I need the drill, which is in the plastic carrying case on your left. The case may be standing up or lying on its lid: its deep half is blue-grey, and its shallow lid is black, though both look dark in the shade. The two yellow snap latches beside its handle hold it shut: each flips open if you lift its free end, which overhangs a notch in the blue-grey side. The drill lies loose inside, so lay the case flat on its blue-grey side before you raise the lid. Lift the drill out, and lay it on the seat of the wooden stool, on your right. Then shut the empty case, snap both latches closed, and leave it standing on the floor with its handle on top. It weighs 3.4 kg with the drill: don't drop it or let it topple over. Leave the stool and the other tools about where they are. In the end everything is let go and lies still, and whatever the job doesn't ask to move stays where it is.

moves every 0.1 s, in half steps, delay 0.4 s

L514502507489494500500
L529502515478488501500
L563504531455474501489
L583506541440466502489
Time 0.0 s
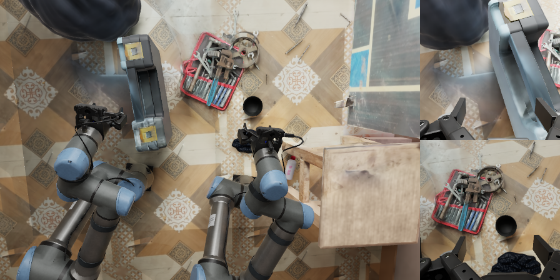C599 R560743233504588547599501490087 L429741251508588546599500484087

L591516543436464500482
L580528537442468501492
L548542521466482500490
L521546512485492501500
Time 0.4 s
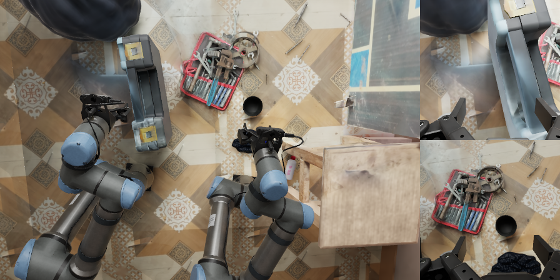C599 R560743233504588547599501490087 L436741254503595530600498495082

L500532500
L499512502
hold
hold
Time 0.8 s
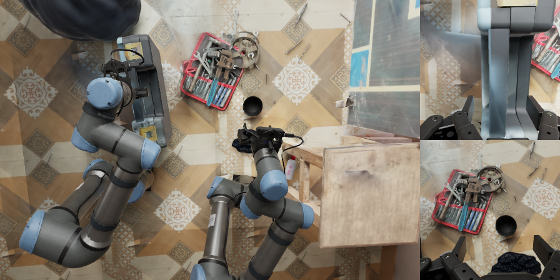C599 R560743233504588547599501490087 L448747260500600500599500512068

L500508500
L500516500
L498534499500500500495
L499544502500500500495
L499554502500500500491
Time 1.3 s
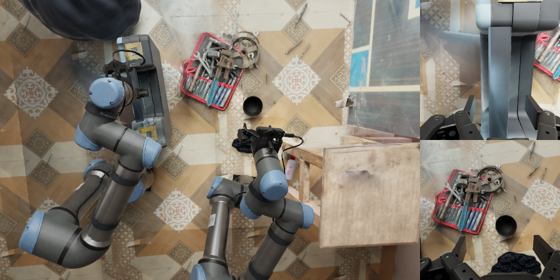C599 R560743233504588547599501490087 L448750260500600500599500512066

L500554500
L498554499500500500493
L498552499
L499538502502500501495
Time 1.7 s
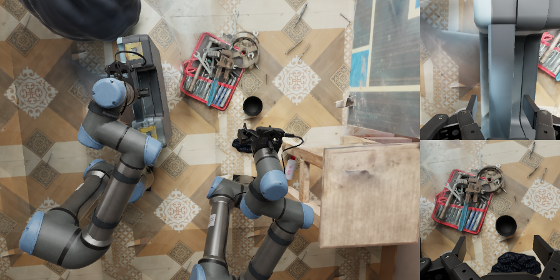C599 R560743233504588547599501490087 L448756260500600499599500512062

L500526500
L500510500500500500460
L500506500500500500460
L500500500500500500460
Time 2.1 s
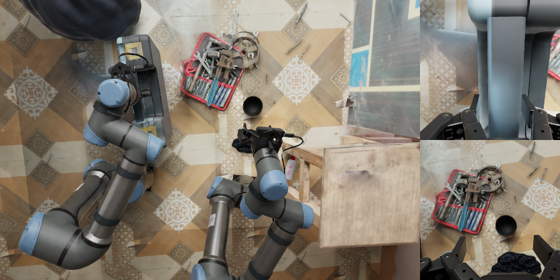C599 R560743233504588547599501490087 L448766260500600499599500512055

L500500500500500500465
L500500500500500500467
L500500500500500500467
L500500500500500500467
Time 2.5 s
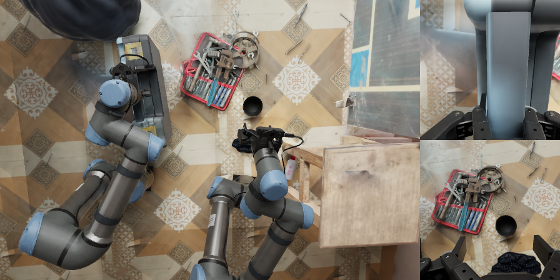C599 R560743233504588547599501490087 L448768260500600500599500512036

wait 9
L500498500
hold
L500496500
hold
L500496500
hold
hold
hold
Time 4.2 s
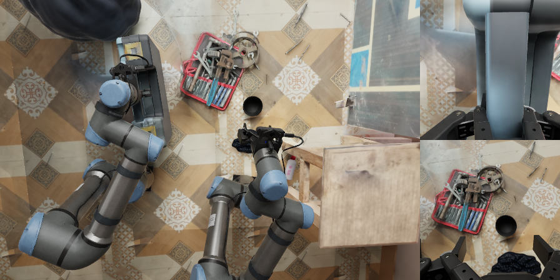C599 R560743233504588547599501490087 L448768260500600500599500513033

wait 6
L499496502
L499494502
L499494502
L501494503
L502494501
L502492501
L502490501
L500500500
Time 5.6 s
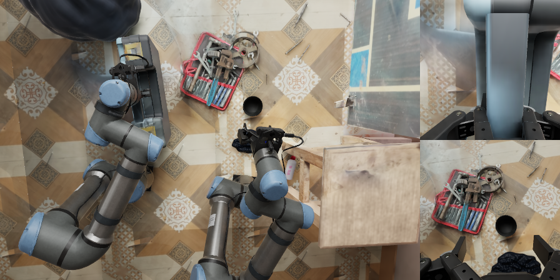C599 R560743233504588547599501490087 L448768260500600500599500513033

hold
L501512503
L501520503
L500520500
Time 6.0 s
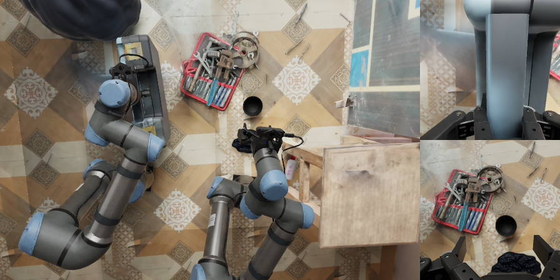C599 R560743233504588547599501490087 L448767260500600499599500513033

L501524503
L502522501
L503522503500500500533
L502520501500500500533
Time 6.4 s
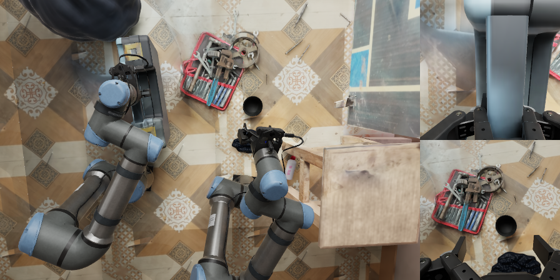C599 R560743233504588547599501490087 L448767260500600500599500513033

L501518498497500501533
L502524501498500499526
L501506498498500499512
L501504498
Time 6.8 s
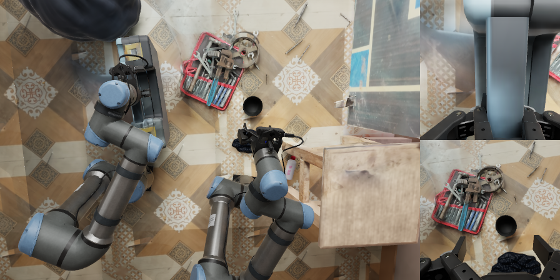C599 R560743233504588547599501490087 L448767260500600501599500513036

L499504497
L499504497
hold
hold
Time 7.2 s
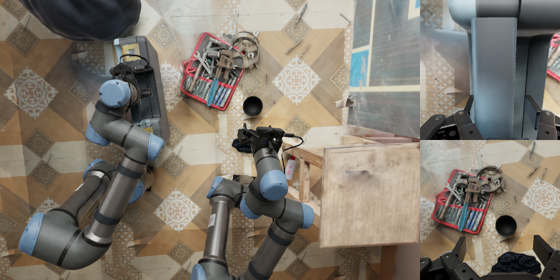C599 R560743233504588547599501490087 L448769260500600500599500513066

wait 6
R482502491503492492495 L500498506
R464506483505482485495 L498496512
R422512463513462469483 L494490523
R396516452517450457487 L491488531
R374520442520440450475 L491486537
R374520442520440450486 L491486537
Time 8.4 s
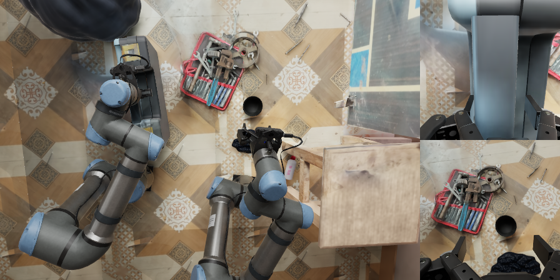C599 R560743233504588547600501490087 L448770260500600499599500513066

R374520442520438450475 L491484537502502501495
R372518441521438448487 L491486537502502501495
R372520441521438448475 L491486537502502501493
R372520441520440450486 L492486535
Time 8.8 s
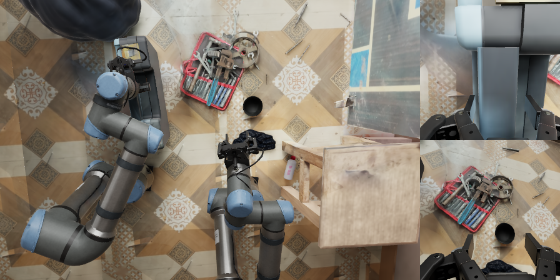C599 R540746224510580559594473521064 L446768266500600499599500513066

R372520441520440450475 L492488527
R372520441521440448487 L495492519
R370522441521438448475 L497496509
R370522442521440448486 L498496506
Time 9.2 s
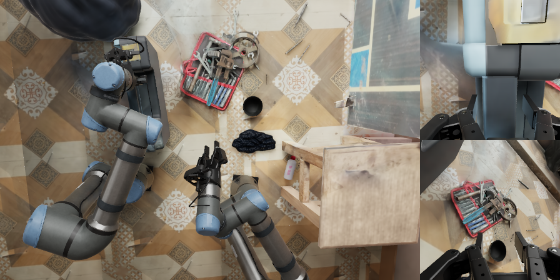C599 R517749213508568573566441547039 L445766272500600500599500512060

R366524452516450457480 L499498502
R364524459513460464492
R357522472507478481493
R354522479503490492500
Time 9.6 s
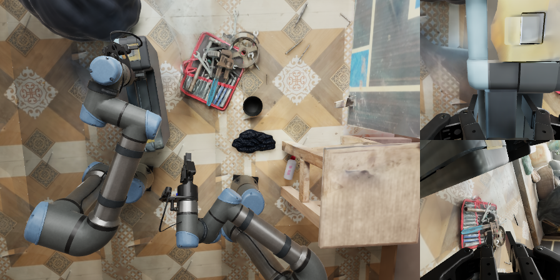C599 R493753202498557582522420555014 L444765275500600500599500512059

R349522488
R350524491
R373522505
R398520518
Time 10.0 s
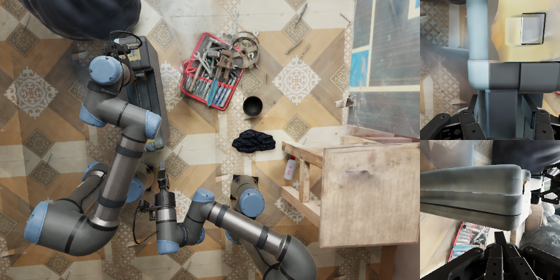C599 R468757195490552585494414551000 L444765275500600500599500512059

R440512525
R463508521
R487502512
R492500505
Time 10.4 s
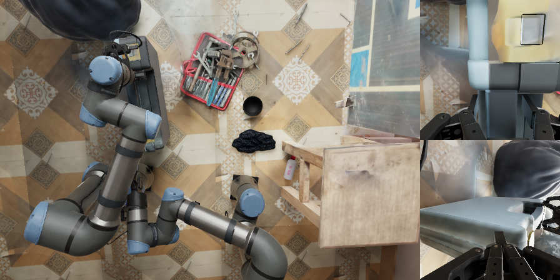C599 R445761194490552585494415552000 L444764275500600500599500512059

hold
hold
hold
hold
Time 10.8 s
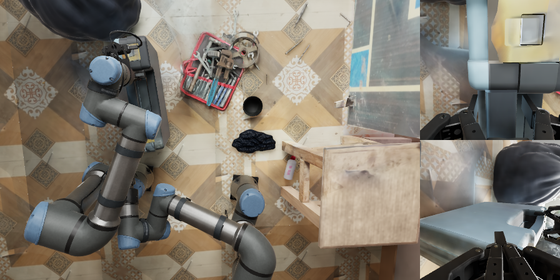C599 R437763198490552585494414551000 L444764275500600500599500512059

L500508500500500500495
L498518499500500500495
L499524497498500499491
L499524497498500499495
L499514497500498500460
L498508499500498500460
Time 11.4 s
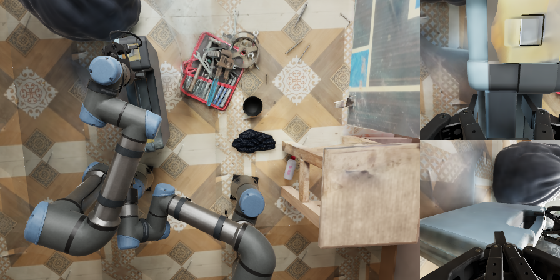C599 R437763198490552585494414551000 L444765276500600500599500512056

L498500499500500500460
L498498499500500500463
L499500497500500500467
L499500497500500500467
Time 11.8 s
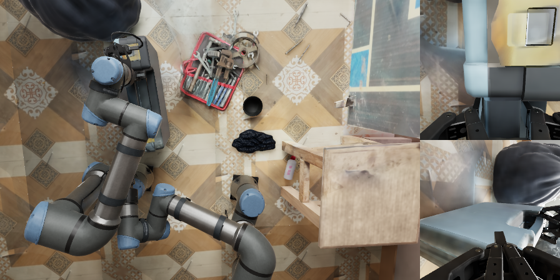C599 R436763198490552585494414551000 L444768275500600500599500512043

L501500498500502500467
hold
hold
hold
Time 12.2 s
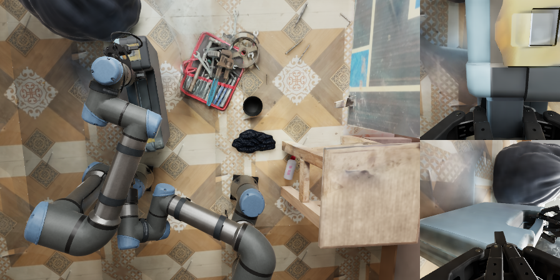C599 R437763198490552585494414551000 L443768275500600500599500512034

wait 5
L500500500
L498498499
L501496498
L501496498
L501494498
L502494501
L503494499
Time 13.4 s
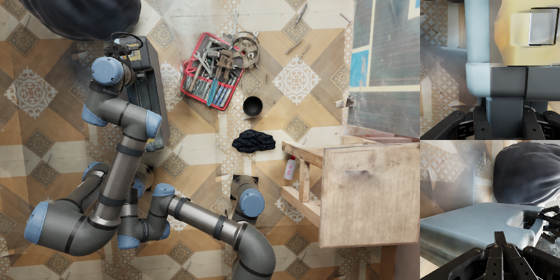C599 R436763198490552585494414551000 L444768275500600500599500512034

L503494499502498501490
L503492499
L503492499
L504490499504500501490
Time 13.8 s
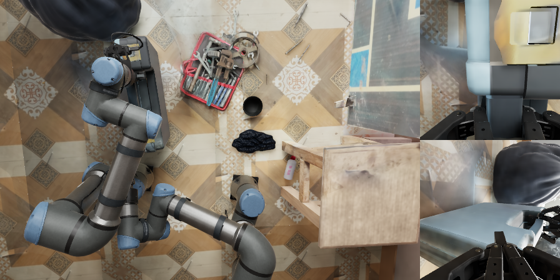C599 R436763198490552585494414551000 L444768275500600500599500512033

L504490499
L504490501
L502490501
L502490501
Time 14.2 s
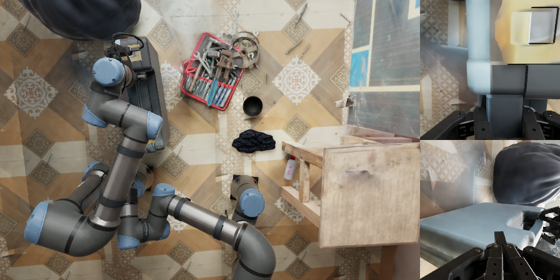C599 R436763198490552585494415551000 L444768274499600500599501512033

L502490501504500501490
L501490503
L501492503
L500500500500500500490
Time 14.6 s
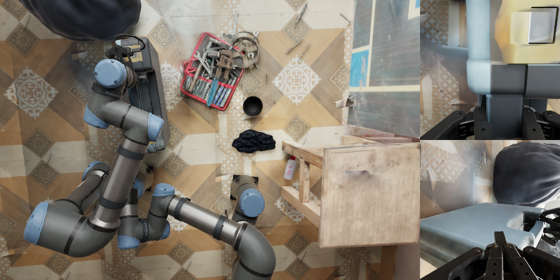C599 R436763198490552585494415551000 L445767274498600500599502512033

L500500500
L492508505
L492506505
L494506506
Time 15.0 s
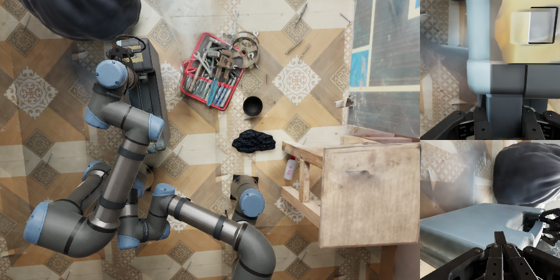C599 R436763198490552585494414551000 L445768273498600501599502512033

L499504502
L499504502
L499504502498500499533
L499504502498500499533
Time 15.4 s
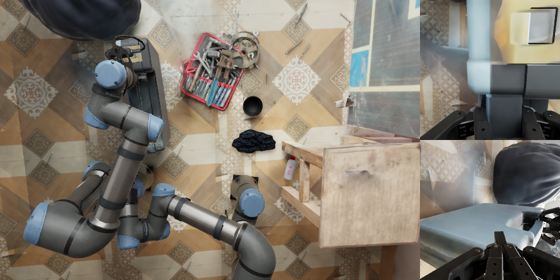C599 R436763198490552585494415551000 L444768274498600501599502512033

L499504502498500499533
L499502502500500500527
L499502502500500500512
hold
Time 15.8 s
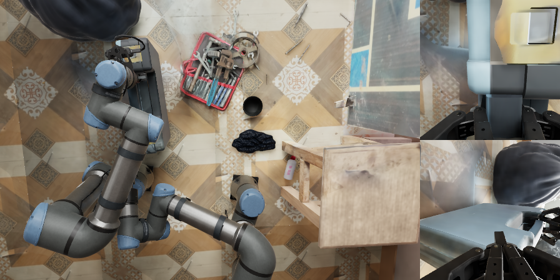C599 R436763198490552585494415551000 L444768274498600501599502512036

hold
hold
hold
hold
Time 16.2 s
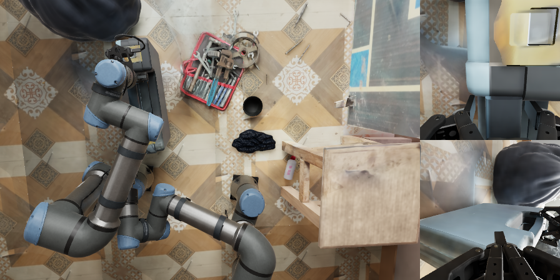C599 R436763198490552585494415551000 L444768274498600500599502512066

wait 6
R520498490 L499496497
R540496478 L499494496
R586494463499502502500 L502488488500498500512
R614494456 L504480484501498498512
R639500480491516520500 L504476482501500498519
R643508511481530536500 L504476484501500498508
R646514538472540549500 L505482487501500498510
R647516540472538547500 L503486491
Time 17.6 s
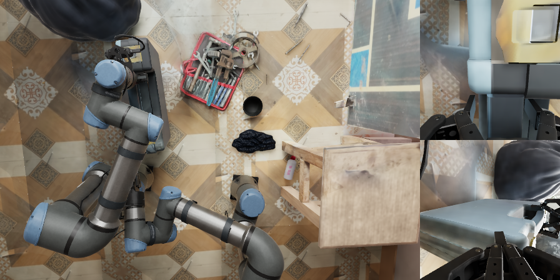C599 R446762194490552585494415552000 L444768273498600500599502512071

R638520548474538548500 L502492494
R630524551474540548500 L501494498
R602534571472540547500 L503496499
R578540585472540549500 L503496499
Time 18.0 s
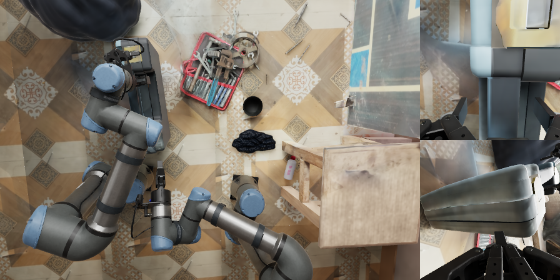C599 R472764196493560579522423560000 L445764270499600500599501512086

R541556610472540549500
R520562622473540550500
R502568630472540549500
R499566632472540549500
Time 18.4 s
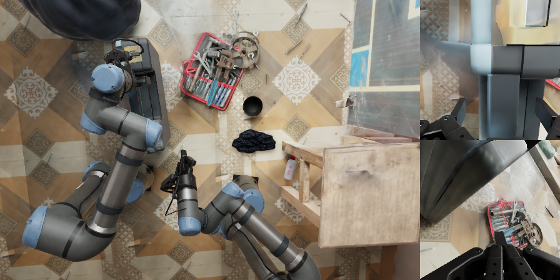C599 R493768207491571570558446561000 L445764270499600500599501512088

R492566627470548549500
R486568622468554548500
R475568612462564546500
R470570606460570547500
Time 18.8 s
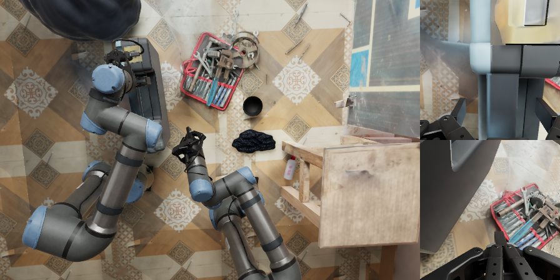C599 R497780229484579560584479550000 L445764270500600500599500512088

R464570600456574546500
R465570598456576546500
R463568597457576544500
R463570597457576544500
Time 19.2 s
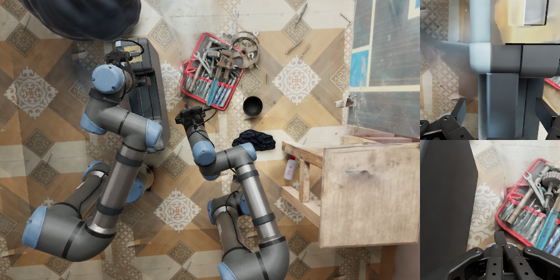C599 R494792251479585549597515517000 L445764270500600500599500512088

R461570596456574546500
R461570596456574546500
R461570596456574546500
R460570598456576546500
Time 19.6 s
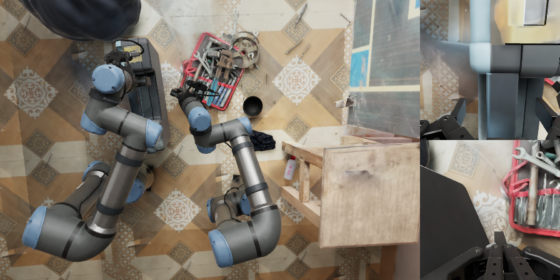C599 R488805269474590535585539464000 L445764270500600500599500512088

R460566588462566540500
R460560577467556533500
R458550551483530517500
R460544534493512508500
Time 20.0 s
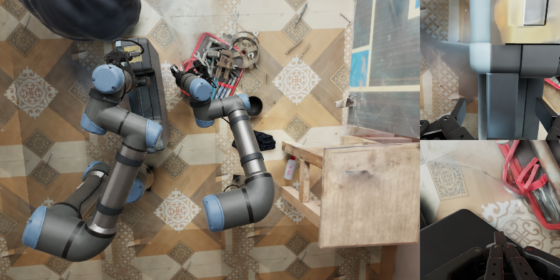C599 R480818287462589525544542421000 L445764270500600500599500512088

R467530516
R477522511
R488508504
R493504502
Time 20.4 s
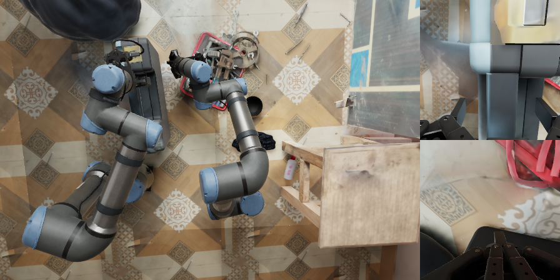C599 R473828299453585523511531406000 L445764270500600500599500512088

hold
hold
hold
hold
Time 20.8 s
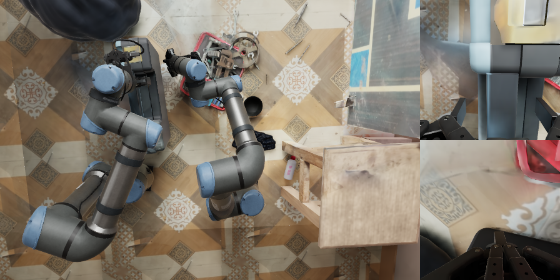C599 R470832301453585523511531406000 L445764270500600500599500512088

R492500499
R485502499
R480502497
R480500497
R484500498 L497500501
R487500500 L496500501
R485500501498496499500 L492500499498496499500
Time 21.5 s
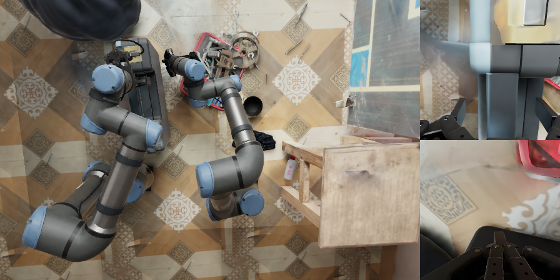C599 R468832301453585523511531406000 L445764270500600500599500512088

R480500501500494500500 L486500497498494499500
R472500501500490500500 L480500497500490500500
R465500498499488502500 L476502496500490500500
R454498498499486502500 L471502492500486500500
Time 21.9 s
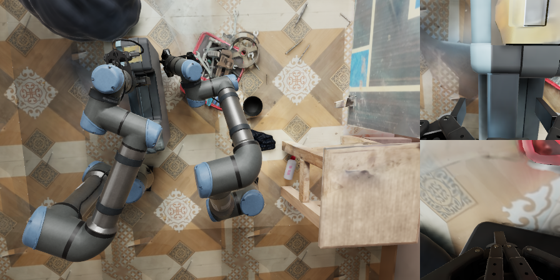C599 R465832301453585523511531406000 L445763270500600500599500512088

R449500499499484502500 L467502490500484500500
R438502495499482502500 L460502486500482500500
R434502493499478502500 L457502484500480500500
R425502490501476503500 L454502481500478500500
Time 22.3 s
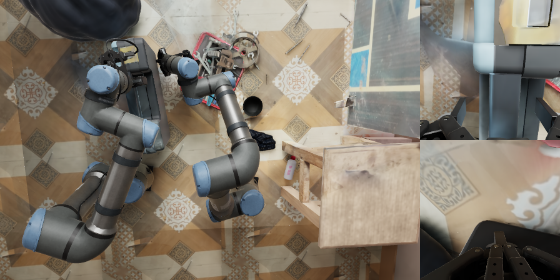C599 R461832301452585520516531406000 L442763269500600500599500517088

R423500489506474502500 L454502479500476500500
R423500485509476505500 L453502477500476500500
R424500481511476506500 L452502474499476502500
R425500479512476509500 L453502472499476502500
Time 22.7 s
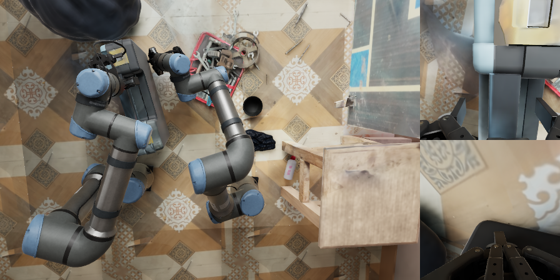C599 R449832301449585514527531409000 L435763267500600500596500529088

R421500478514474507500 L455502471500474500500
R424500475516474510500 L456502469500474500500
R424500470515474512500 L458502468500476500500
R427500467514474514500 L459500466500476500500
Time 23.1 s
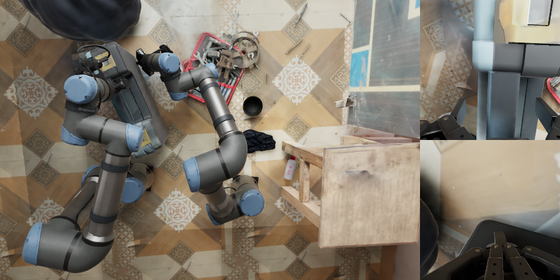C599 R436832298445583511540537416000 L426763263500600500590500543088

R427500465514474514500 L460502464500476500500
R430500464516474514500 L460502462498474499500
R431500460514474514500 L462502463498476499500
R433500457514474514500 L465502462500476500500
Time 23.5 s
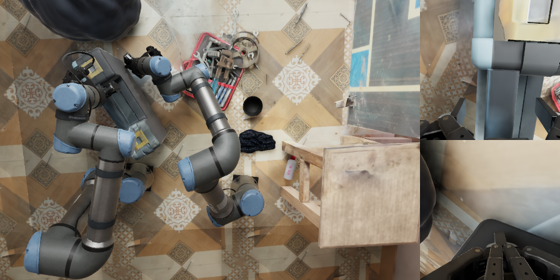C599 R424832295439579509549546426000 L420763258500600500583500555088

R432500454512474513500 L466502458500476500500
R434500453510474512500 L467502456500476500500
R437500452507474511500 L467502456500476500500
R441500447505474508500 L471502456500476500500
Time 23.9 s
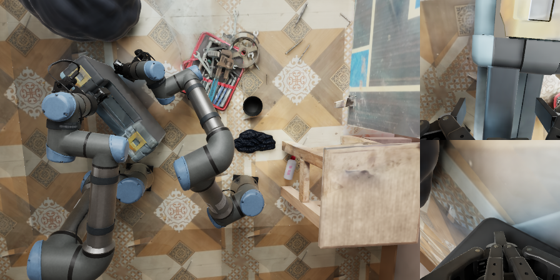C599 R410832288431572506556558441000 L412763251500600500573500569088

R441500445504474508500 L474502454500474500500
R444500442502476505500 L474502454499476502500
R446502442499476504500 L476502455500476500500
R457502448499480502500 L480502461500480500500
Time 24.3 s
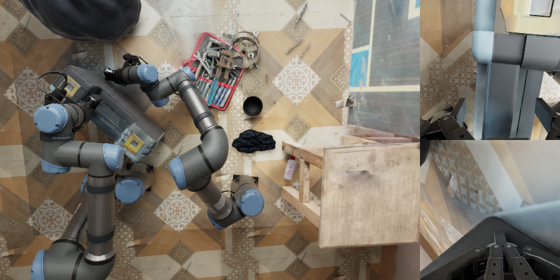C599 R399832280425566498559566454000 L406763243500600500562500579088

R464502457498482499500 L484502467498482499500
R479500471500488500500 L491502478497490501500
R484500479500492500500 L493502485500492500500
R492500487 L496502492
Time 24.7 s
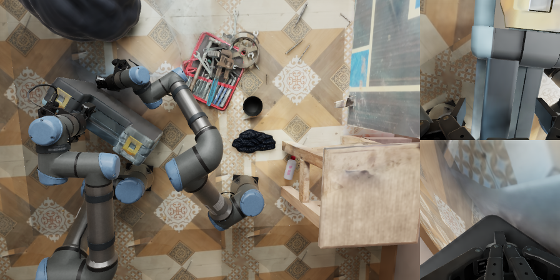C599 R389832270424564488564568464000 L402763235500600501549500587088

R495502492 L499502497
R498502495
hold
hold
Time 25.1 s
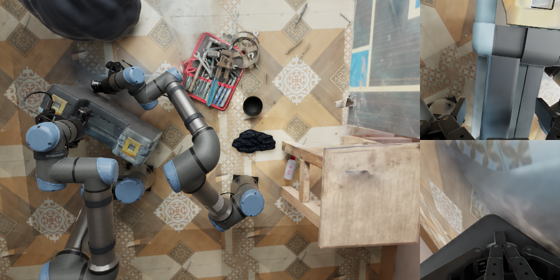C599 R385832266425564483566568468000 L400763231500600500543500590088

hold
R517492506 L500484500
R537482515 L500468500
R578458530 L497434497
R606442542 L493414495
R626446511505506498500 L454434469500500500489
R629458478512514496500 L419472443500500500489
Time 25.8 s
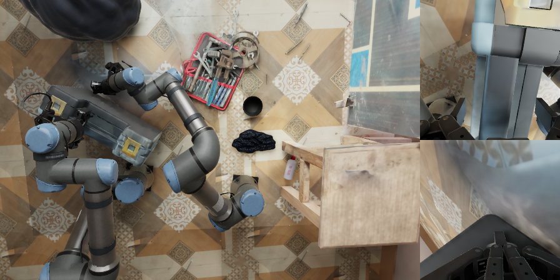C599 R386832265425564482566568469000 L400762231500600500542500591088

R632470441517520493500 L384508416498500499477
R631470437520522492500 L379514412500500500486
R631474430518520492500 L382532419501502498475
R631472430520520492500 L394546434503502497487
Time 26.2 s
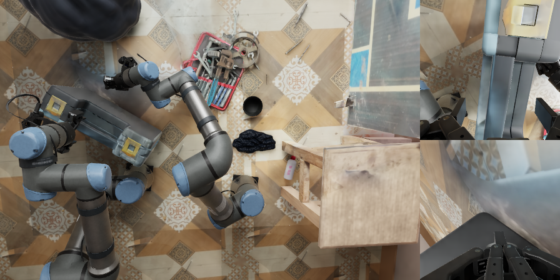C599 R402824270425564483566568468000 L398750230500600501542500591087

R631474430519520494500 L422584468518508481476
R630474428520522492500 L444612495532512465486
R632474429518522492500 L463638519542516455476
R632474429518522492500 L469644527542516455486
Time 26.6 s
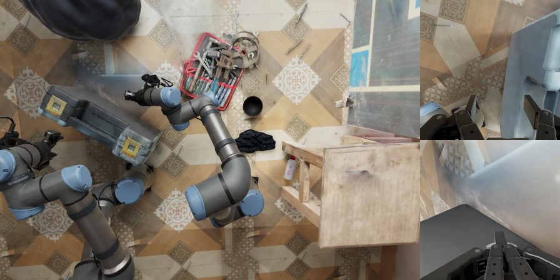C599 R428819256428569501565569468000 L374754213500600501543499590059

R631474430519522494500 L474650531542516455475
R631476430519520494500 L473650533542516455487
R614476424520520492500 L476644532542514455476
R596480418518520492500 L478640532542514455487
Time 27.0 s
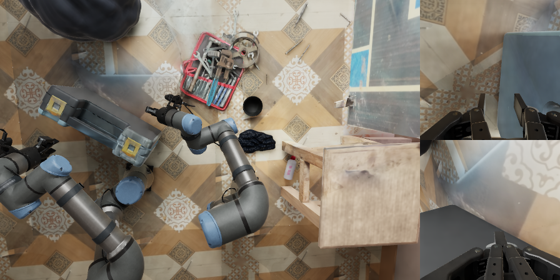C599 R452815242433572519564569467000 L364774213522596519546473584034

R548486402513514494500 L490620533530510468485
R515494393505508498500 L500606534518506481500
R469500378 L512586536506502496500
R449504371 L519580537
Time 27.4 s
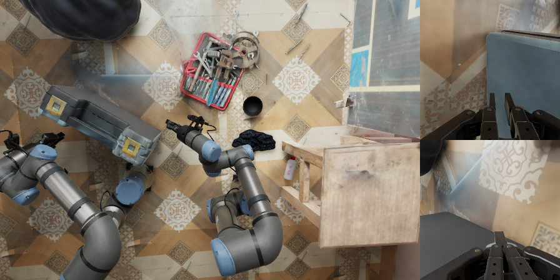C599 R474811229439571535563570467000 L360801219550578538541440568009

R431506367 L522570538
R431508367 L523568536
R433512386 L516550527
R433516403 L513536517
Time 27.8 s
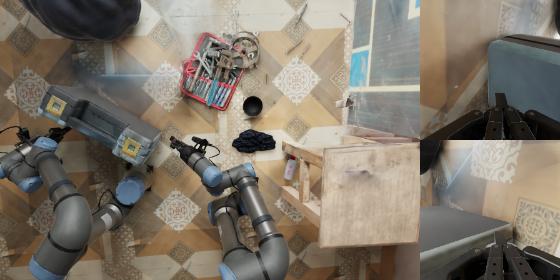C599 R475810208443571541563570467000 L360820225559567545536428559001

R432526448 L505514508
R430534475 L503508503
R437542505
R442542509
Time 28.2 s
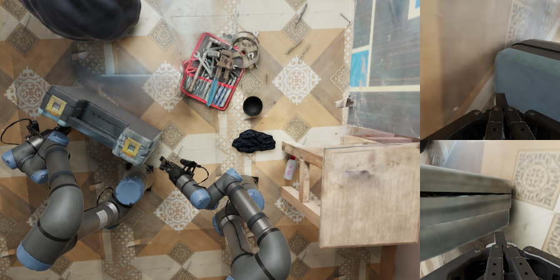C599 R462812185443571541563570467000 L363831231559567545537428559001

R453544519
R459544526
R464544529
R466542530
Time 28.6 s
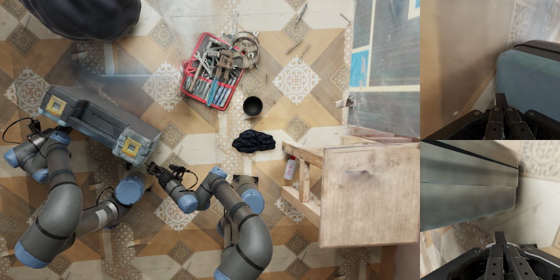C599 R450818181443571541563570467000 L364833231559567544537428559001

R473530522
R481520517
R490508509
R496502505
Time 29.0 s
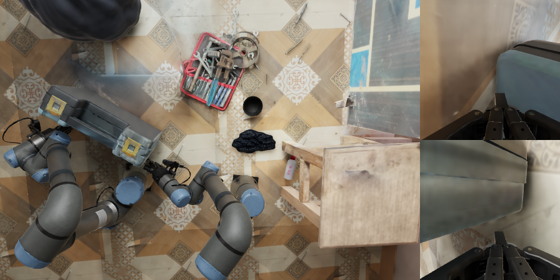C599 R443827185443571541563570467000 L364833231559567544537428559001

hold
hold
hold
hold
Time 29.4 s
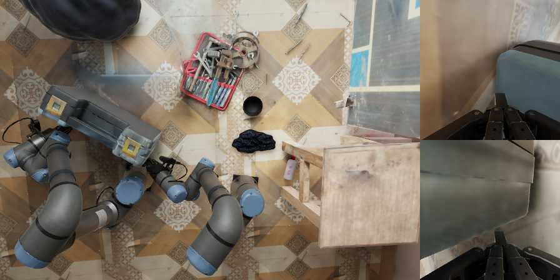C599 R440831187443571541563570467000 L364833231559567545536428559001

R498504510
R496510518
R494512521
R496510518
R502506513502498501500 L502498501
R505502510 L504498501
R512500515500494500500 L508498503500496500500
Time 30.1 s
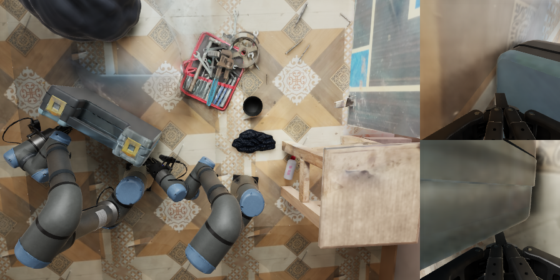C599 R439831189443571541563570467000 L364833231559567545536428559001

R519502519500492500500 L509498503500492500500
R527502531500488500500 L513498505500488500500
R531500537500488500500 L514498503500486500500
R536500547500484500500 L518500504500484500500
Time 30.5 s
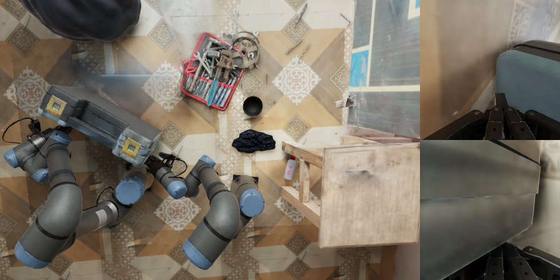C599 R439832191442570541563571468000 L364833231559567545536428560001

R537500550500482500500 L517498506500482500500
R539502557500482500500 L521498507500482500500
R537500556500482500500 L519498507500482500500
R535500557500482500500 L519498507500482500500
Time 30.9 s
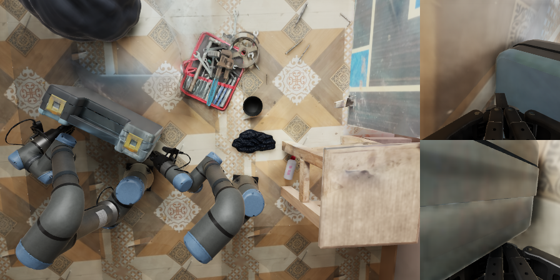C599 R444832197439570536565571473000 L366833232556567549531428562001

R533500556500482500500 L518498509500482500500
R530500558500482500500 L519498511500482500500
R529498561500482500500 L519500513500482500500
R527498561500482500500 L517500517500482500500
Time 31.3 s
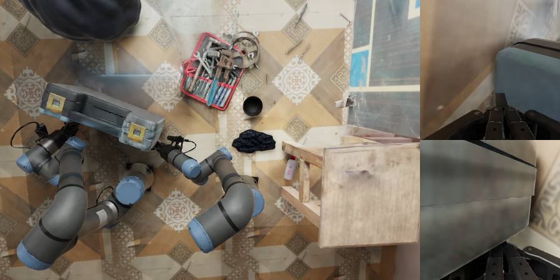C599 R451832206435570529568571480000 L369833233550567555524428566001

R526498563500482500500 L517502517500482500500
R524498562502482501500 L517500519500482500500
R521498565502482501500 L515502516500482500500
R519498564502484501500 L514500516500482500500
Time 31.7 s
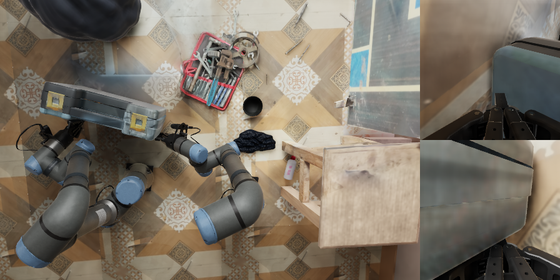C599 R456833216432571521570571488000 L373832235543567561516428568001

R517500566500484500500 L512502513500482500500
R516500563500486500500 L511502517500484500500
R511500564500486500500 L512502519500486500500
R510500561500488500500 L509500527500488500500
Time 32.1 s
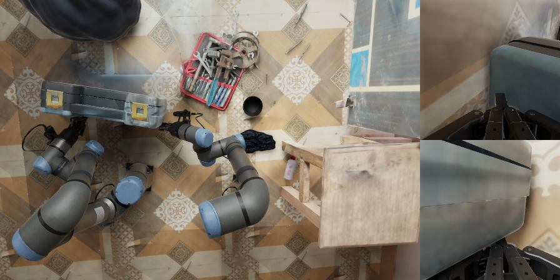C599 R460832228430570513571571497000 L375832238536567565508428569001

R507500562500490500500 L508500531498490499500
R508500560500494500500 L505502538498494499500
R506502560500496500500 L506500543500496500500
R504502559 L504500548
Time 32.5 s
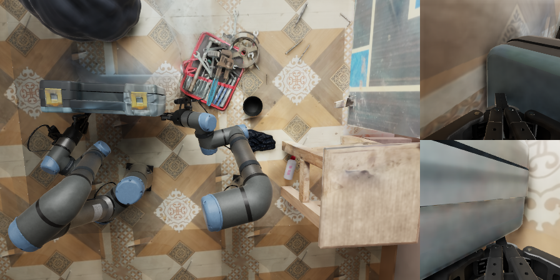C599 R463832239429570507571571503000 L377832242529567569502428569001

R502502558 L504500553
R503500556 L501500556
R505500557 L503500556
R504500559 L501498556
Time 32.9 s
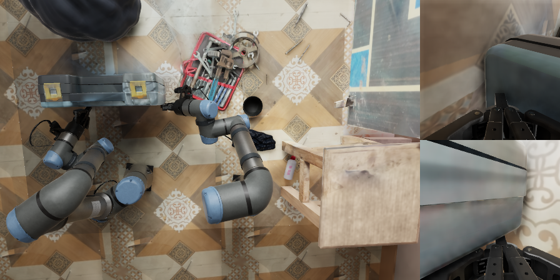C599 R464832249429570504570571506000 L378832248527567569498428570000

R502502558 L503500556
R503502556 L503500556
R504502554 L503502556
R503500550 L503500550
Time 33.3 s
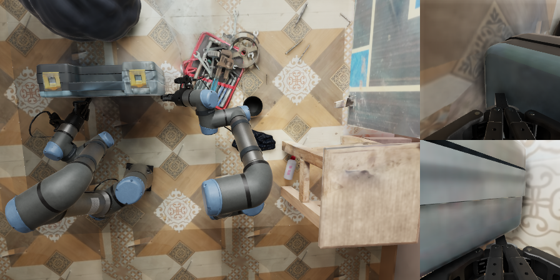C599 R464832260429570503570571506000 L379832258526567570498428569000

R501502543 L501500543
R502502530 L502500529
R501502520 L501500520
R501502509 L502500507
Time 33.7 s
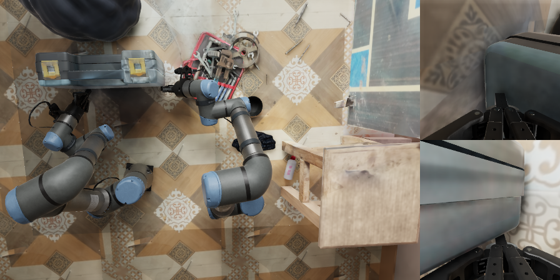C599 R465832270429570503570571506000 L379832268526567570498428569000

R501502504
hold
hold
hold
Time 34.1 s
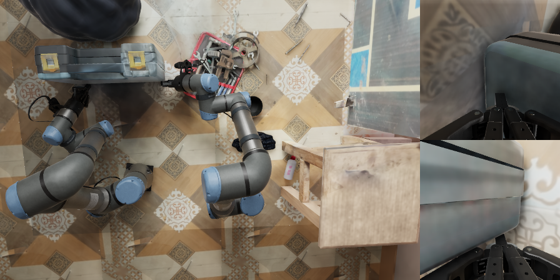C599 R465832275429570503570571506000 L379832273526567570498428569000

hold
R508492496 L500496489
R513486492 L501490479
R539458491 L508460467502498501514
R558438493 L514434462504498501506
R569406516 L525394473507494505519
R561392537 L534372487511494506507
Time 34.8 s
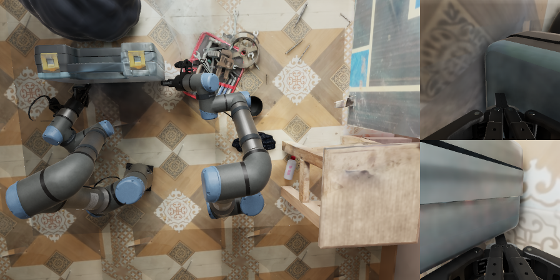C599 R465832275429570503570571506000 L380833273526567570498428570000

R536376570 L544356497513492505526
R513374588 L544356495513494505518
R496374599 L552362497511494504527
R496378599 L558366499511494504515
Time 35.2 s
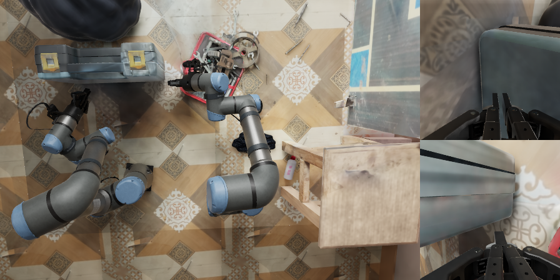C599 R475820276429570503571571506000 L383819267524565572498426568011

R494380598 L571378504513492505524
R492380599 L578384507515492505512
R477386594494498500500 L594396511517490506519
R464394589490498498500 L602404513517490506509
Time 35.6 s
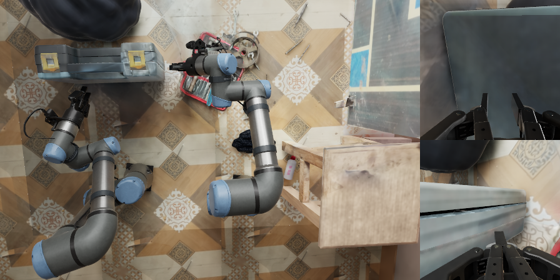C599 R478797292429570504570571506000 L391794266519560577498421562039

R461424562487498500500 L614414515519490507516
R468452542490500498500 L619416517519490507508
R482482515 L625422518519490507516
R489492507 L627420518519490507509
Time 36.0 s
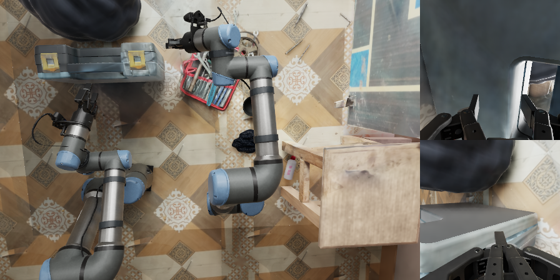C599 R476775310429571502571571505000 L406773268512554584497416554061

L620428526517490506515
L612434532517492506507
L593458548511494504506
L581474559508496503500
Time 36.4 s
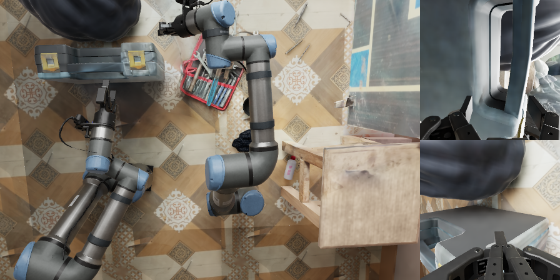C599 R471767317430571498571570502000 L428759271504544590498410544077

L553490553
L536492536
L515496516
L505498508
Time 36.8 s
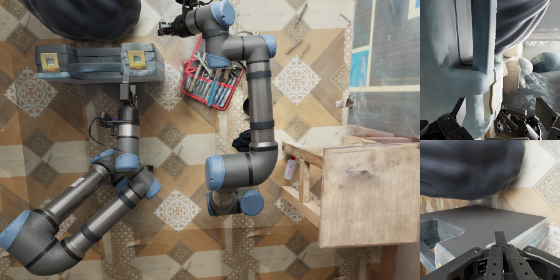C599 R471767317430571498571570502000 L447748278499535593499406535088

hold
hold
hold
hold
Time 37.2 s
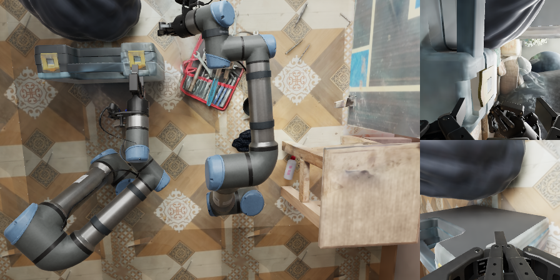C599 R471767317430571498571570502000 L454747284498535594499406535088

R492506497 L494500511
R485514495 L489500524
R467528490 L490502535
R458538487 L495504537
R452544485 L499504533
R455542484 L498502529
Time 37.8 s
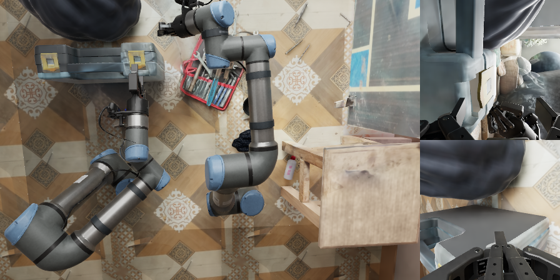C599 R470767317430571498571570502000 L453747285498535594499406535088

R470528483 L499500521
R485514482 L500500517
R498502487 L500494511
R499496491 L500486506
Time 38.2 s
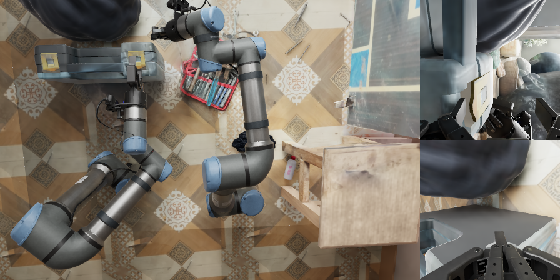C599 R463774315430571498571570502000 L452748291498535594499406535088

R499496496 L499474504
R501496498 L499464504
R500496500 L498456516
R500496500 L500454530
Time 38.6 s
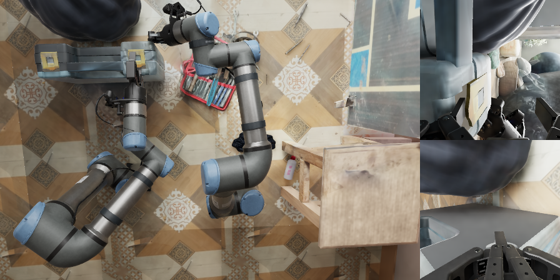C599 R460777312430571498571570501000 L452747294498535594499406535088

L498462542
L498472546
L498486540
L500490536
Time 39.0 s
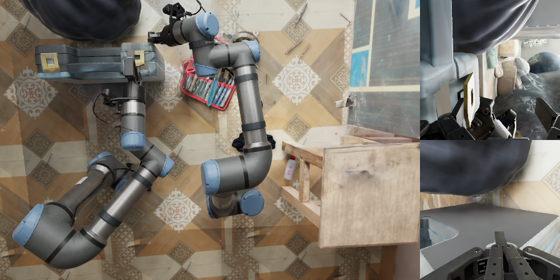C599 R460777312430571498571570501000 L452742295498535594499406535088

L478498509
L457500491
L407502462
L375502451
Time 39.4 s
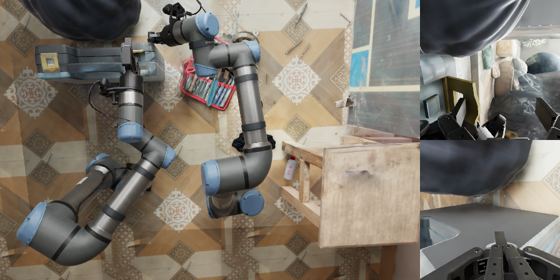C599 R460777312430571498571570502000 L452736304498535594499406535088

L348504439
L350504438
L350504438
L350504439
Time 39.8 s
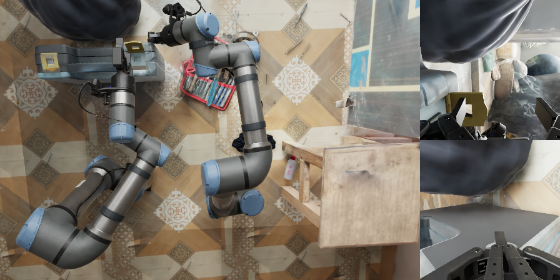C599 R460777312430571498571570502000 L441736301498535594499406535088

L349508441
L350512444
L357532461
L364550476
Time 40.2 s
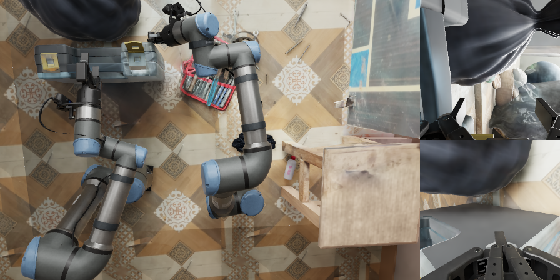C599 R460777312430571498571570502000 L414737290498535594499406535088

L400548494
L431534496
L472516501
L487508500
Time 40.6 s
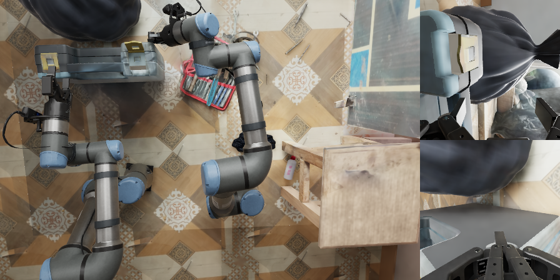C599 R460777312430571498571570502000 L387741282498535594499406535088

hold
hold
hold
hold
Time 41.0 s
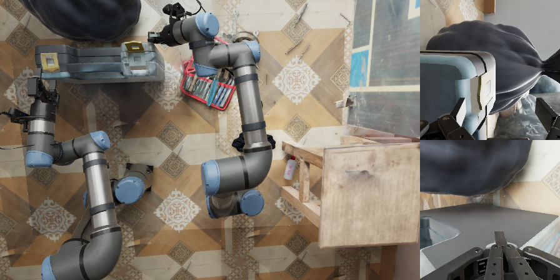C599 R460777312430571498571570502000 L376747281498535594499406535088

L498502512502498501500
L498504525
L497506537
L499504538
L499502533
L498500529
L498498523
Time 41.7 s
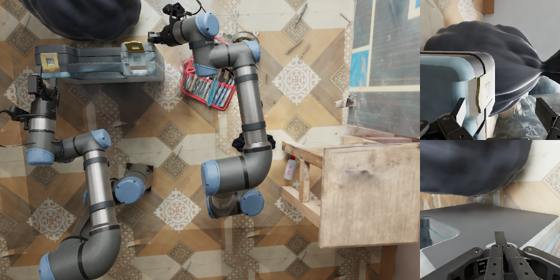C599 R460777312430571498571570502000 L375747284497534594499406534088

L500498519
L500492511
L500486506
L501474504
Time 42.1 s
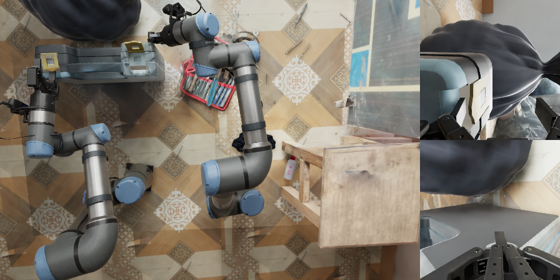C599 R460777312430571498571570502000 L375748289497534594499406534088

L500462506
L500454519
L500452530
L500458540
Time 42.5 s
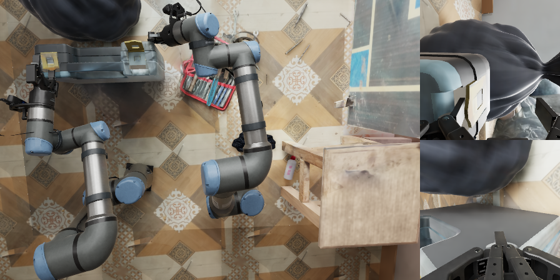C599 R460777312430571498571570502000 L375747291497534594499406534088

L498470546
L498484542
L498492535
L517502506488500498500
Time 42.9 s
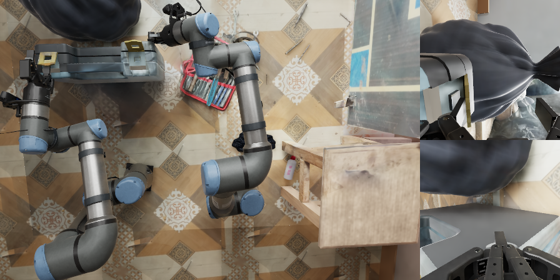C599 R460777312430571498571570502000 L375740294497534594499406534088

L533508484479502494500
L570516447455508490489
L590522428441512487489
L593532425429514485484
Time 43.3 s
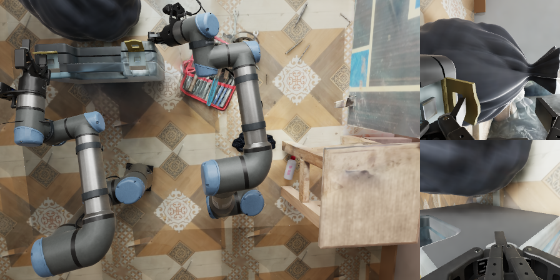C599 R460777312430571498571570502000 L375736302497535594499406535088

L576546438427512484494
L555556454427512484491
L545562463429512485495
L528550476449510488495
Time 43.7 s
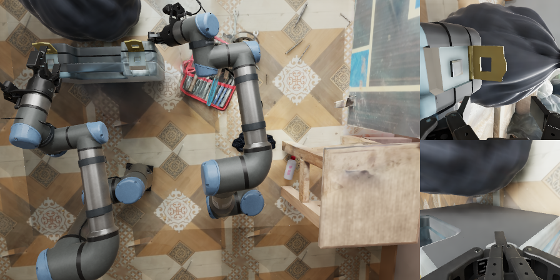C599 R460777312430571498571570502000 L385739295503556583496417556078

L520534486465508492500
L509514493484504496500
L503506499492500499500
hold
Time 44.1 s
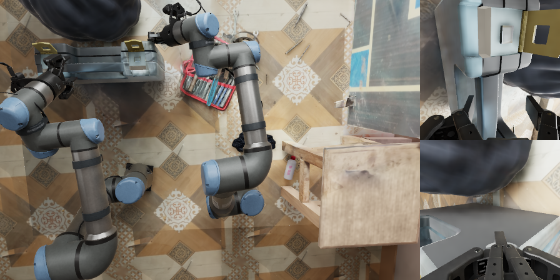C599 R460777312430571498571570502000 L396749285515586549495451587068

hold
hold
hold
L503506503498502499500
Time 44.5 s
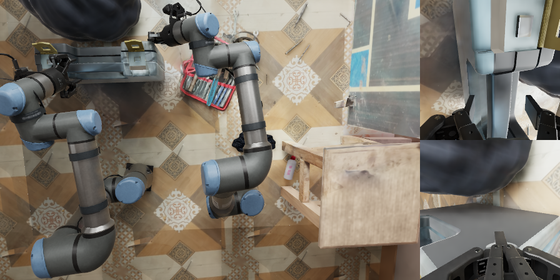C599 R460777312430571498571570502000 L399753283519592534496466594067

L504514506496502499500
L509532512490500498493
L510544514485500499493
L510544512487500500485
L508538507494500500491
L504524499497500501489
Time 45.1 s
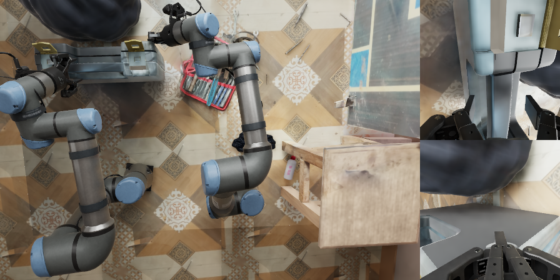C599 R460777312430571498571570502000 L399754283520592533497467594067

L503518499
R498496493504498501500 L500506487
R498492489506498502500 L502504475
R497486473512498502500 L502500458503500499500
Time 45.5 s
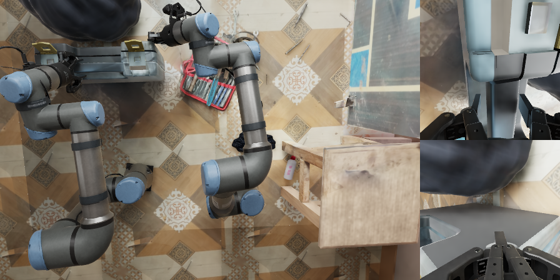C599 R460777312430571498571570502000 L401762285520594527497473596052

R500484464515500501500 L501498449
R501480449521500501500 L501500439504500499495
R501478443523500500500 L500500434504500501495
R501480439523500500500 L501504432504500501492
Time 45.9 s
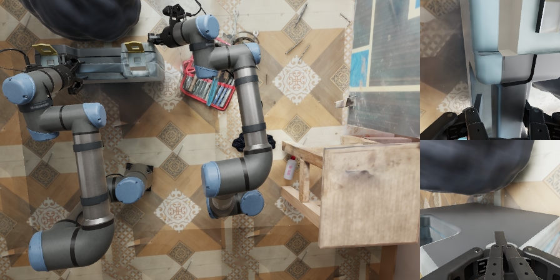C599 R460776310429571499570571504000 L401763283520594526497474596048

R502484441522500499500 L501504439
R503488446521500501500 L500508441503498499500
R501490449519500500500 L502508441504498499500
R501492449519500500500 L502510441
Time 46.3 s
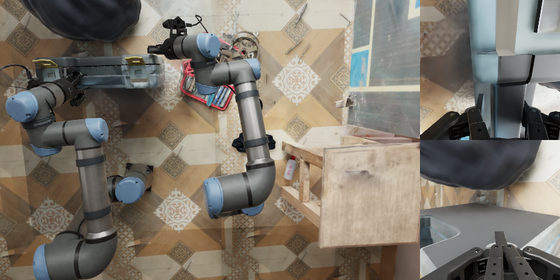C599 R460772301429570508570570513000 L402763272520594529497471596044

R502492452519500500500 L501510443
R502494448521500501500 L499516442502500501500
R503496446521500501500 L501518439504500499500
R501498443521500501500 L502518441
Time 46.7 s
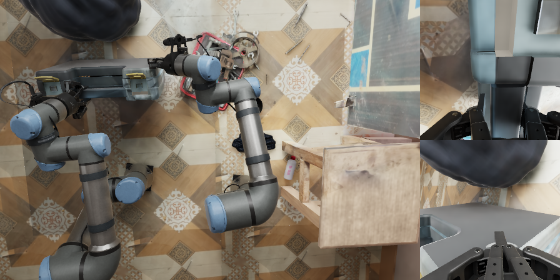C599 R460770291429568517570568522000 L402765261520593531496469595040

R502500448519500500500 L503516446504500499500
R494480470513500500500 L502514460504500501507
R486462493 L500512470504500501507
R467434503501490498514 L499504485502500501509
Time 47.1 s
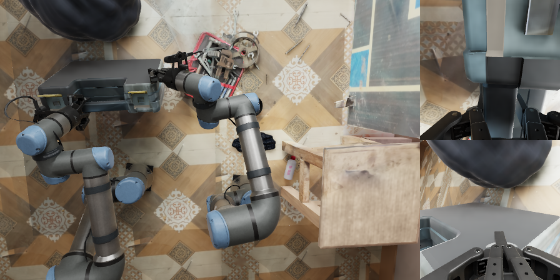C599 R461769282428565526569565531000 L403768251520593532496468595041

R455422496499480497505 L499502491
R446428478502452494518 L499500496
R448452466503434492506
R448466456503422491526
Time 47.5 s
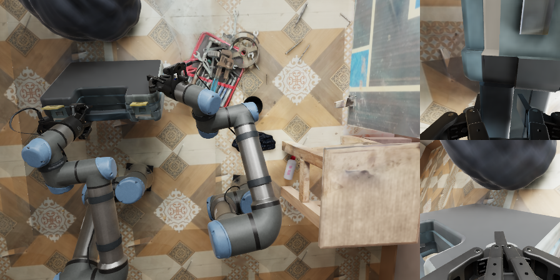C599 R459764277428563530569563536000 L403770244519592534497466594047

R449468454503422492515
R449470452503422492527
R450470455503422492515
R451476453503424491527
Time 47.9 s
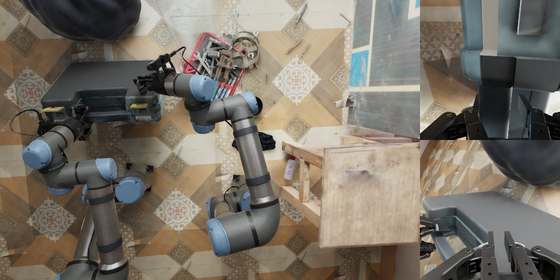C599 R450753272425565507557560556018 L403771243519592534497466594050

R451482453503422491515
R449504448503436492520
R443522445499452496508
R439558440499478497507
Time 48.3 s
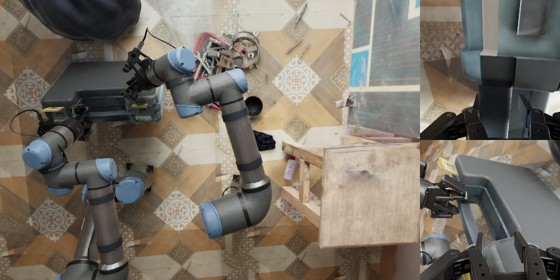C599 R441747264433569473527557578045 L403771243519592534497466594050

R435578438500490500500
R453576449
R466548464
R486520486
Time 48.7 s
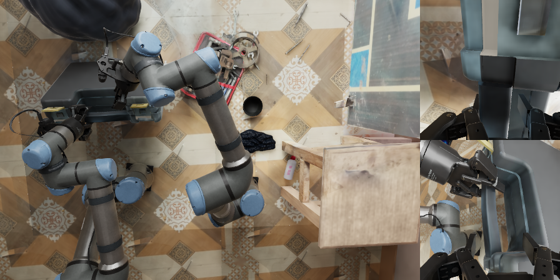C599 R431748254450572452499555583065 L403771243519592534497466594050

R492510493
hold
hold
hold
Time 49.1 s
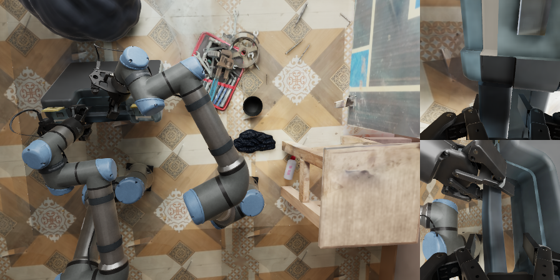C599 R423759246452572451497555583066 L403770243519592534497466594050

hold
R496506494
R493512491
R484524479500500500491
R480532474500500500491
R475538468501500498486
R477538468501500498494
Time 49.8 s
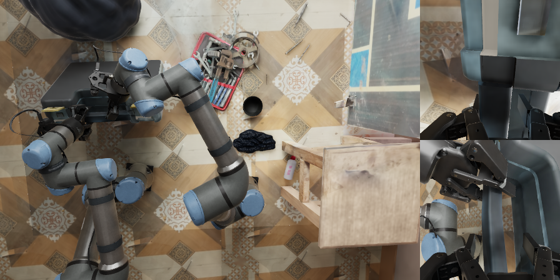C599 R422760245451572451497555583066 L403770243519592534497466594050

R481528476500500500492
R489520483
R496506494500500500460
R501502498500500500460
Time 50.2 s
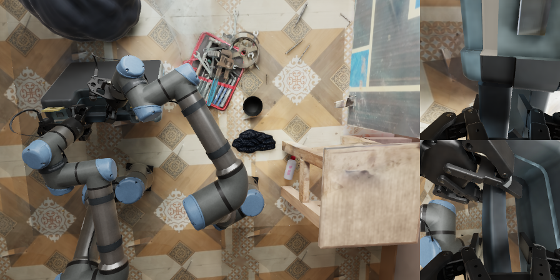C599 R419766240452572451497555584054 L403770243519592534497466594050

R501498503500500500460
R499498502500500500463
R500498500500500500463
R500498500500500500463
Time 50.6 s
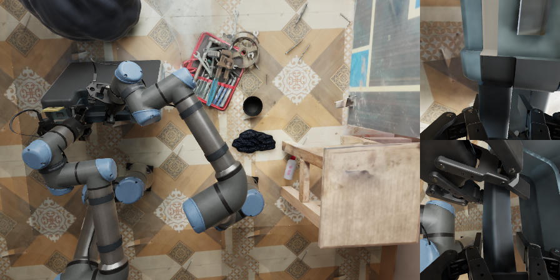C599 R417769237452572451497555584043 L403770243519592534497466594050

L500500500500500500514
L500500500500500500514
L500500500500500500514
hold
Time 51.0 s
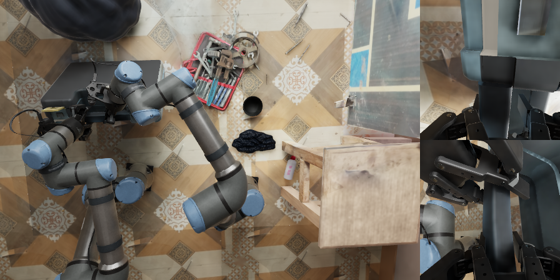C599 R417769237452572451497555583037 L403770243519592534497466594050

hold
hold
hold
hold
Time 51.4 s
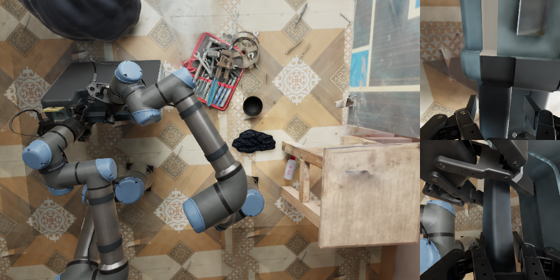C599 R417769237452572451497555583037 L403770243519592534497466594063

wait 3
L495480490
L490460480
L478416460
L470390447
L434394442
L403424444
R500508487504500499490 L370456449
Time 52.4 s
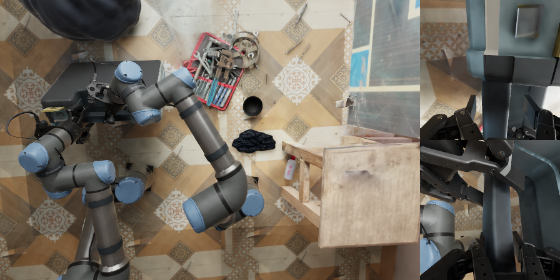C599 R417769237452572450497555583037 L402767241519592534496466594063

R501516475511500500490 L362464452
R503536444522500499490 L362478457500500500506
R504552423530500500490 L369486457500500500506
R507566411534500500490 L392512459497522503509
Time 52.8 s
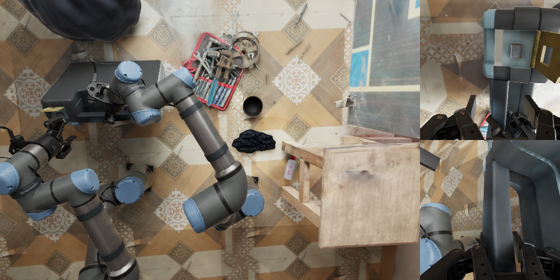C599 R417769237452572451497555584037 L389749230519592534497466594063

R505570415534500500490 L410530461492544505500
R505576421534500500490 L436556466488570510506
R504582423536500500490 L444566467484576514500
R504586429536500500490 L454578469484582514506
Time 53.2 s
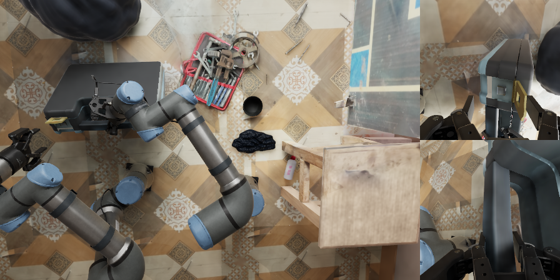C599 R417775228451578462496542591038 L364745222519592534498466594069

R505588432536502500490 L456580469484580514500
R505592438536502500490 L460584471484582514505
R506594443536502500490 L461586471483582513500
R504592453534500500490 L461584473483582513506
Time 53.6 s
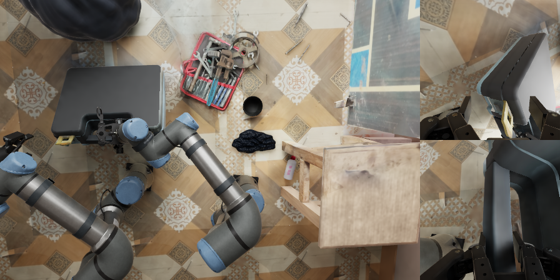C599 R417788213451585480496520598037 L352755215524595518538474589076

R504590459530500500490 L459586472484582514500
R503582474526500499490 L459582472484580514506
R502576482523500500490 L461580473485576512500
R503570503523500500490 L473558482488556509500
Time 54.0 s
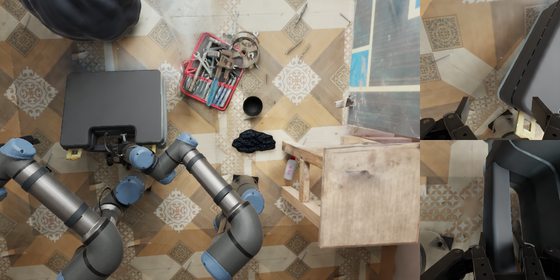C599 R418804202450586501496497600037 L345770210519598496579487560081

R503570516523502500490 L481544487492540505500
R504564537522502499490 L491518495497518503500
R501558543520502499490 L496508499499508502500
R504550548515500499490
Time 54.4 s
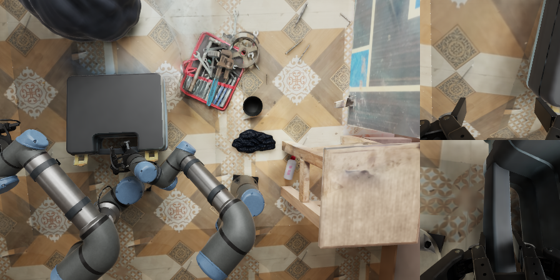C599 R418816198449585513496482598037 L338783205507598482598497521087

R502546547515502499490
R503538533511500500490
R502532518511502500490
R502522505506500500490 L518508498
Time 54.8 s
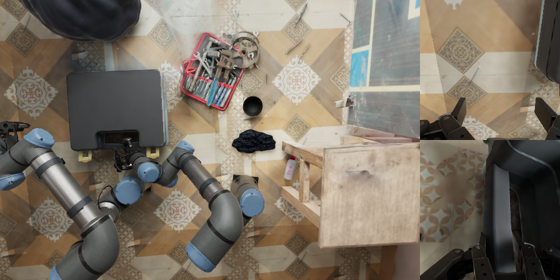C599 R418827202449582525496469595037 L336788203501597478600500503087

R504518501 L538518495
R505512498503500499524 L579538488
R505512491503502499524 L607550486
R505510493501502498524 L628560482
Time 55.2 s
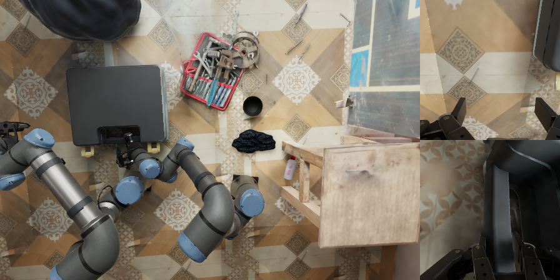C599 R417834208449580531496462592037 L336788203501598478600500504087

R506510496499502497519 L628558482
R519494490499500497506 L623558483
R529474485 L621556484
R555434471 L591542488
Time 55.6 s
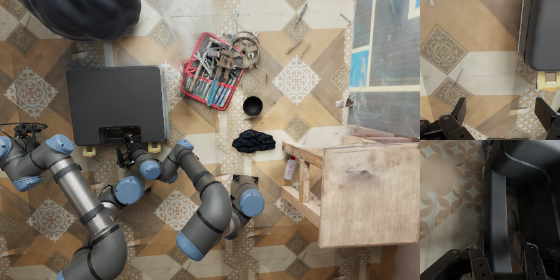C599 R417835208448579533497459591049 L351795201501598478600500504087

R570410464 L564528493
R589396472495502496500 L527512497
R596404488492502497500 L511506498
R609422522485502495507
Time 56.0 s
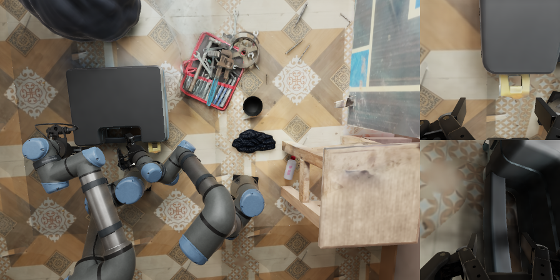C599 R420831206448579533497459591061 L373806198501598478600500504087

R619432543481500495507
R624442562475502493511
R625442560476502496505
R624442562475502493509
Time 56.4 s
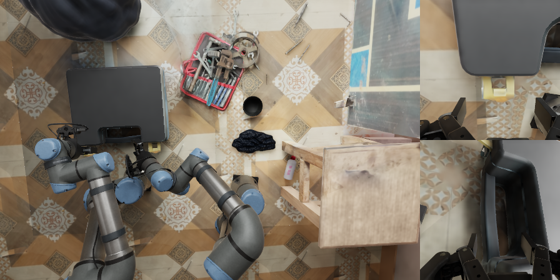C599 R432814202449580532497461592061 L378808197501598478600500504087

R622440563477500494505
R622440563477502494509
R622440563476502496505
R619442560476502496509
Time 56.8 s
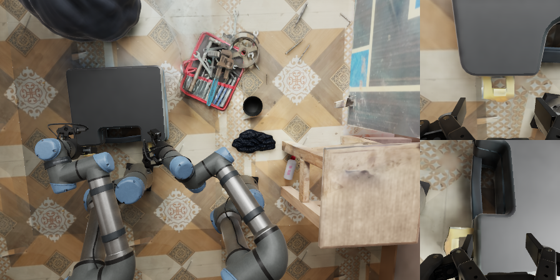C599 R456799213451585520496475597072 L378808197501598478600500504087

R614444560476500496505
R586462544482500496506
R559476530489500496500
R526496509492500497500
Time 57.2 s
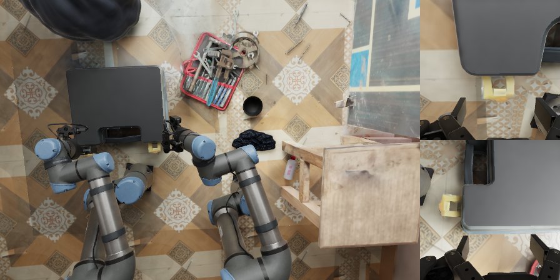C599 R478787225453588508496489599081 L378808197501598478600500504087

R514502503
R503510497
R503508497
R503508497
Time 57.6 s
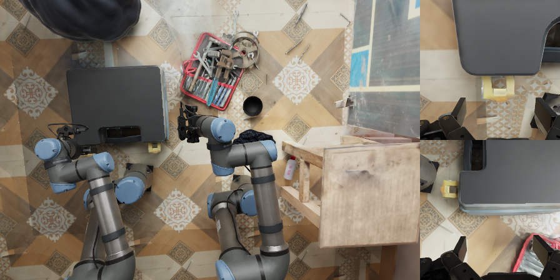C599 R492779232455589500496498600087 L378808197501598478600500504087

R503508497
R503508499
R503506499
R501504498
hold
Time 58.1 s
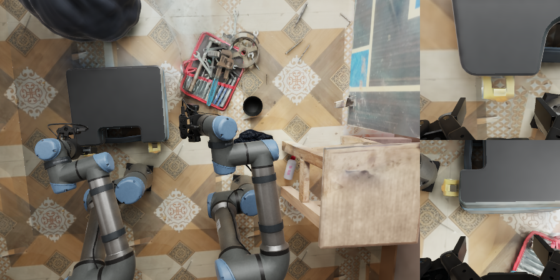C599 R493779233455589499496500600087 L378808197501598478600500504087

hold
hold
hold
L501510498
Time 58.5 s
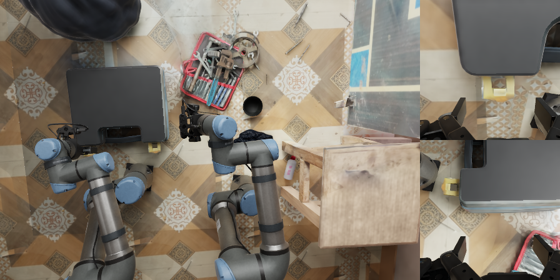C599 R493779232455590498496500600087 L378808197501598478600500504087

L501518498
L500538494
L501552492
L502560488500498500494
L502558490500498500494
L500544494502498501492
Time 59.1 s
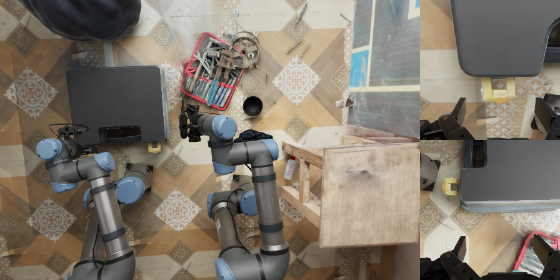C599 R493779232456590498496500600087 L378810197501598478600500504087

L499532496
L500512500503500499460
L500504500500500500460
L502500501500500500460
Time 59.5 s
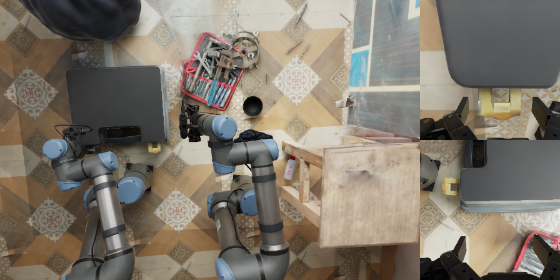C599 R493779232456590498496500600087 L379820195501598478600500504081

L501498503500500500460
L501498503501500498460
L501498503501500498460
L501500503500500500460
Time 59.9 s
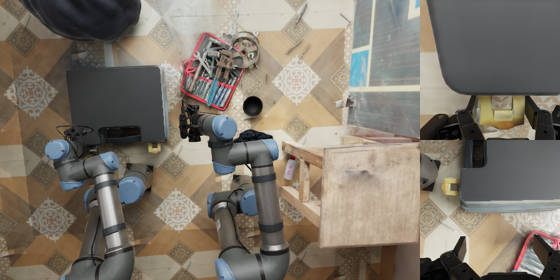C599 R493779232456590498496500600087 L379823194501598478600500505060

hold
hold
hold
hold
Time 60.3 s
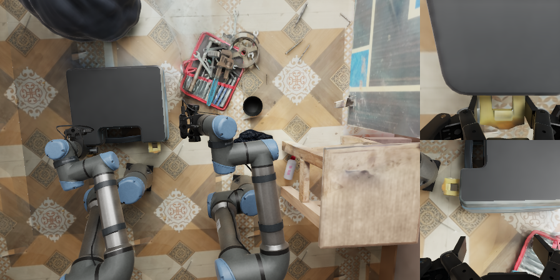C599 R493779232456590498496500600087 L379823194501598478600500505058

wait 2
L499484502
L499468502
L499430508
L498406512
L498380523
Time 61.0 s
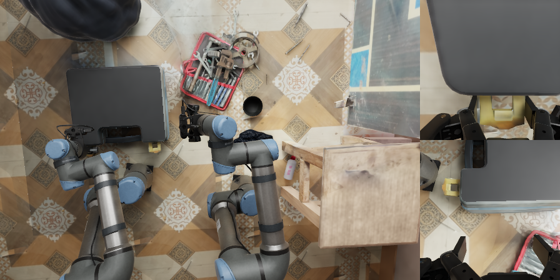C599 R493779232456590498496500600087 L379823194501598478600500505058

L497372531
L498362546
L497360554
L498364570498500499490
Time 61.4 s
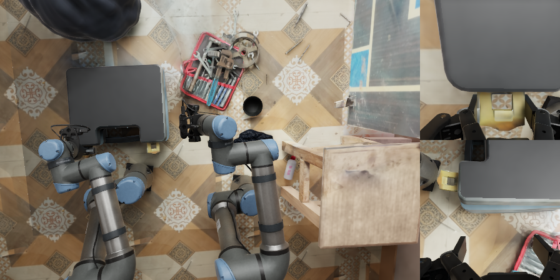C599 R493779232456590498496500600087 L379811196501598478600500504058

L497368578
L497376590496500499490
L497380597
L495392609
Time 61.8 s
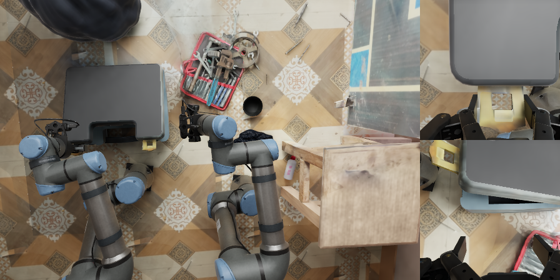C599 R493779232456590498496500600087 L378786205501598478600500504058

L495398615497500501490
L496410624
L496418630
L495432637
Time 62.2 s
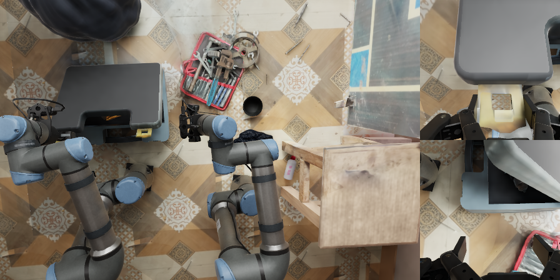C599 R493779232456590498496500600087 L377763221501597477600500504058

L494440640496500499490
R478500509 L494456640
R454502515 L495466637
R403502533501500496500 L495480621
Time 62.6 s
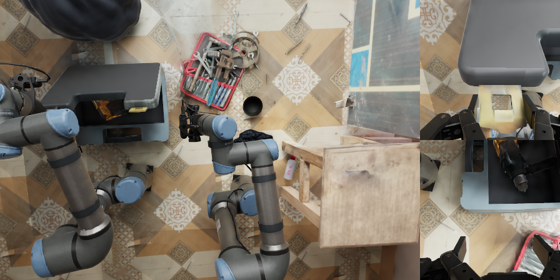C599 R493779232456590498496500600087 L376747244501597476600500504058

R369502544 L496488611
R346502551500500494500 L497496578
R351504548 L498498552
R389504537 L499502521
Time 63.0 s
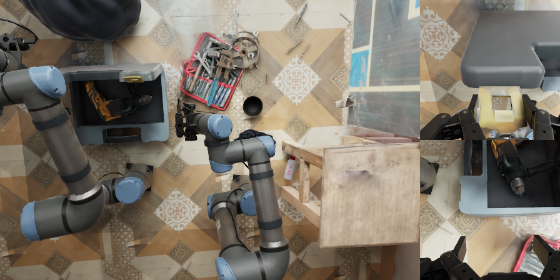C599 R488780234456590498496500600087 L375738269501597475600500504058

R422502527501500498500 L498502510
R467500514
R485500507
hold
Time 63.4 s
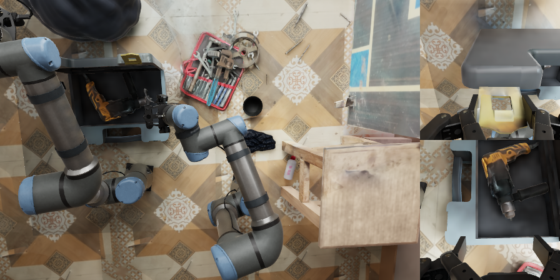C599 R462780242458591498496500600087 L375737283501597475600500504058

hold
R487514502499498496500
R472528501501496492500
R438556501502490482500
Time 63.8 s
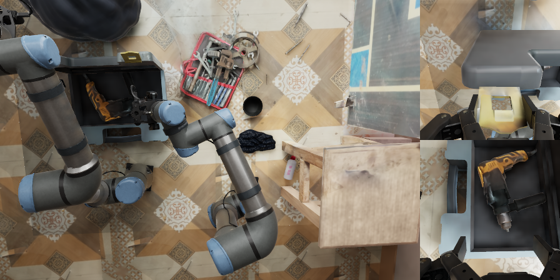C599 R455780245459591498496500600087 L375737283501597475600500504058

R416576502504488476500
R399590502504486472500
R402592501504486472500
R402592501504486472500
R402594501504486472500
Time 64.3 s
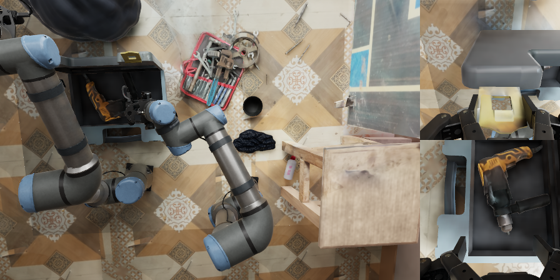C599 R448787245466594498492500600087 L375737283501597475600500504058

R404592501503486474500
R406588500503486474500
R430566498503490480500
R451546499503494486500
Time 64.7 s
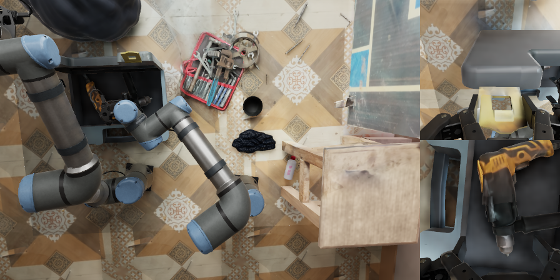C599 R430803245483599498483499599087 L375737283501597475600500504058

R481520500500498494500
R489510500
hold
hold
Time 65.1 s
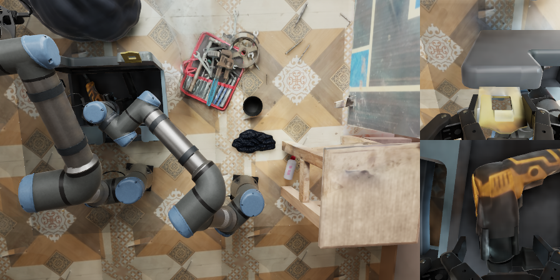C599 R415817245498600500476500597087 L375737283501597475600500504058

hold
hold
R502508501
R504514499
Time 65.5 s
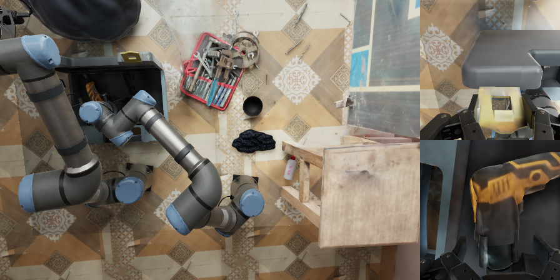C599 R413819245500600500475500597087 L375737283501597475600500504058

R508530501500496500500
R512540502500494500500
R509548503
R506546502
R502546501
R502544501
R502536501
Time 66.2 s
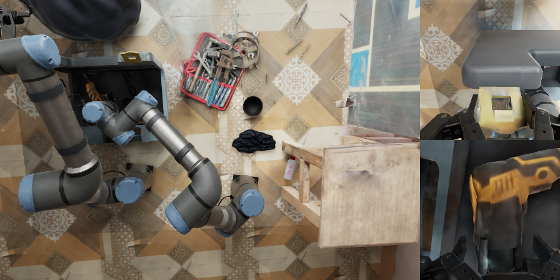C599 R415824245500600500473500596087 L375737283501597475600500504058

R502530501
R502524501
R502524501
R502518501
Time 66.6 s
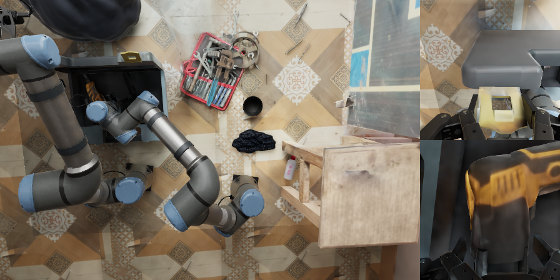C599 R415832245500600500473500596087 L375737283501597475600500504058

R502514501
R502506501500500500460
R502504501500500500460
R502502501500500500460
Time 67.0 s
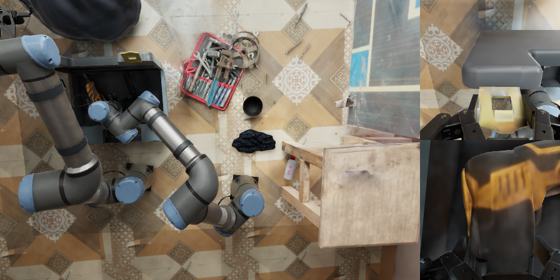C599 R415836245500600500473500596087 L375737283501597475600500504058

R502502501500500500460
R502502501500500500460
R502502501500500500460
hold
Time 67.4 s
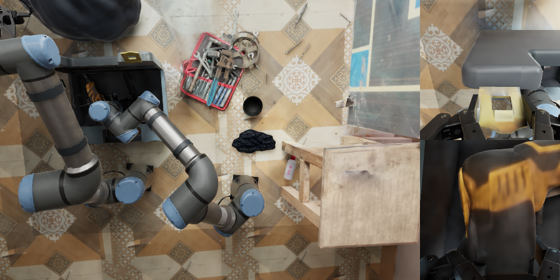C599 R415837245500600500473500596079 L375737283501597475600500504058

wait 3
R504500495
R503498491
R504492484496500499490
R500486481492500499490
R500470483483500500490
R498456489477500500490
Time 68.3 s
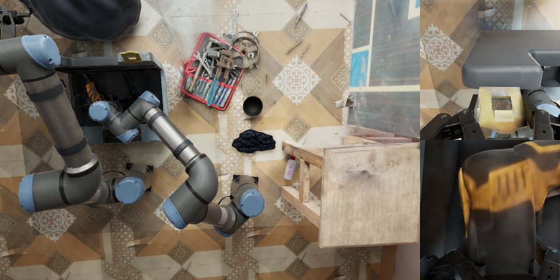C599 R415837245500600500473500596079 L375737283501597475600500504058

R498440495470500500490
R498436495468500499490
R498432487474500501490
R499428480480500501490
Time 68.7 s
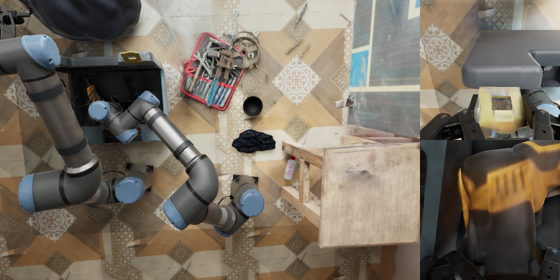C599 R416835241501600492473508596079 L375737283501597475600500504058

R499422472496500501490
R497408478508500503490
R499406480520500503490
R497408484525500502490
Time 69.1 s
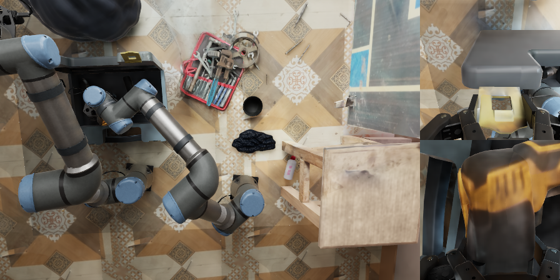C599 R416825239502597474473525593079 L375737283501597475600500504058

R498424489527500501490
R498438493525500502490
R499466497516500504490
R498478499508500503490
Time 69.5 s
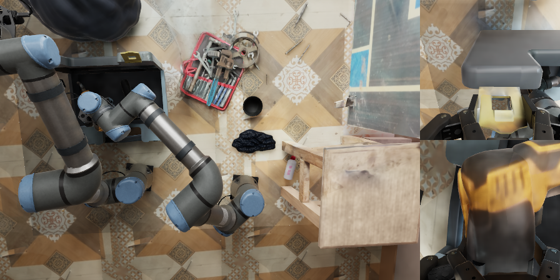C599 R416813235502597476473523593079 L375737283501597475600500504058

R497490501
R497490501
R497490503
R497490501
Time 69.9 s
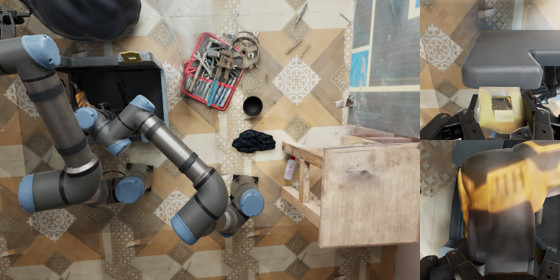C599 R416803233501600490473510596079 L375737283501597475600500504058

R497492501
R499492502
R499496502
hold
hold
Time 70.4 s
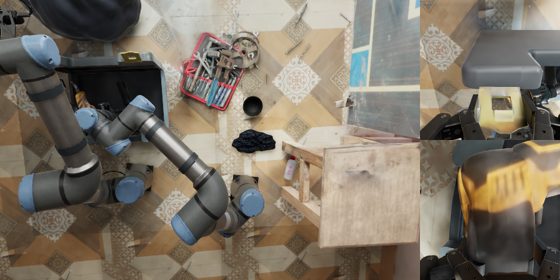C599 R416802233501600491473509596079 L375737283501597475600500504058

hold
hold
R518488492502502501490
R535476485504502499490
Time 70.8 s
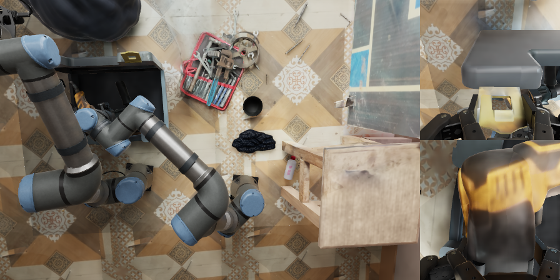C599 R416801233501600491473509596079 L375737283501597475600500504058

R575450468506506500490
R598436457509508499490
R623420453511510500490
R621416459511510500490
R627412473506510500490
R628410480503512499490
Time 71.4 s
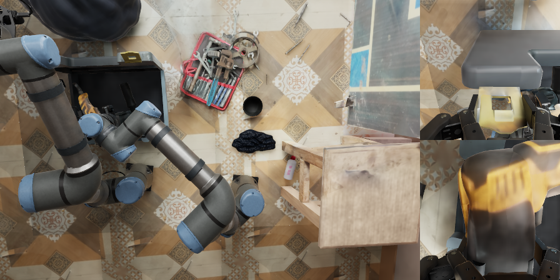C599 R421797231500600494474506596079 L375737283501597475600500504058

R632408494500512500490
R632406499500514500490
R633406503500514500490
R633404503500514500490
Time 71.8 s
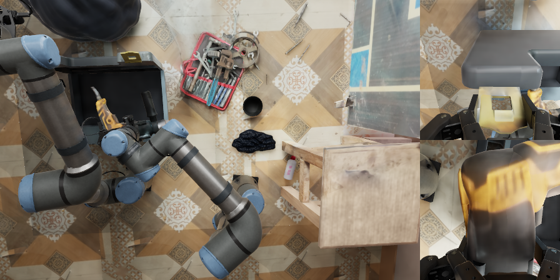C599 R446779223500600500481500598079 L375737283501597475600500504058

R635404504498512499490
R632404505498512499490
R630402504500512500490 L500502483
R632402505500514500490 L501502467
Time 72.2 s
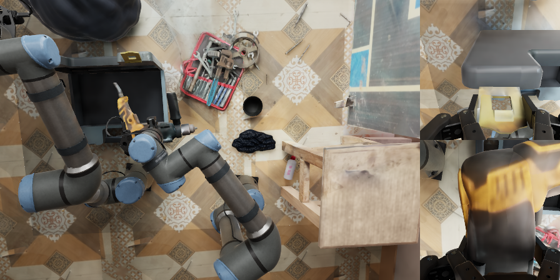C599 R470761223500600500489500599079 L375737283501597475600500504058

R632400505500514500490 L503504427
R631402507500514500490 L503506403
R631402507500512500490 L506518372
R633402508500512500490 L506524364
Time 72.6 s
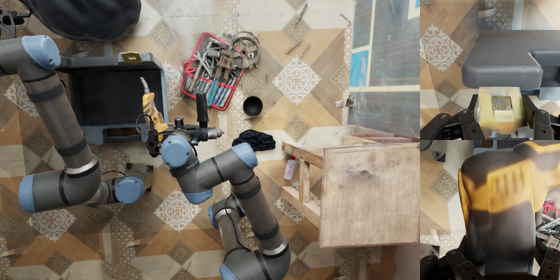C599 R494743224500600500497500600079 L375737282501597475600500504058

R632402505498514499490 L506540353
R632404505498514499490 L505550355
R632410499498514499490 L505564357502500501490
R634418495500512500490 L505574362
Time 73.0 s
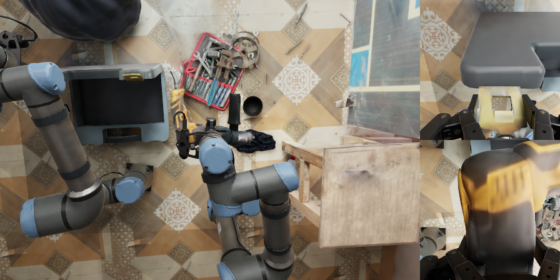C599 R518725225500600500506500600079 L376739264501597474600500504058

R633432480500512500490 L506586370504500501490
R633440473500512500490 L505592374
R634452459497514501490 L505604385
R634456453498516499490 L503610391
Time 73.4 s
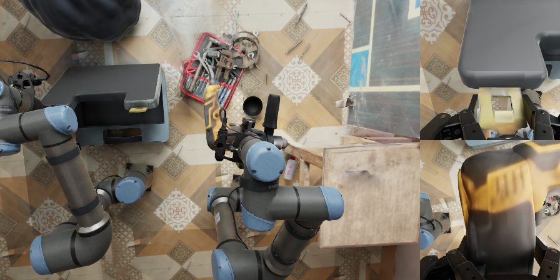C599 R543707225500600500514500599079 L377749239501597475600500504058

R633470437497516501490 L503622403503500499490
R633478431500516500490 L502628411
R634492417499514502490 L504634425
R634498412500514500490 L504636436502500501490
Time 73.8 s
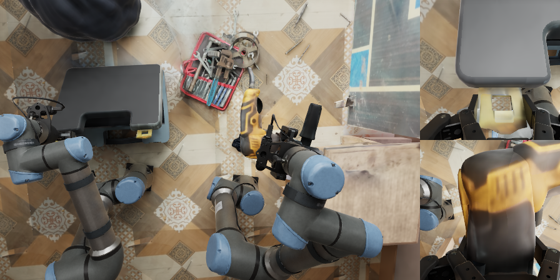C599 R564697220500600501521499598079 L378764219501597476600500504058

R634506406499516502490 L503634450
R636508406499516502490 L501630462
R636508405499516502490 L500614477
R636508405499514502490 L499604485
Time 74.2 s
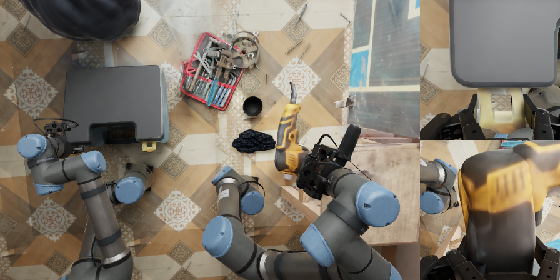C599 R591692205501600500532500595079 L378791201501597477600500504058

R637506403500516500490 L501576492
R639508403499516502490 L499556496
R637506403500516500490 L501526498502500501521
R639506403499514502490 L500512500502500501521
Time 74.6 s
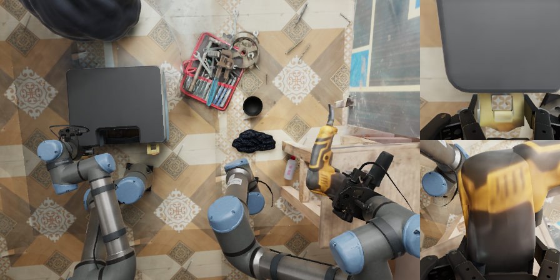C599 R615692188500600500541500591079 L379813195501597478600500504058

R628510410500514500490 L501500498502500501521
R620516416500514500490 L500498500500500500517
R580536444502510501490 L501478504
R549550469 L499458508
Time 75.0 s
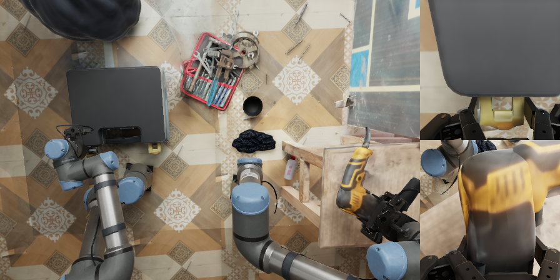C599 R637693172500600500549500587079 L379822194501598478600500504058

R515560493 L494444504511496487500
R508554496 L489444494523492477500
R502544501 L482458479540486459492
R502534501 L480472472547482453492
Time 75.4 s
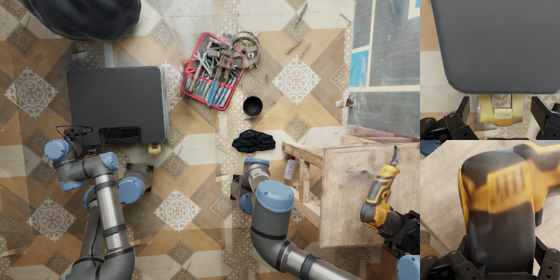C599 R658695157501600499556500583079 L379822194501598478600500504079

R502520501 L475484463551480446488
R502516501 L475484463551480446500
R502508501499500502514 L475484463551482448492
R502508501499500502509 L478484467550482450500
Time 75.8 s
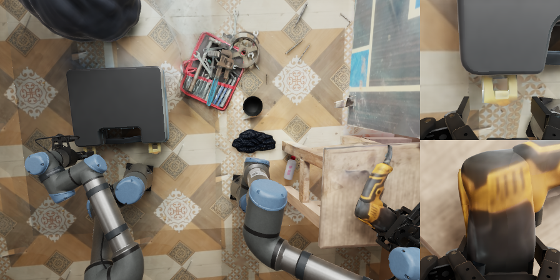C599 R659705156501600500556500583079 L377812193519598495598482509076

R502504501499500502509 L482488474537488462495
R502504501500500500507 L487492483527490473500
R502506501 L494496494510496489500
R502506501 L497498497506498496500
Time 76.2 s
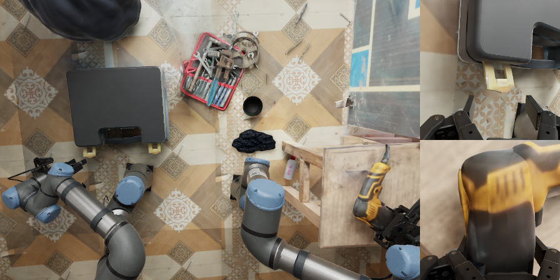C599 R659707156500600500556500583079 L373809186548583529585447508065

R502506501
R502504501
hold
hold
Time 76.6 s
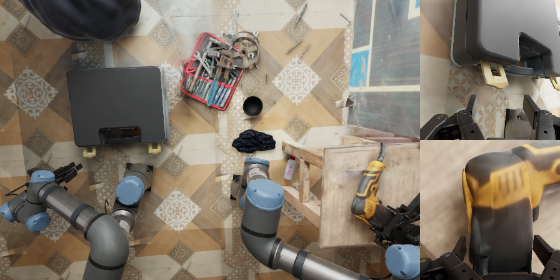C599 R659707156501600500556500583087 L370808184558569543575434504062

hold
hold
R500488500 L507506505500500500490
R500476500 L514510509500500500490
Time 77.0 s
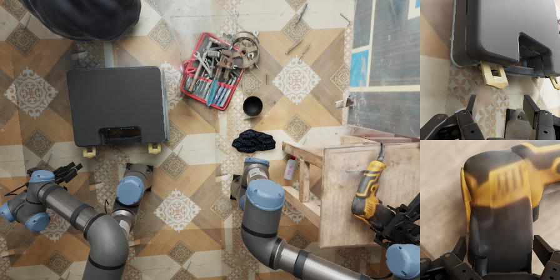C599 R660708156500600500556500583087 L370808184558569543575434503062

R501448498 L527524518498500499467
R501432498 L536530524501500498477
R484428514 L541538528501500498460
R469440527 L539536527501500498473
R431466562 L530526522500500500471
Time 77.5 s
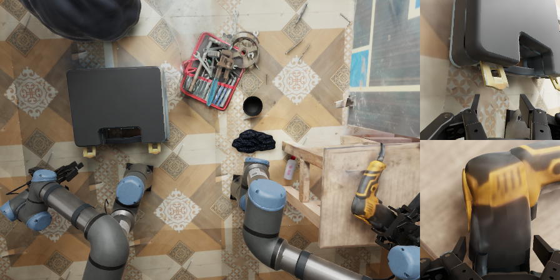C599 R660705156500600500556500583087 L372809184558569543575434503052

R406484583 L522518514500500500486
R384500603 L511524500500500500492
R385498601 L505536491
R384500603 L502550488
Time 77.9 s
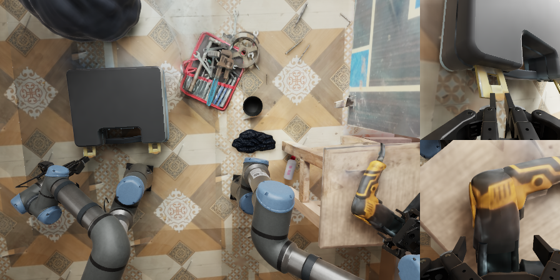C599 R656694160500600500556500583087 L378815189559568543574433504011

R385498601 L502554494
R385500601 L501554504
R385498601 L501552515
R385500601 L501544526
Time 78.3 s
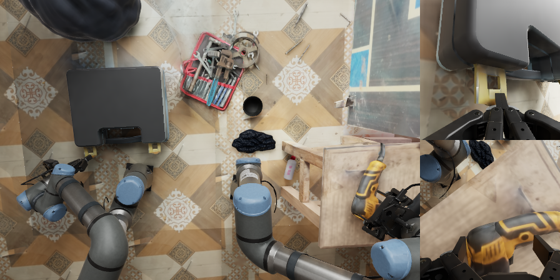C599 R636693177500600500556500583087 L380820189559568543574433504000

R386500599 L501536532
R385508590 L500524534
R385514582 L501518532
R384530569502506501500 L501510526
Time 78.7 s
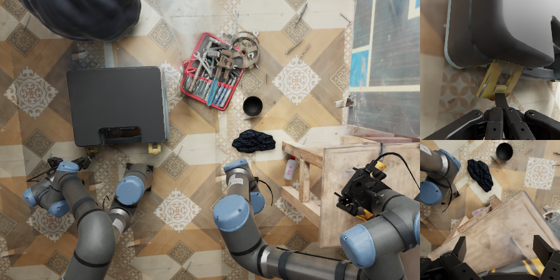C599 R615693196500600500556500583087 L380830190559568543575433504000

R383538560499512502500 L501506520
R380552544499526504500 L500502511
R380556533498536506500 L501502504
R381572519497544508500 L496494494
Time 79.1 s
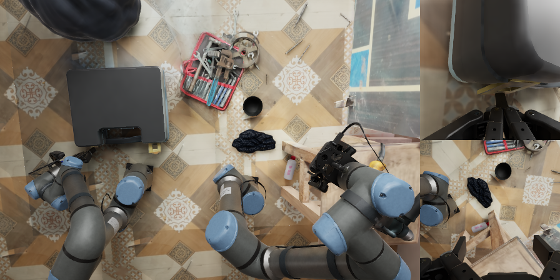C599 R594695212500600500557500582087 L380834196559568543575433504000

R377578511497544508500 L491486490
R376588502498544506500 L477468477
R375588499498544506500 L469456468
R378590496498544506500 L455444460502500501514
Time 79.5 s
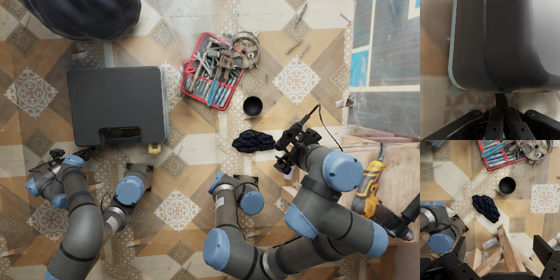C599 R572704220497600498570503572087 L380835198559568543574433504000

R377590498497542508500 L450440463500500500506
R379592495497542508500 L423428466500500500531
R377592494497544508500 L406420471499500502519
R381592487496544505500 L391414471501500503540
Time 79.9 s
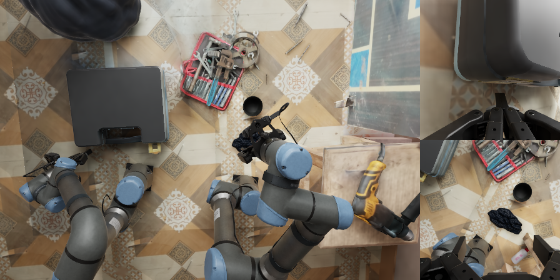C599 R550720220493600498587507549087 L376829193559568543574433504001

R383592483496544505500 L393416472500500500537
R386594474504532508500 L395418473500500500540
R390594469510524508500 L401422475500500500535
R393596459516512508493 L426442480500500500531
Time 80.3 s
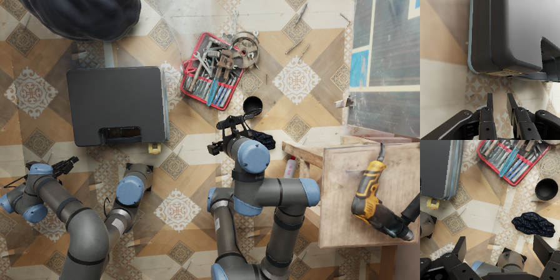C599 R528737219488599498596512524087 L362816187559568543574433504026

R397596456519508507493 L448460485500500500518
R402600448523504508488 L477484494500500500509
R403600444523504506495 L488492498
R405600440523504508491
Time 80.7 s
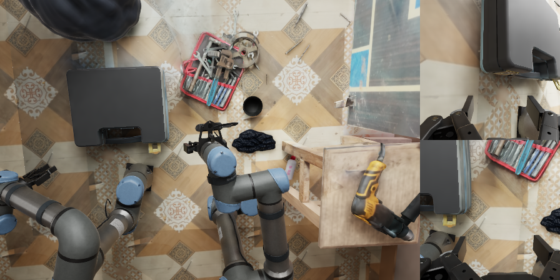C599 R507755215484599504599516505087 L343801183559568543575434504075

R403600439521504506500
R405602438521506507491
R405602438521506506495
R409598440521504507491
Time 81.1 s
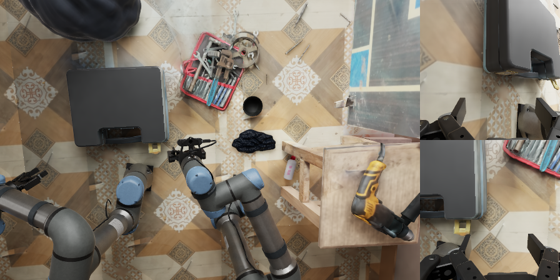C599 R489773205480596517598520504076 L338797181559568543575434504088

R410594442521504507500
R433570457515502505495
R453550470509502503500
R481520489
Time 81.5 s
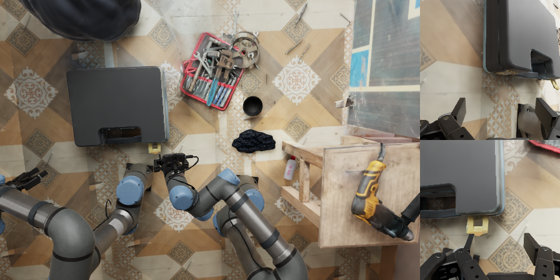C599 R472792194477592531597523503067 L338797181559568543575434504088

R491510495
hold
hold
R496506505502500501490
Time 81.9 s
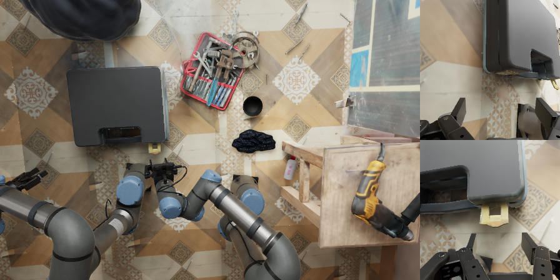C599 R460804187475589539597526504062 L338797181559568543575434504088

R494514511502500501490
R489530519500500500467
R486540527500500500477
R483546530500500500460
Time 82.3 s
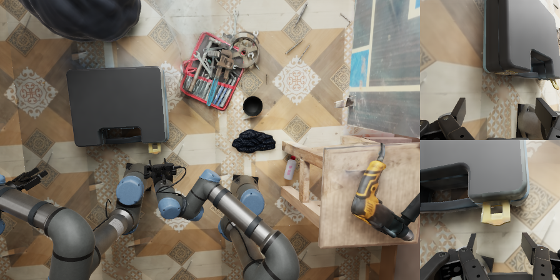C599 R460805186475588539596526504062 L338797181559568543575433504088

R484546528500500500472
R488534521500500500471
R492524516500500500486
R495526502500500500492
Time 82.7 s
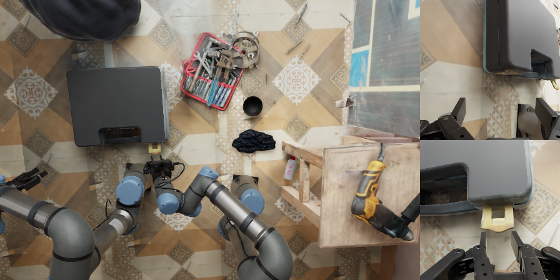C599 R458810190475588540596526504032 L338797181559568543575433504088

R498538493
R500550489
R500552494
R500554506
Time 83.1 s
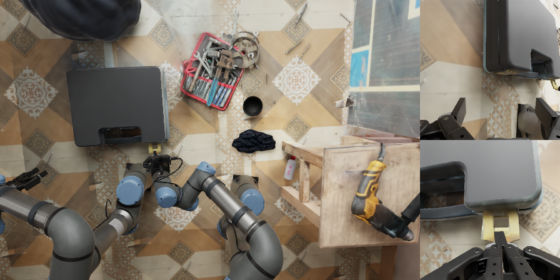C599 R456816193475588540596526504001 L338797181559568543575433504088

R499552515
R501544528
R499536532
R500524536
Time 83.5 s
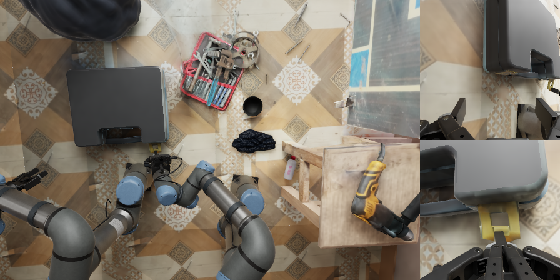C599 R455825192475588540596526504000 L338797181559568543575433504088

R497518533
R496508528
R496504522
R497500514
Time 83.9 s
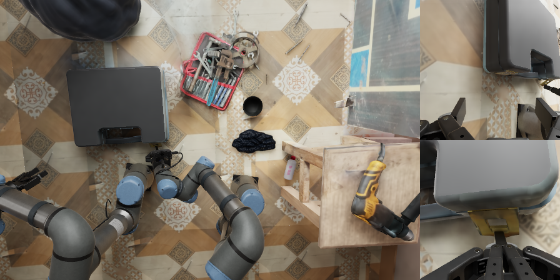C599 R456832196475588540597526504000 L338797181559568543575434504088

R497498508
R498488495
R498478489
R499436480508486496500
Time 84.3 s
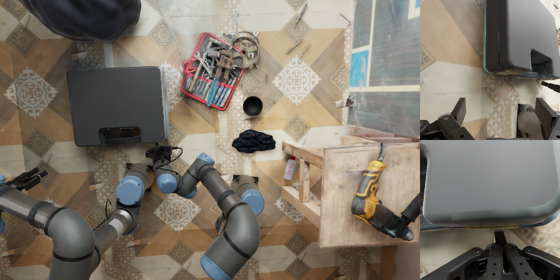C599 R455835201475588539597526504000 L338797181559568543575434504088

R500404477513472494500
R492386482521450488500
R484398490524438485500
R473430499530428481516
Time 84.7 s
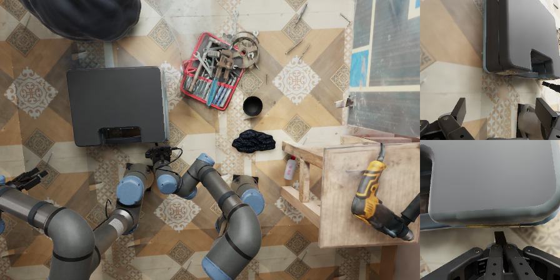C599 R455832200475588539597525505000 L338797181559568543575434504088

R466452500531424479516
R459478502531424479529
R457484501531424479516
R456494503530424481526
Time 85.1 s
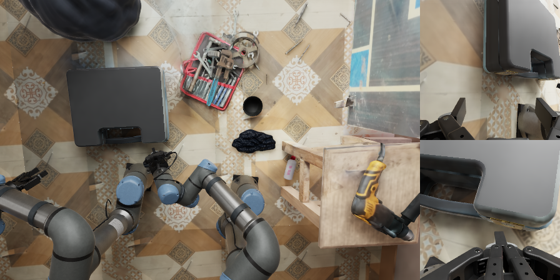C599 R454815197469585542592515537000 L338797181559568543575434504088

R456496505530422481514
R455502507530424481526
R453506506531424479514
R450518510530430481523
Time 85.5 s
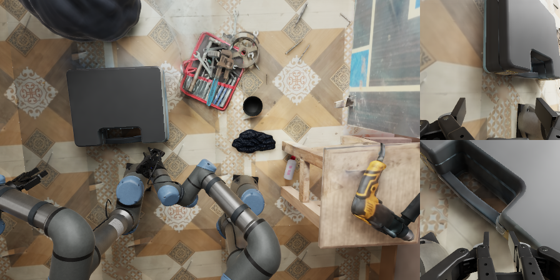C599 R448810197461582541569496572028 L338797181559568543575434504088

R447526513527434484511
R440558525516462491511
R432582535506484496500
R444580533
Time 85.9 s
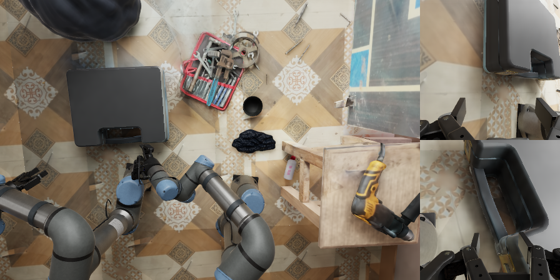C599 R439811197452581535519471594055 L338797181559568543575434504088

R460558524
R481524512
R491510507
R497498501
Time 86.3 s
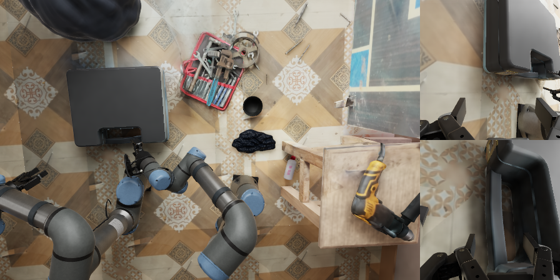C599 R428822202449581531496462593066 L338797181559568543575434504088

hold
hold
hold
hold
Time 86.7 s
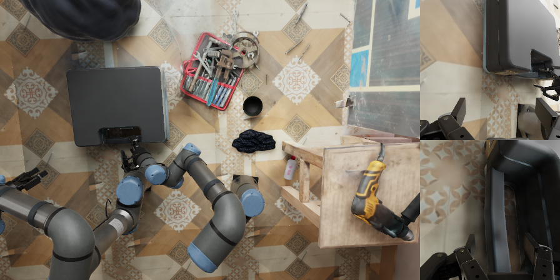C599 R425828204449581531496463593066 L338797181559568543575434504088

R494504504
R491512507
R483526511500500500491
R476538513500500500491
R473544516500500500485
R473542516500500500494
R481530512500500500492
R485522507
R495508502500500500460
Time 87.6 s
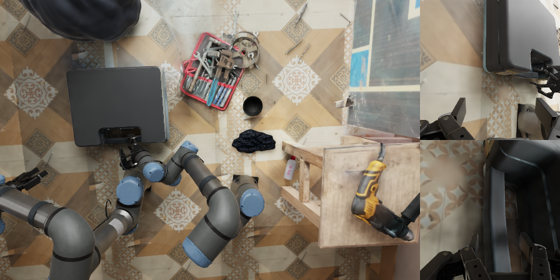C599 R422833206449580531496462593057 L338797181559568543575434504088

R498502499500500500460
R503496499500500500460
R502498501500500500464
R500498500499500502464
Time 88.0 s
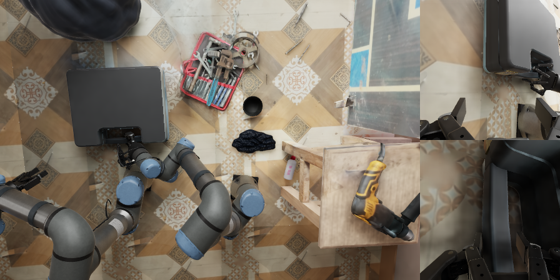C599 R418838208449580531496462593049 L338797181559568543575434504088

R500498500499500502464
hold
hold
hold
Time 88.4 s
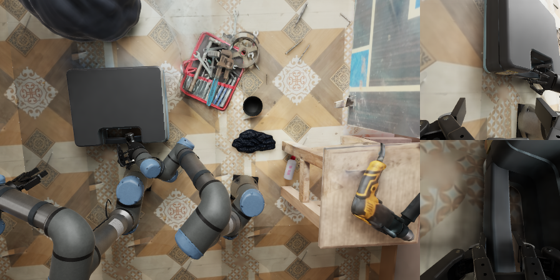C599 R418838208449581531496463593036 L338797181559568543575434504088

R499482502496500501490
R501468504492500499490
R500434506479500499490
R497410508473500499490
R497390503466500500490
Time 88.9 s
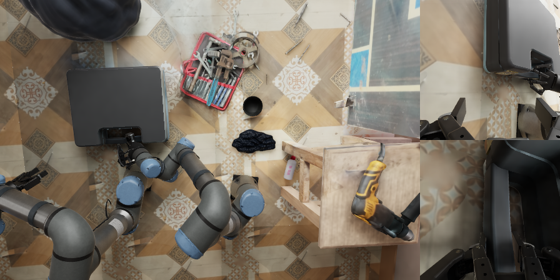C599 R418838208449580530497463593036 L338797181559568543575434504088

R497390497466498500490
R498390489464498500490
R498390482462500499490
R499392474462500499490
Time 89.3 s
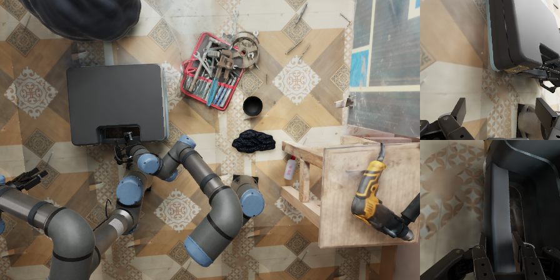C599 R419829208450584521496473596036 L338797181559568543575434504088

R500394470462500499490
R500396466461500501490
R500394466460500500490
R499398468458500500490
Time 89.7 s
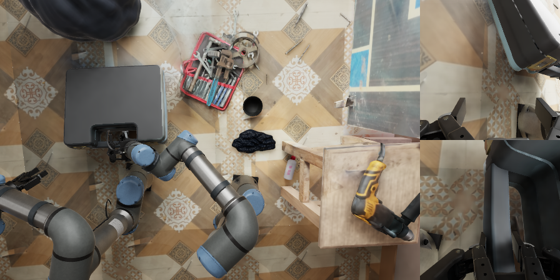C599 R419807206451587499496499600036 L338797181559568543575434504088

R498402470458500500490
R498412476458500500490
R499416480458500500490
R498424493460498500490
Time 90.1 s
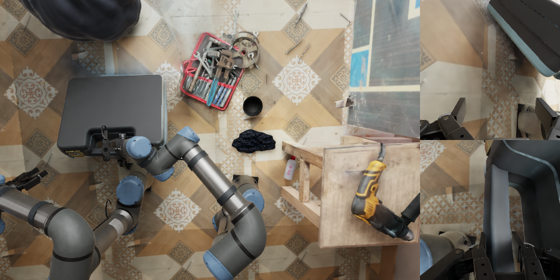C599 R419791201451585480496521598036 L338797181559568543575434504088

R497432501458500500490
R497442520458500500490
R495448532458500498490
R496458554458500498490
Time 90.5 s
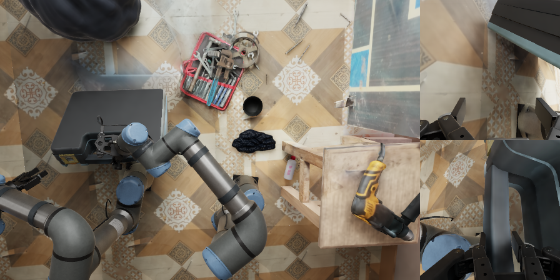C599 R419775196452577458497547588036 L338797181559568543575434504088

R495464566458500500490
R494474587460500500490
R493480597461500501490
R493488595467500499490
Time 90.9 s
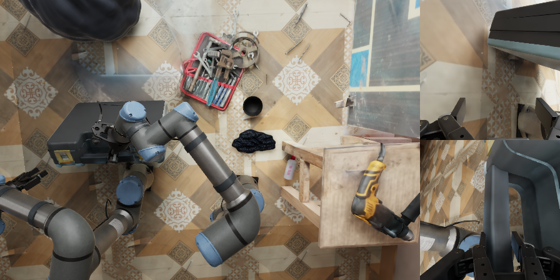C599 R419763199453562437497571571036 L338797181559568543575434504088

R495494585468500499490
R495498560477500500490
R496500545483502500490
R498500525489502500490
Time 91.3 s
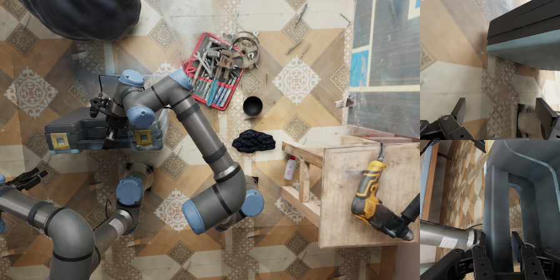C599 R418759214454544423498586551036 L338797181559568543575434504088

R498498518494500500490
R497498508496500501529
R499500502498500499529
R498500499498500499529
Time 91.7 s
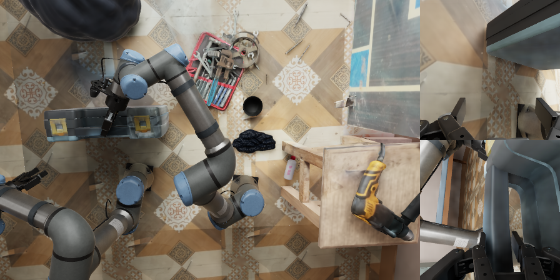C599 R418758225454533418499592538036 L338797181559568543575434504088

R500500500500500500522
R500500500500500500509
hold
hold
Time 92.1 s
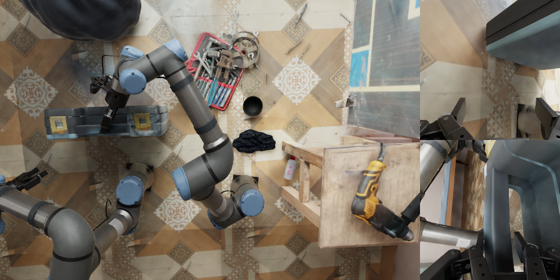C599 R418758227454531417499593536050 L338797181559568543575434504088

hold
hold
hold
hold
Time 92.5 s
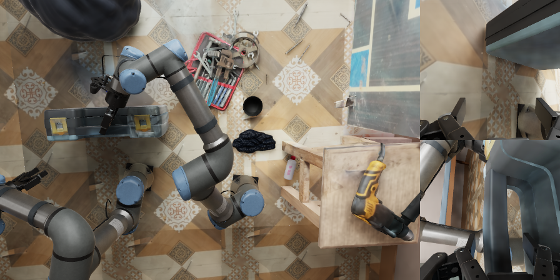C599 R418758227454531417499593536065 L338797181559568543575434504088

hold
R504494508504500501500
R509490516510500502500
R520482533521500501500
R529476544530500500500
R539456550544500501500
R544442548552500502500
R553422542564500504500
R556414539569500504500
R571408528569500504507
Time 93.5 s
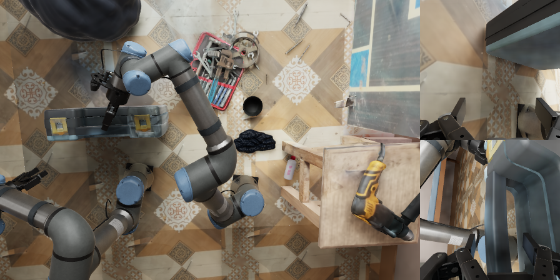C599 R421755233453542422498587549065 L338797181559568543575434504088

R581412518561502501507
R595420502552502502518
R600426494546502502512
R580446491532500501515
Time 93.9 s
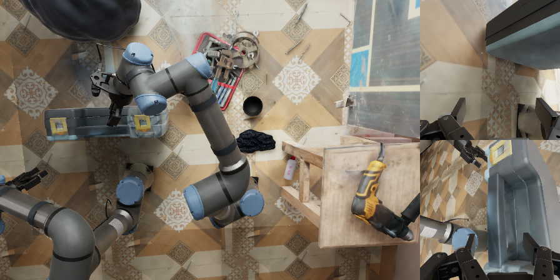C599 R431740240452568445496561579065 L338797181559568543575434504088

R555464494522500499505
R523488500509500499500
R513496500
R501504503
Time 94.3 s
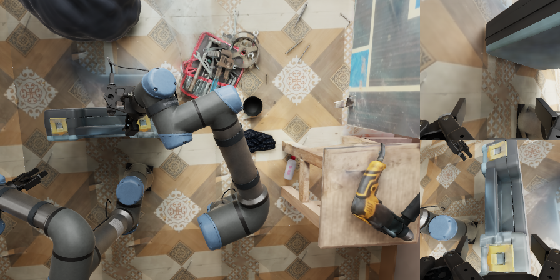C599 R447725241451582470496532595083 L338797181559568543575434504088

R501504503
hold
hold
hold
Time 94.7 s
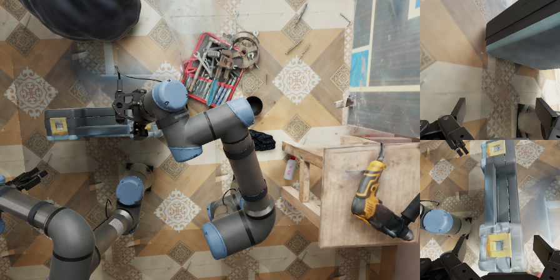C599 R452722240451584476496526597087 L338797181559568543575434504088

hold
hold
hold
hold
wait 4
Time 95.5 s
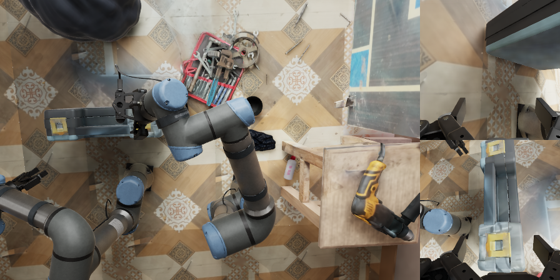C599 R452722240451584476496526597087 L338797181559568543575434504088

hold
hold
hold
hold
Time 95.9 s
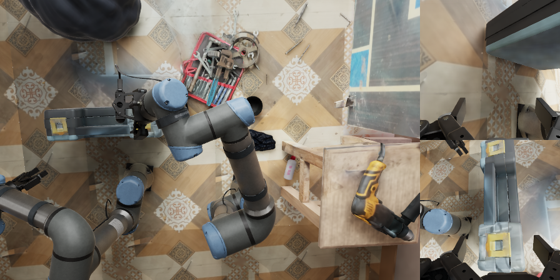C599 R452722240451584476496526597087 L338797181559568543575434504088

hold
hold
hold
hold
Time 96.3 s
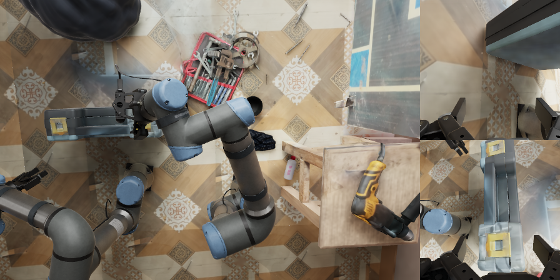C599 R452722240451584476496526597087 L338797181559568543575434504088

done
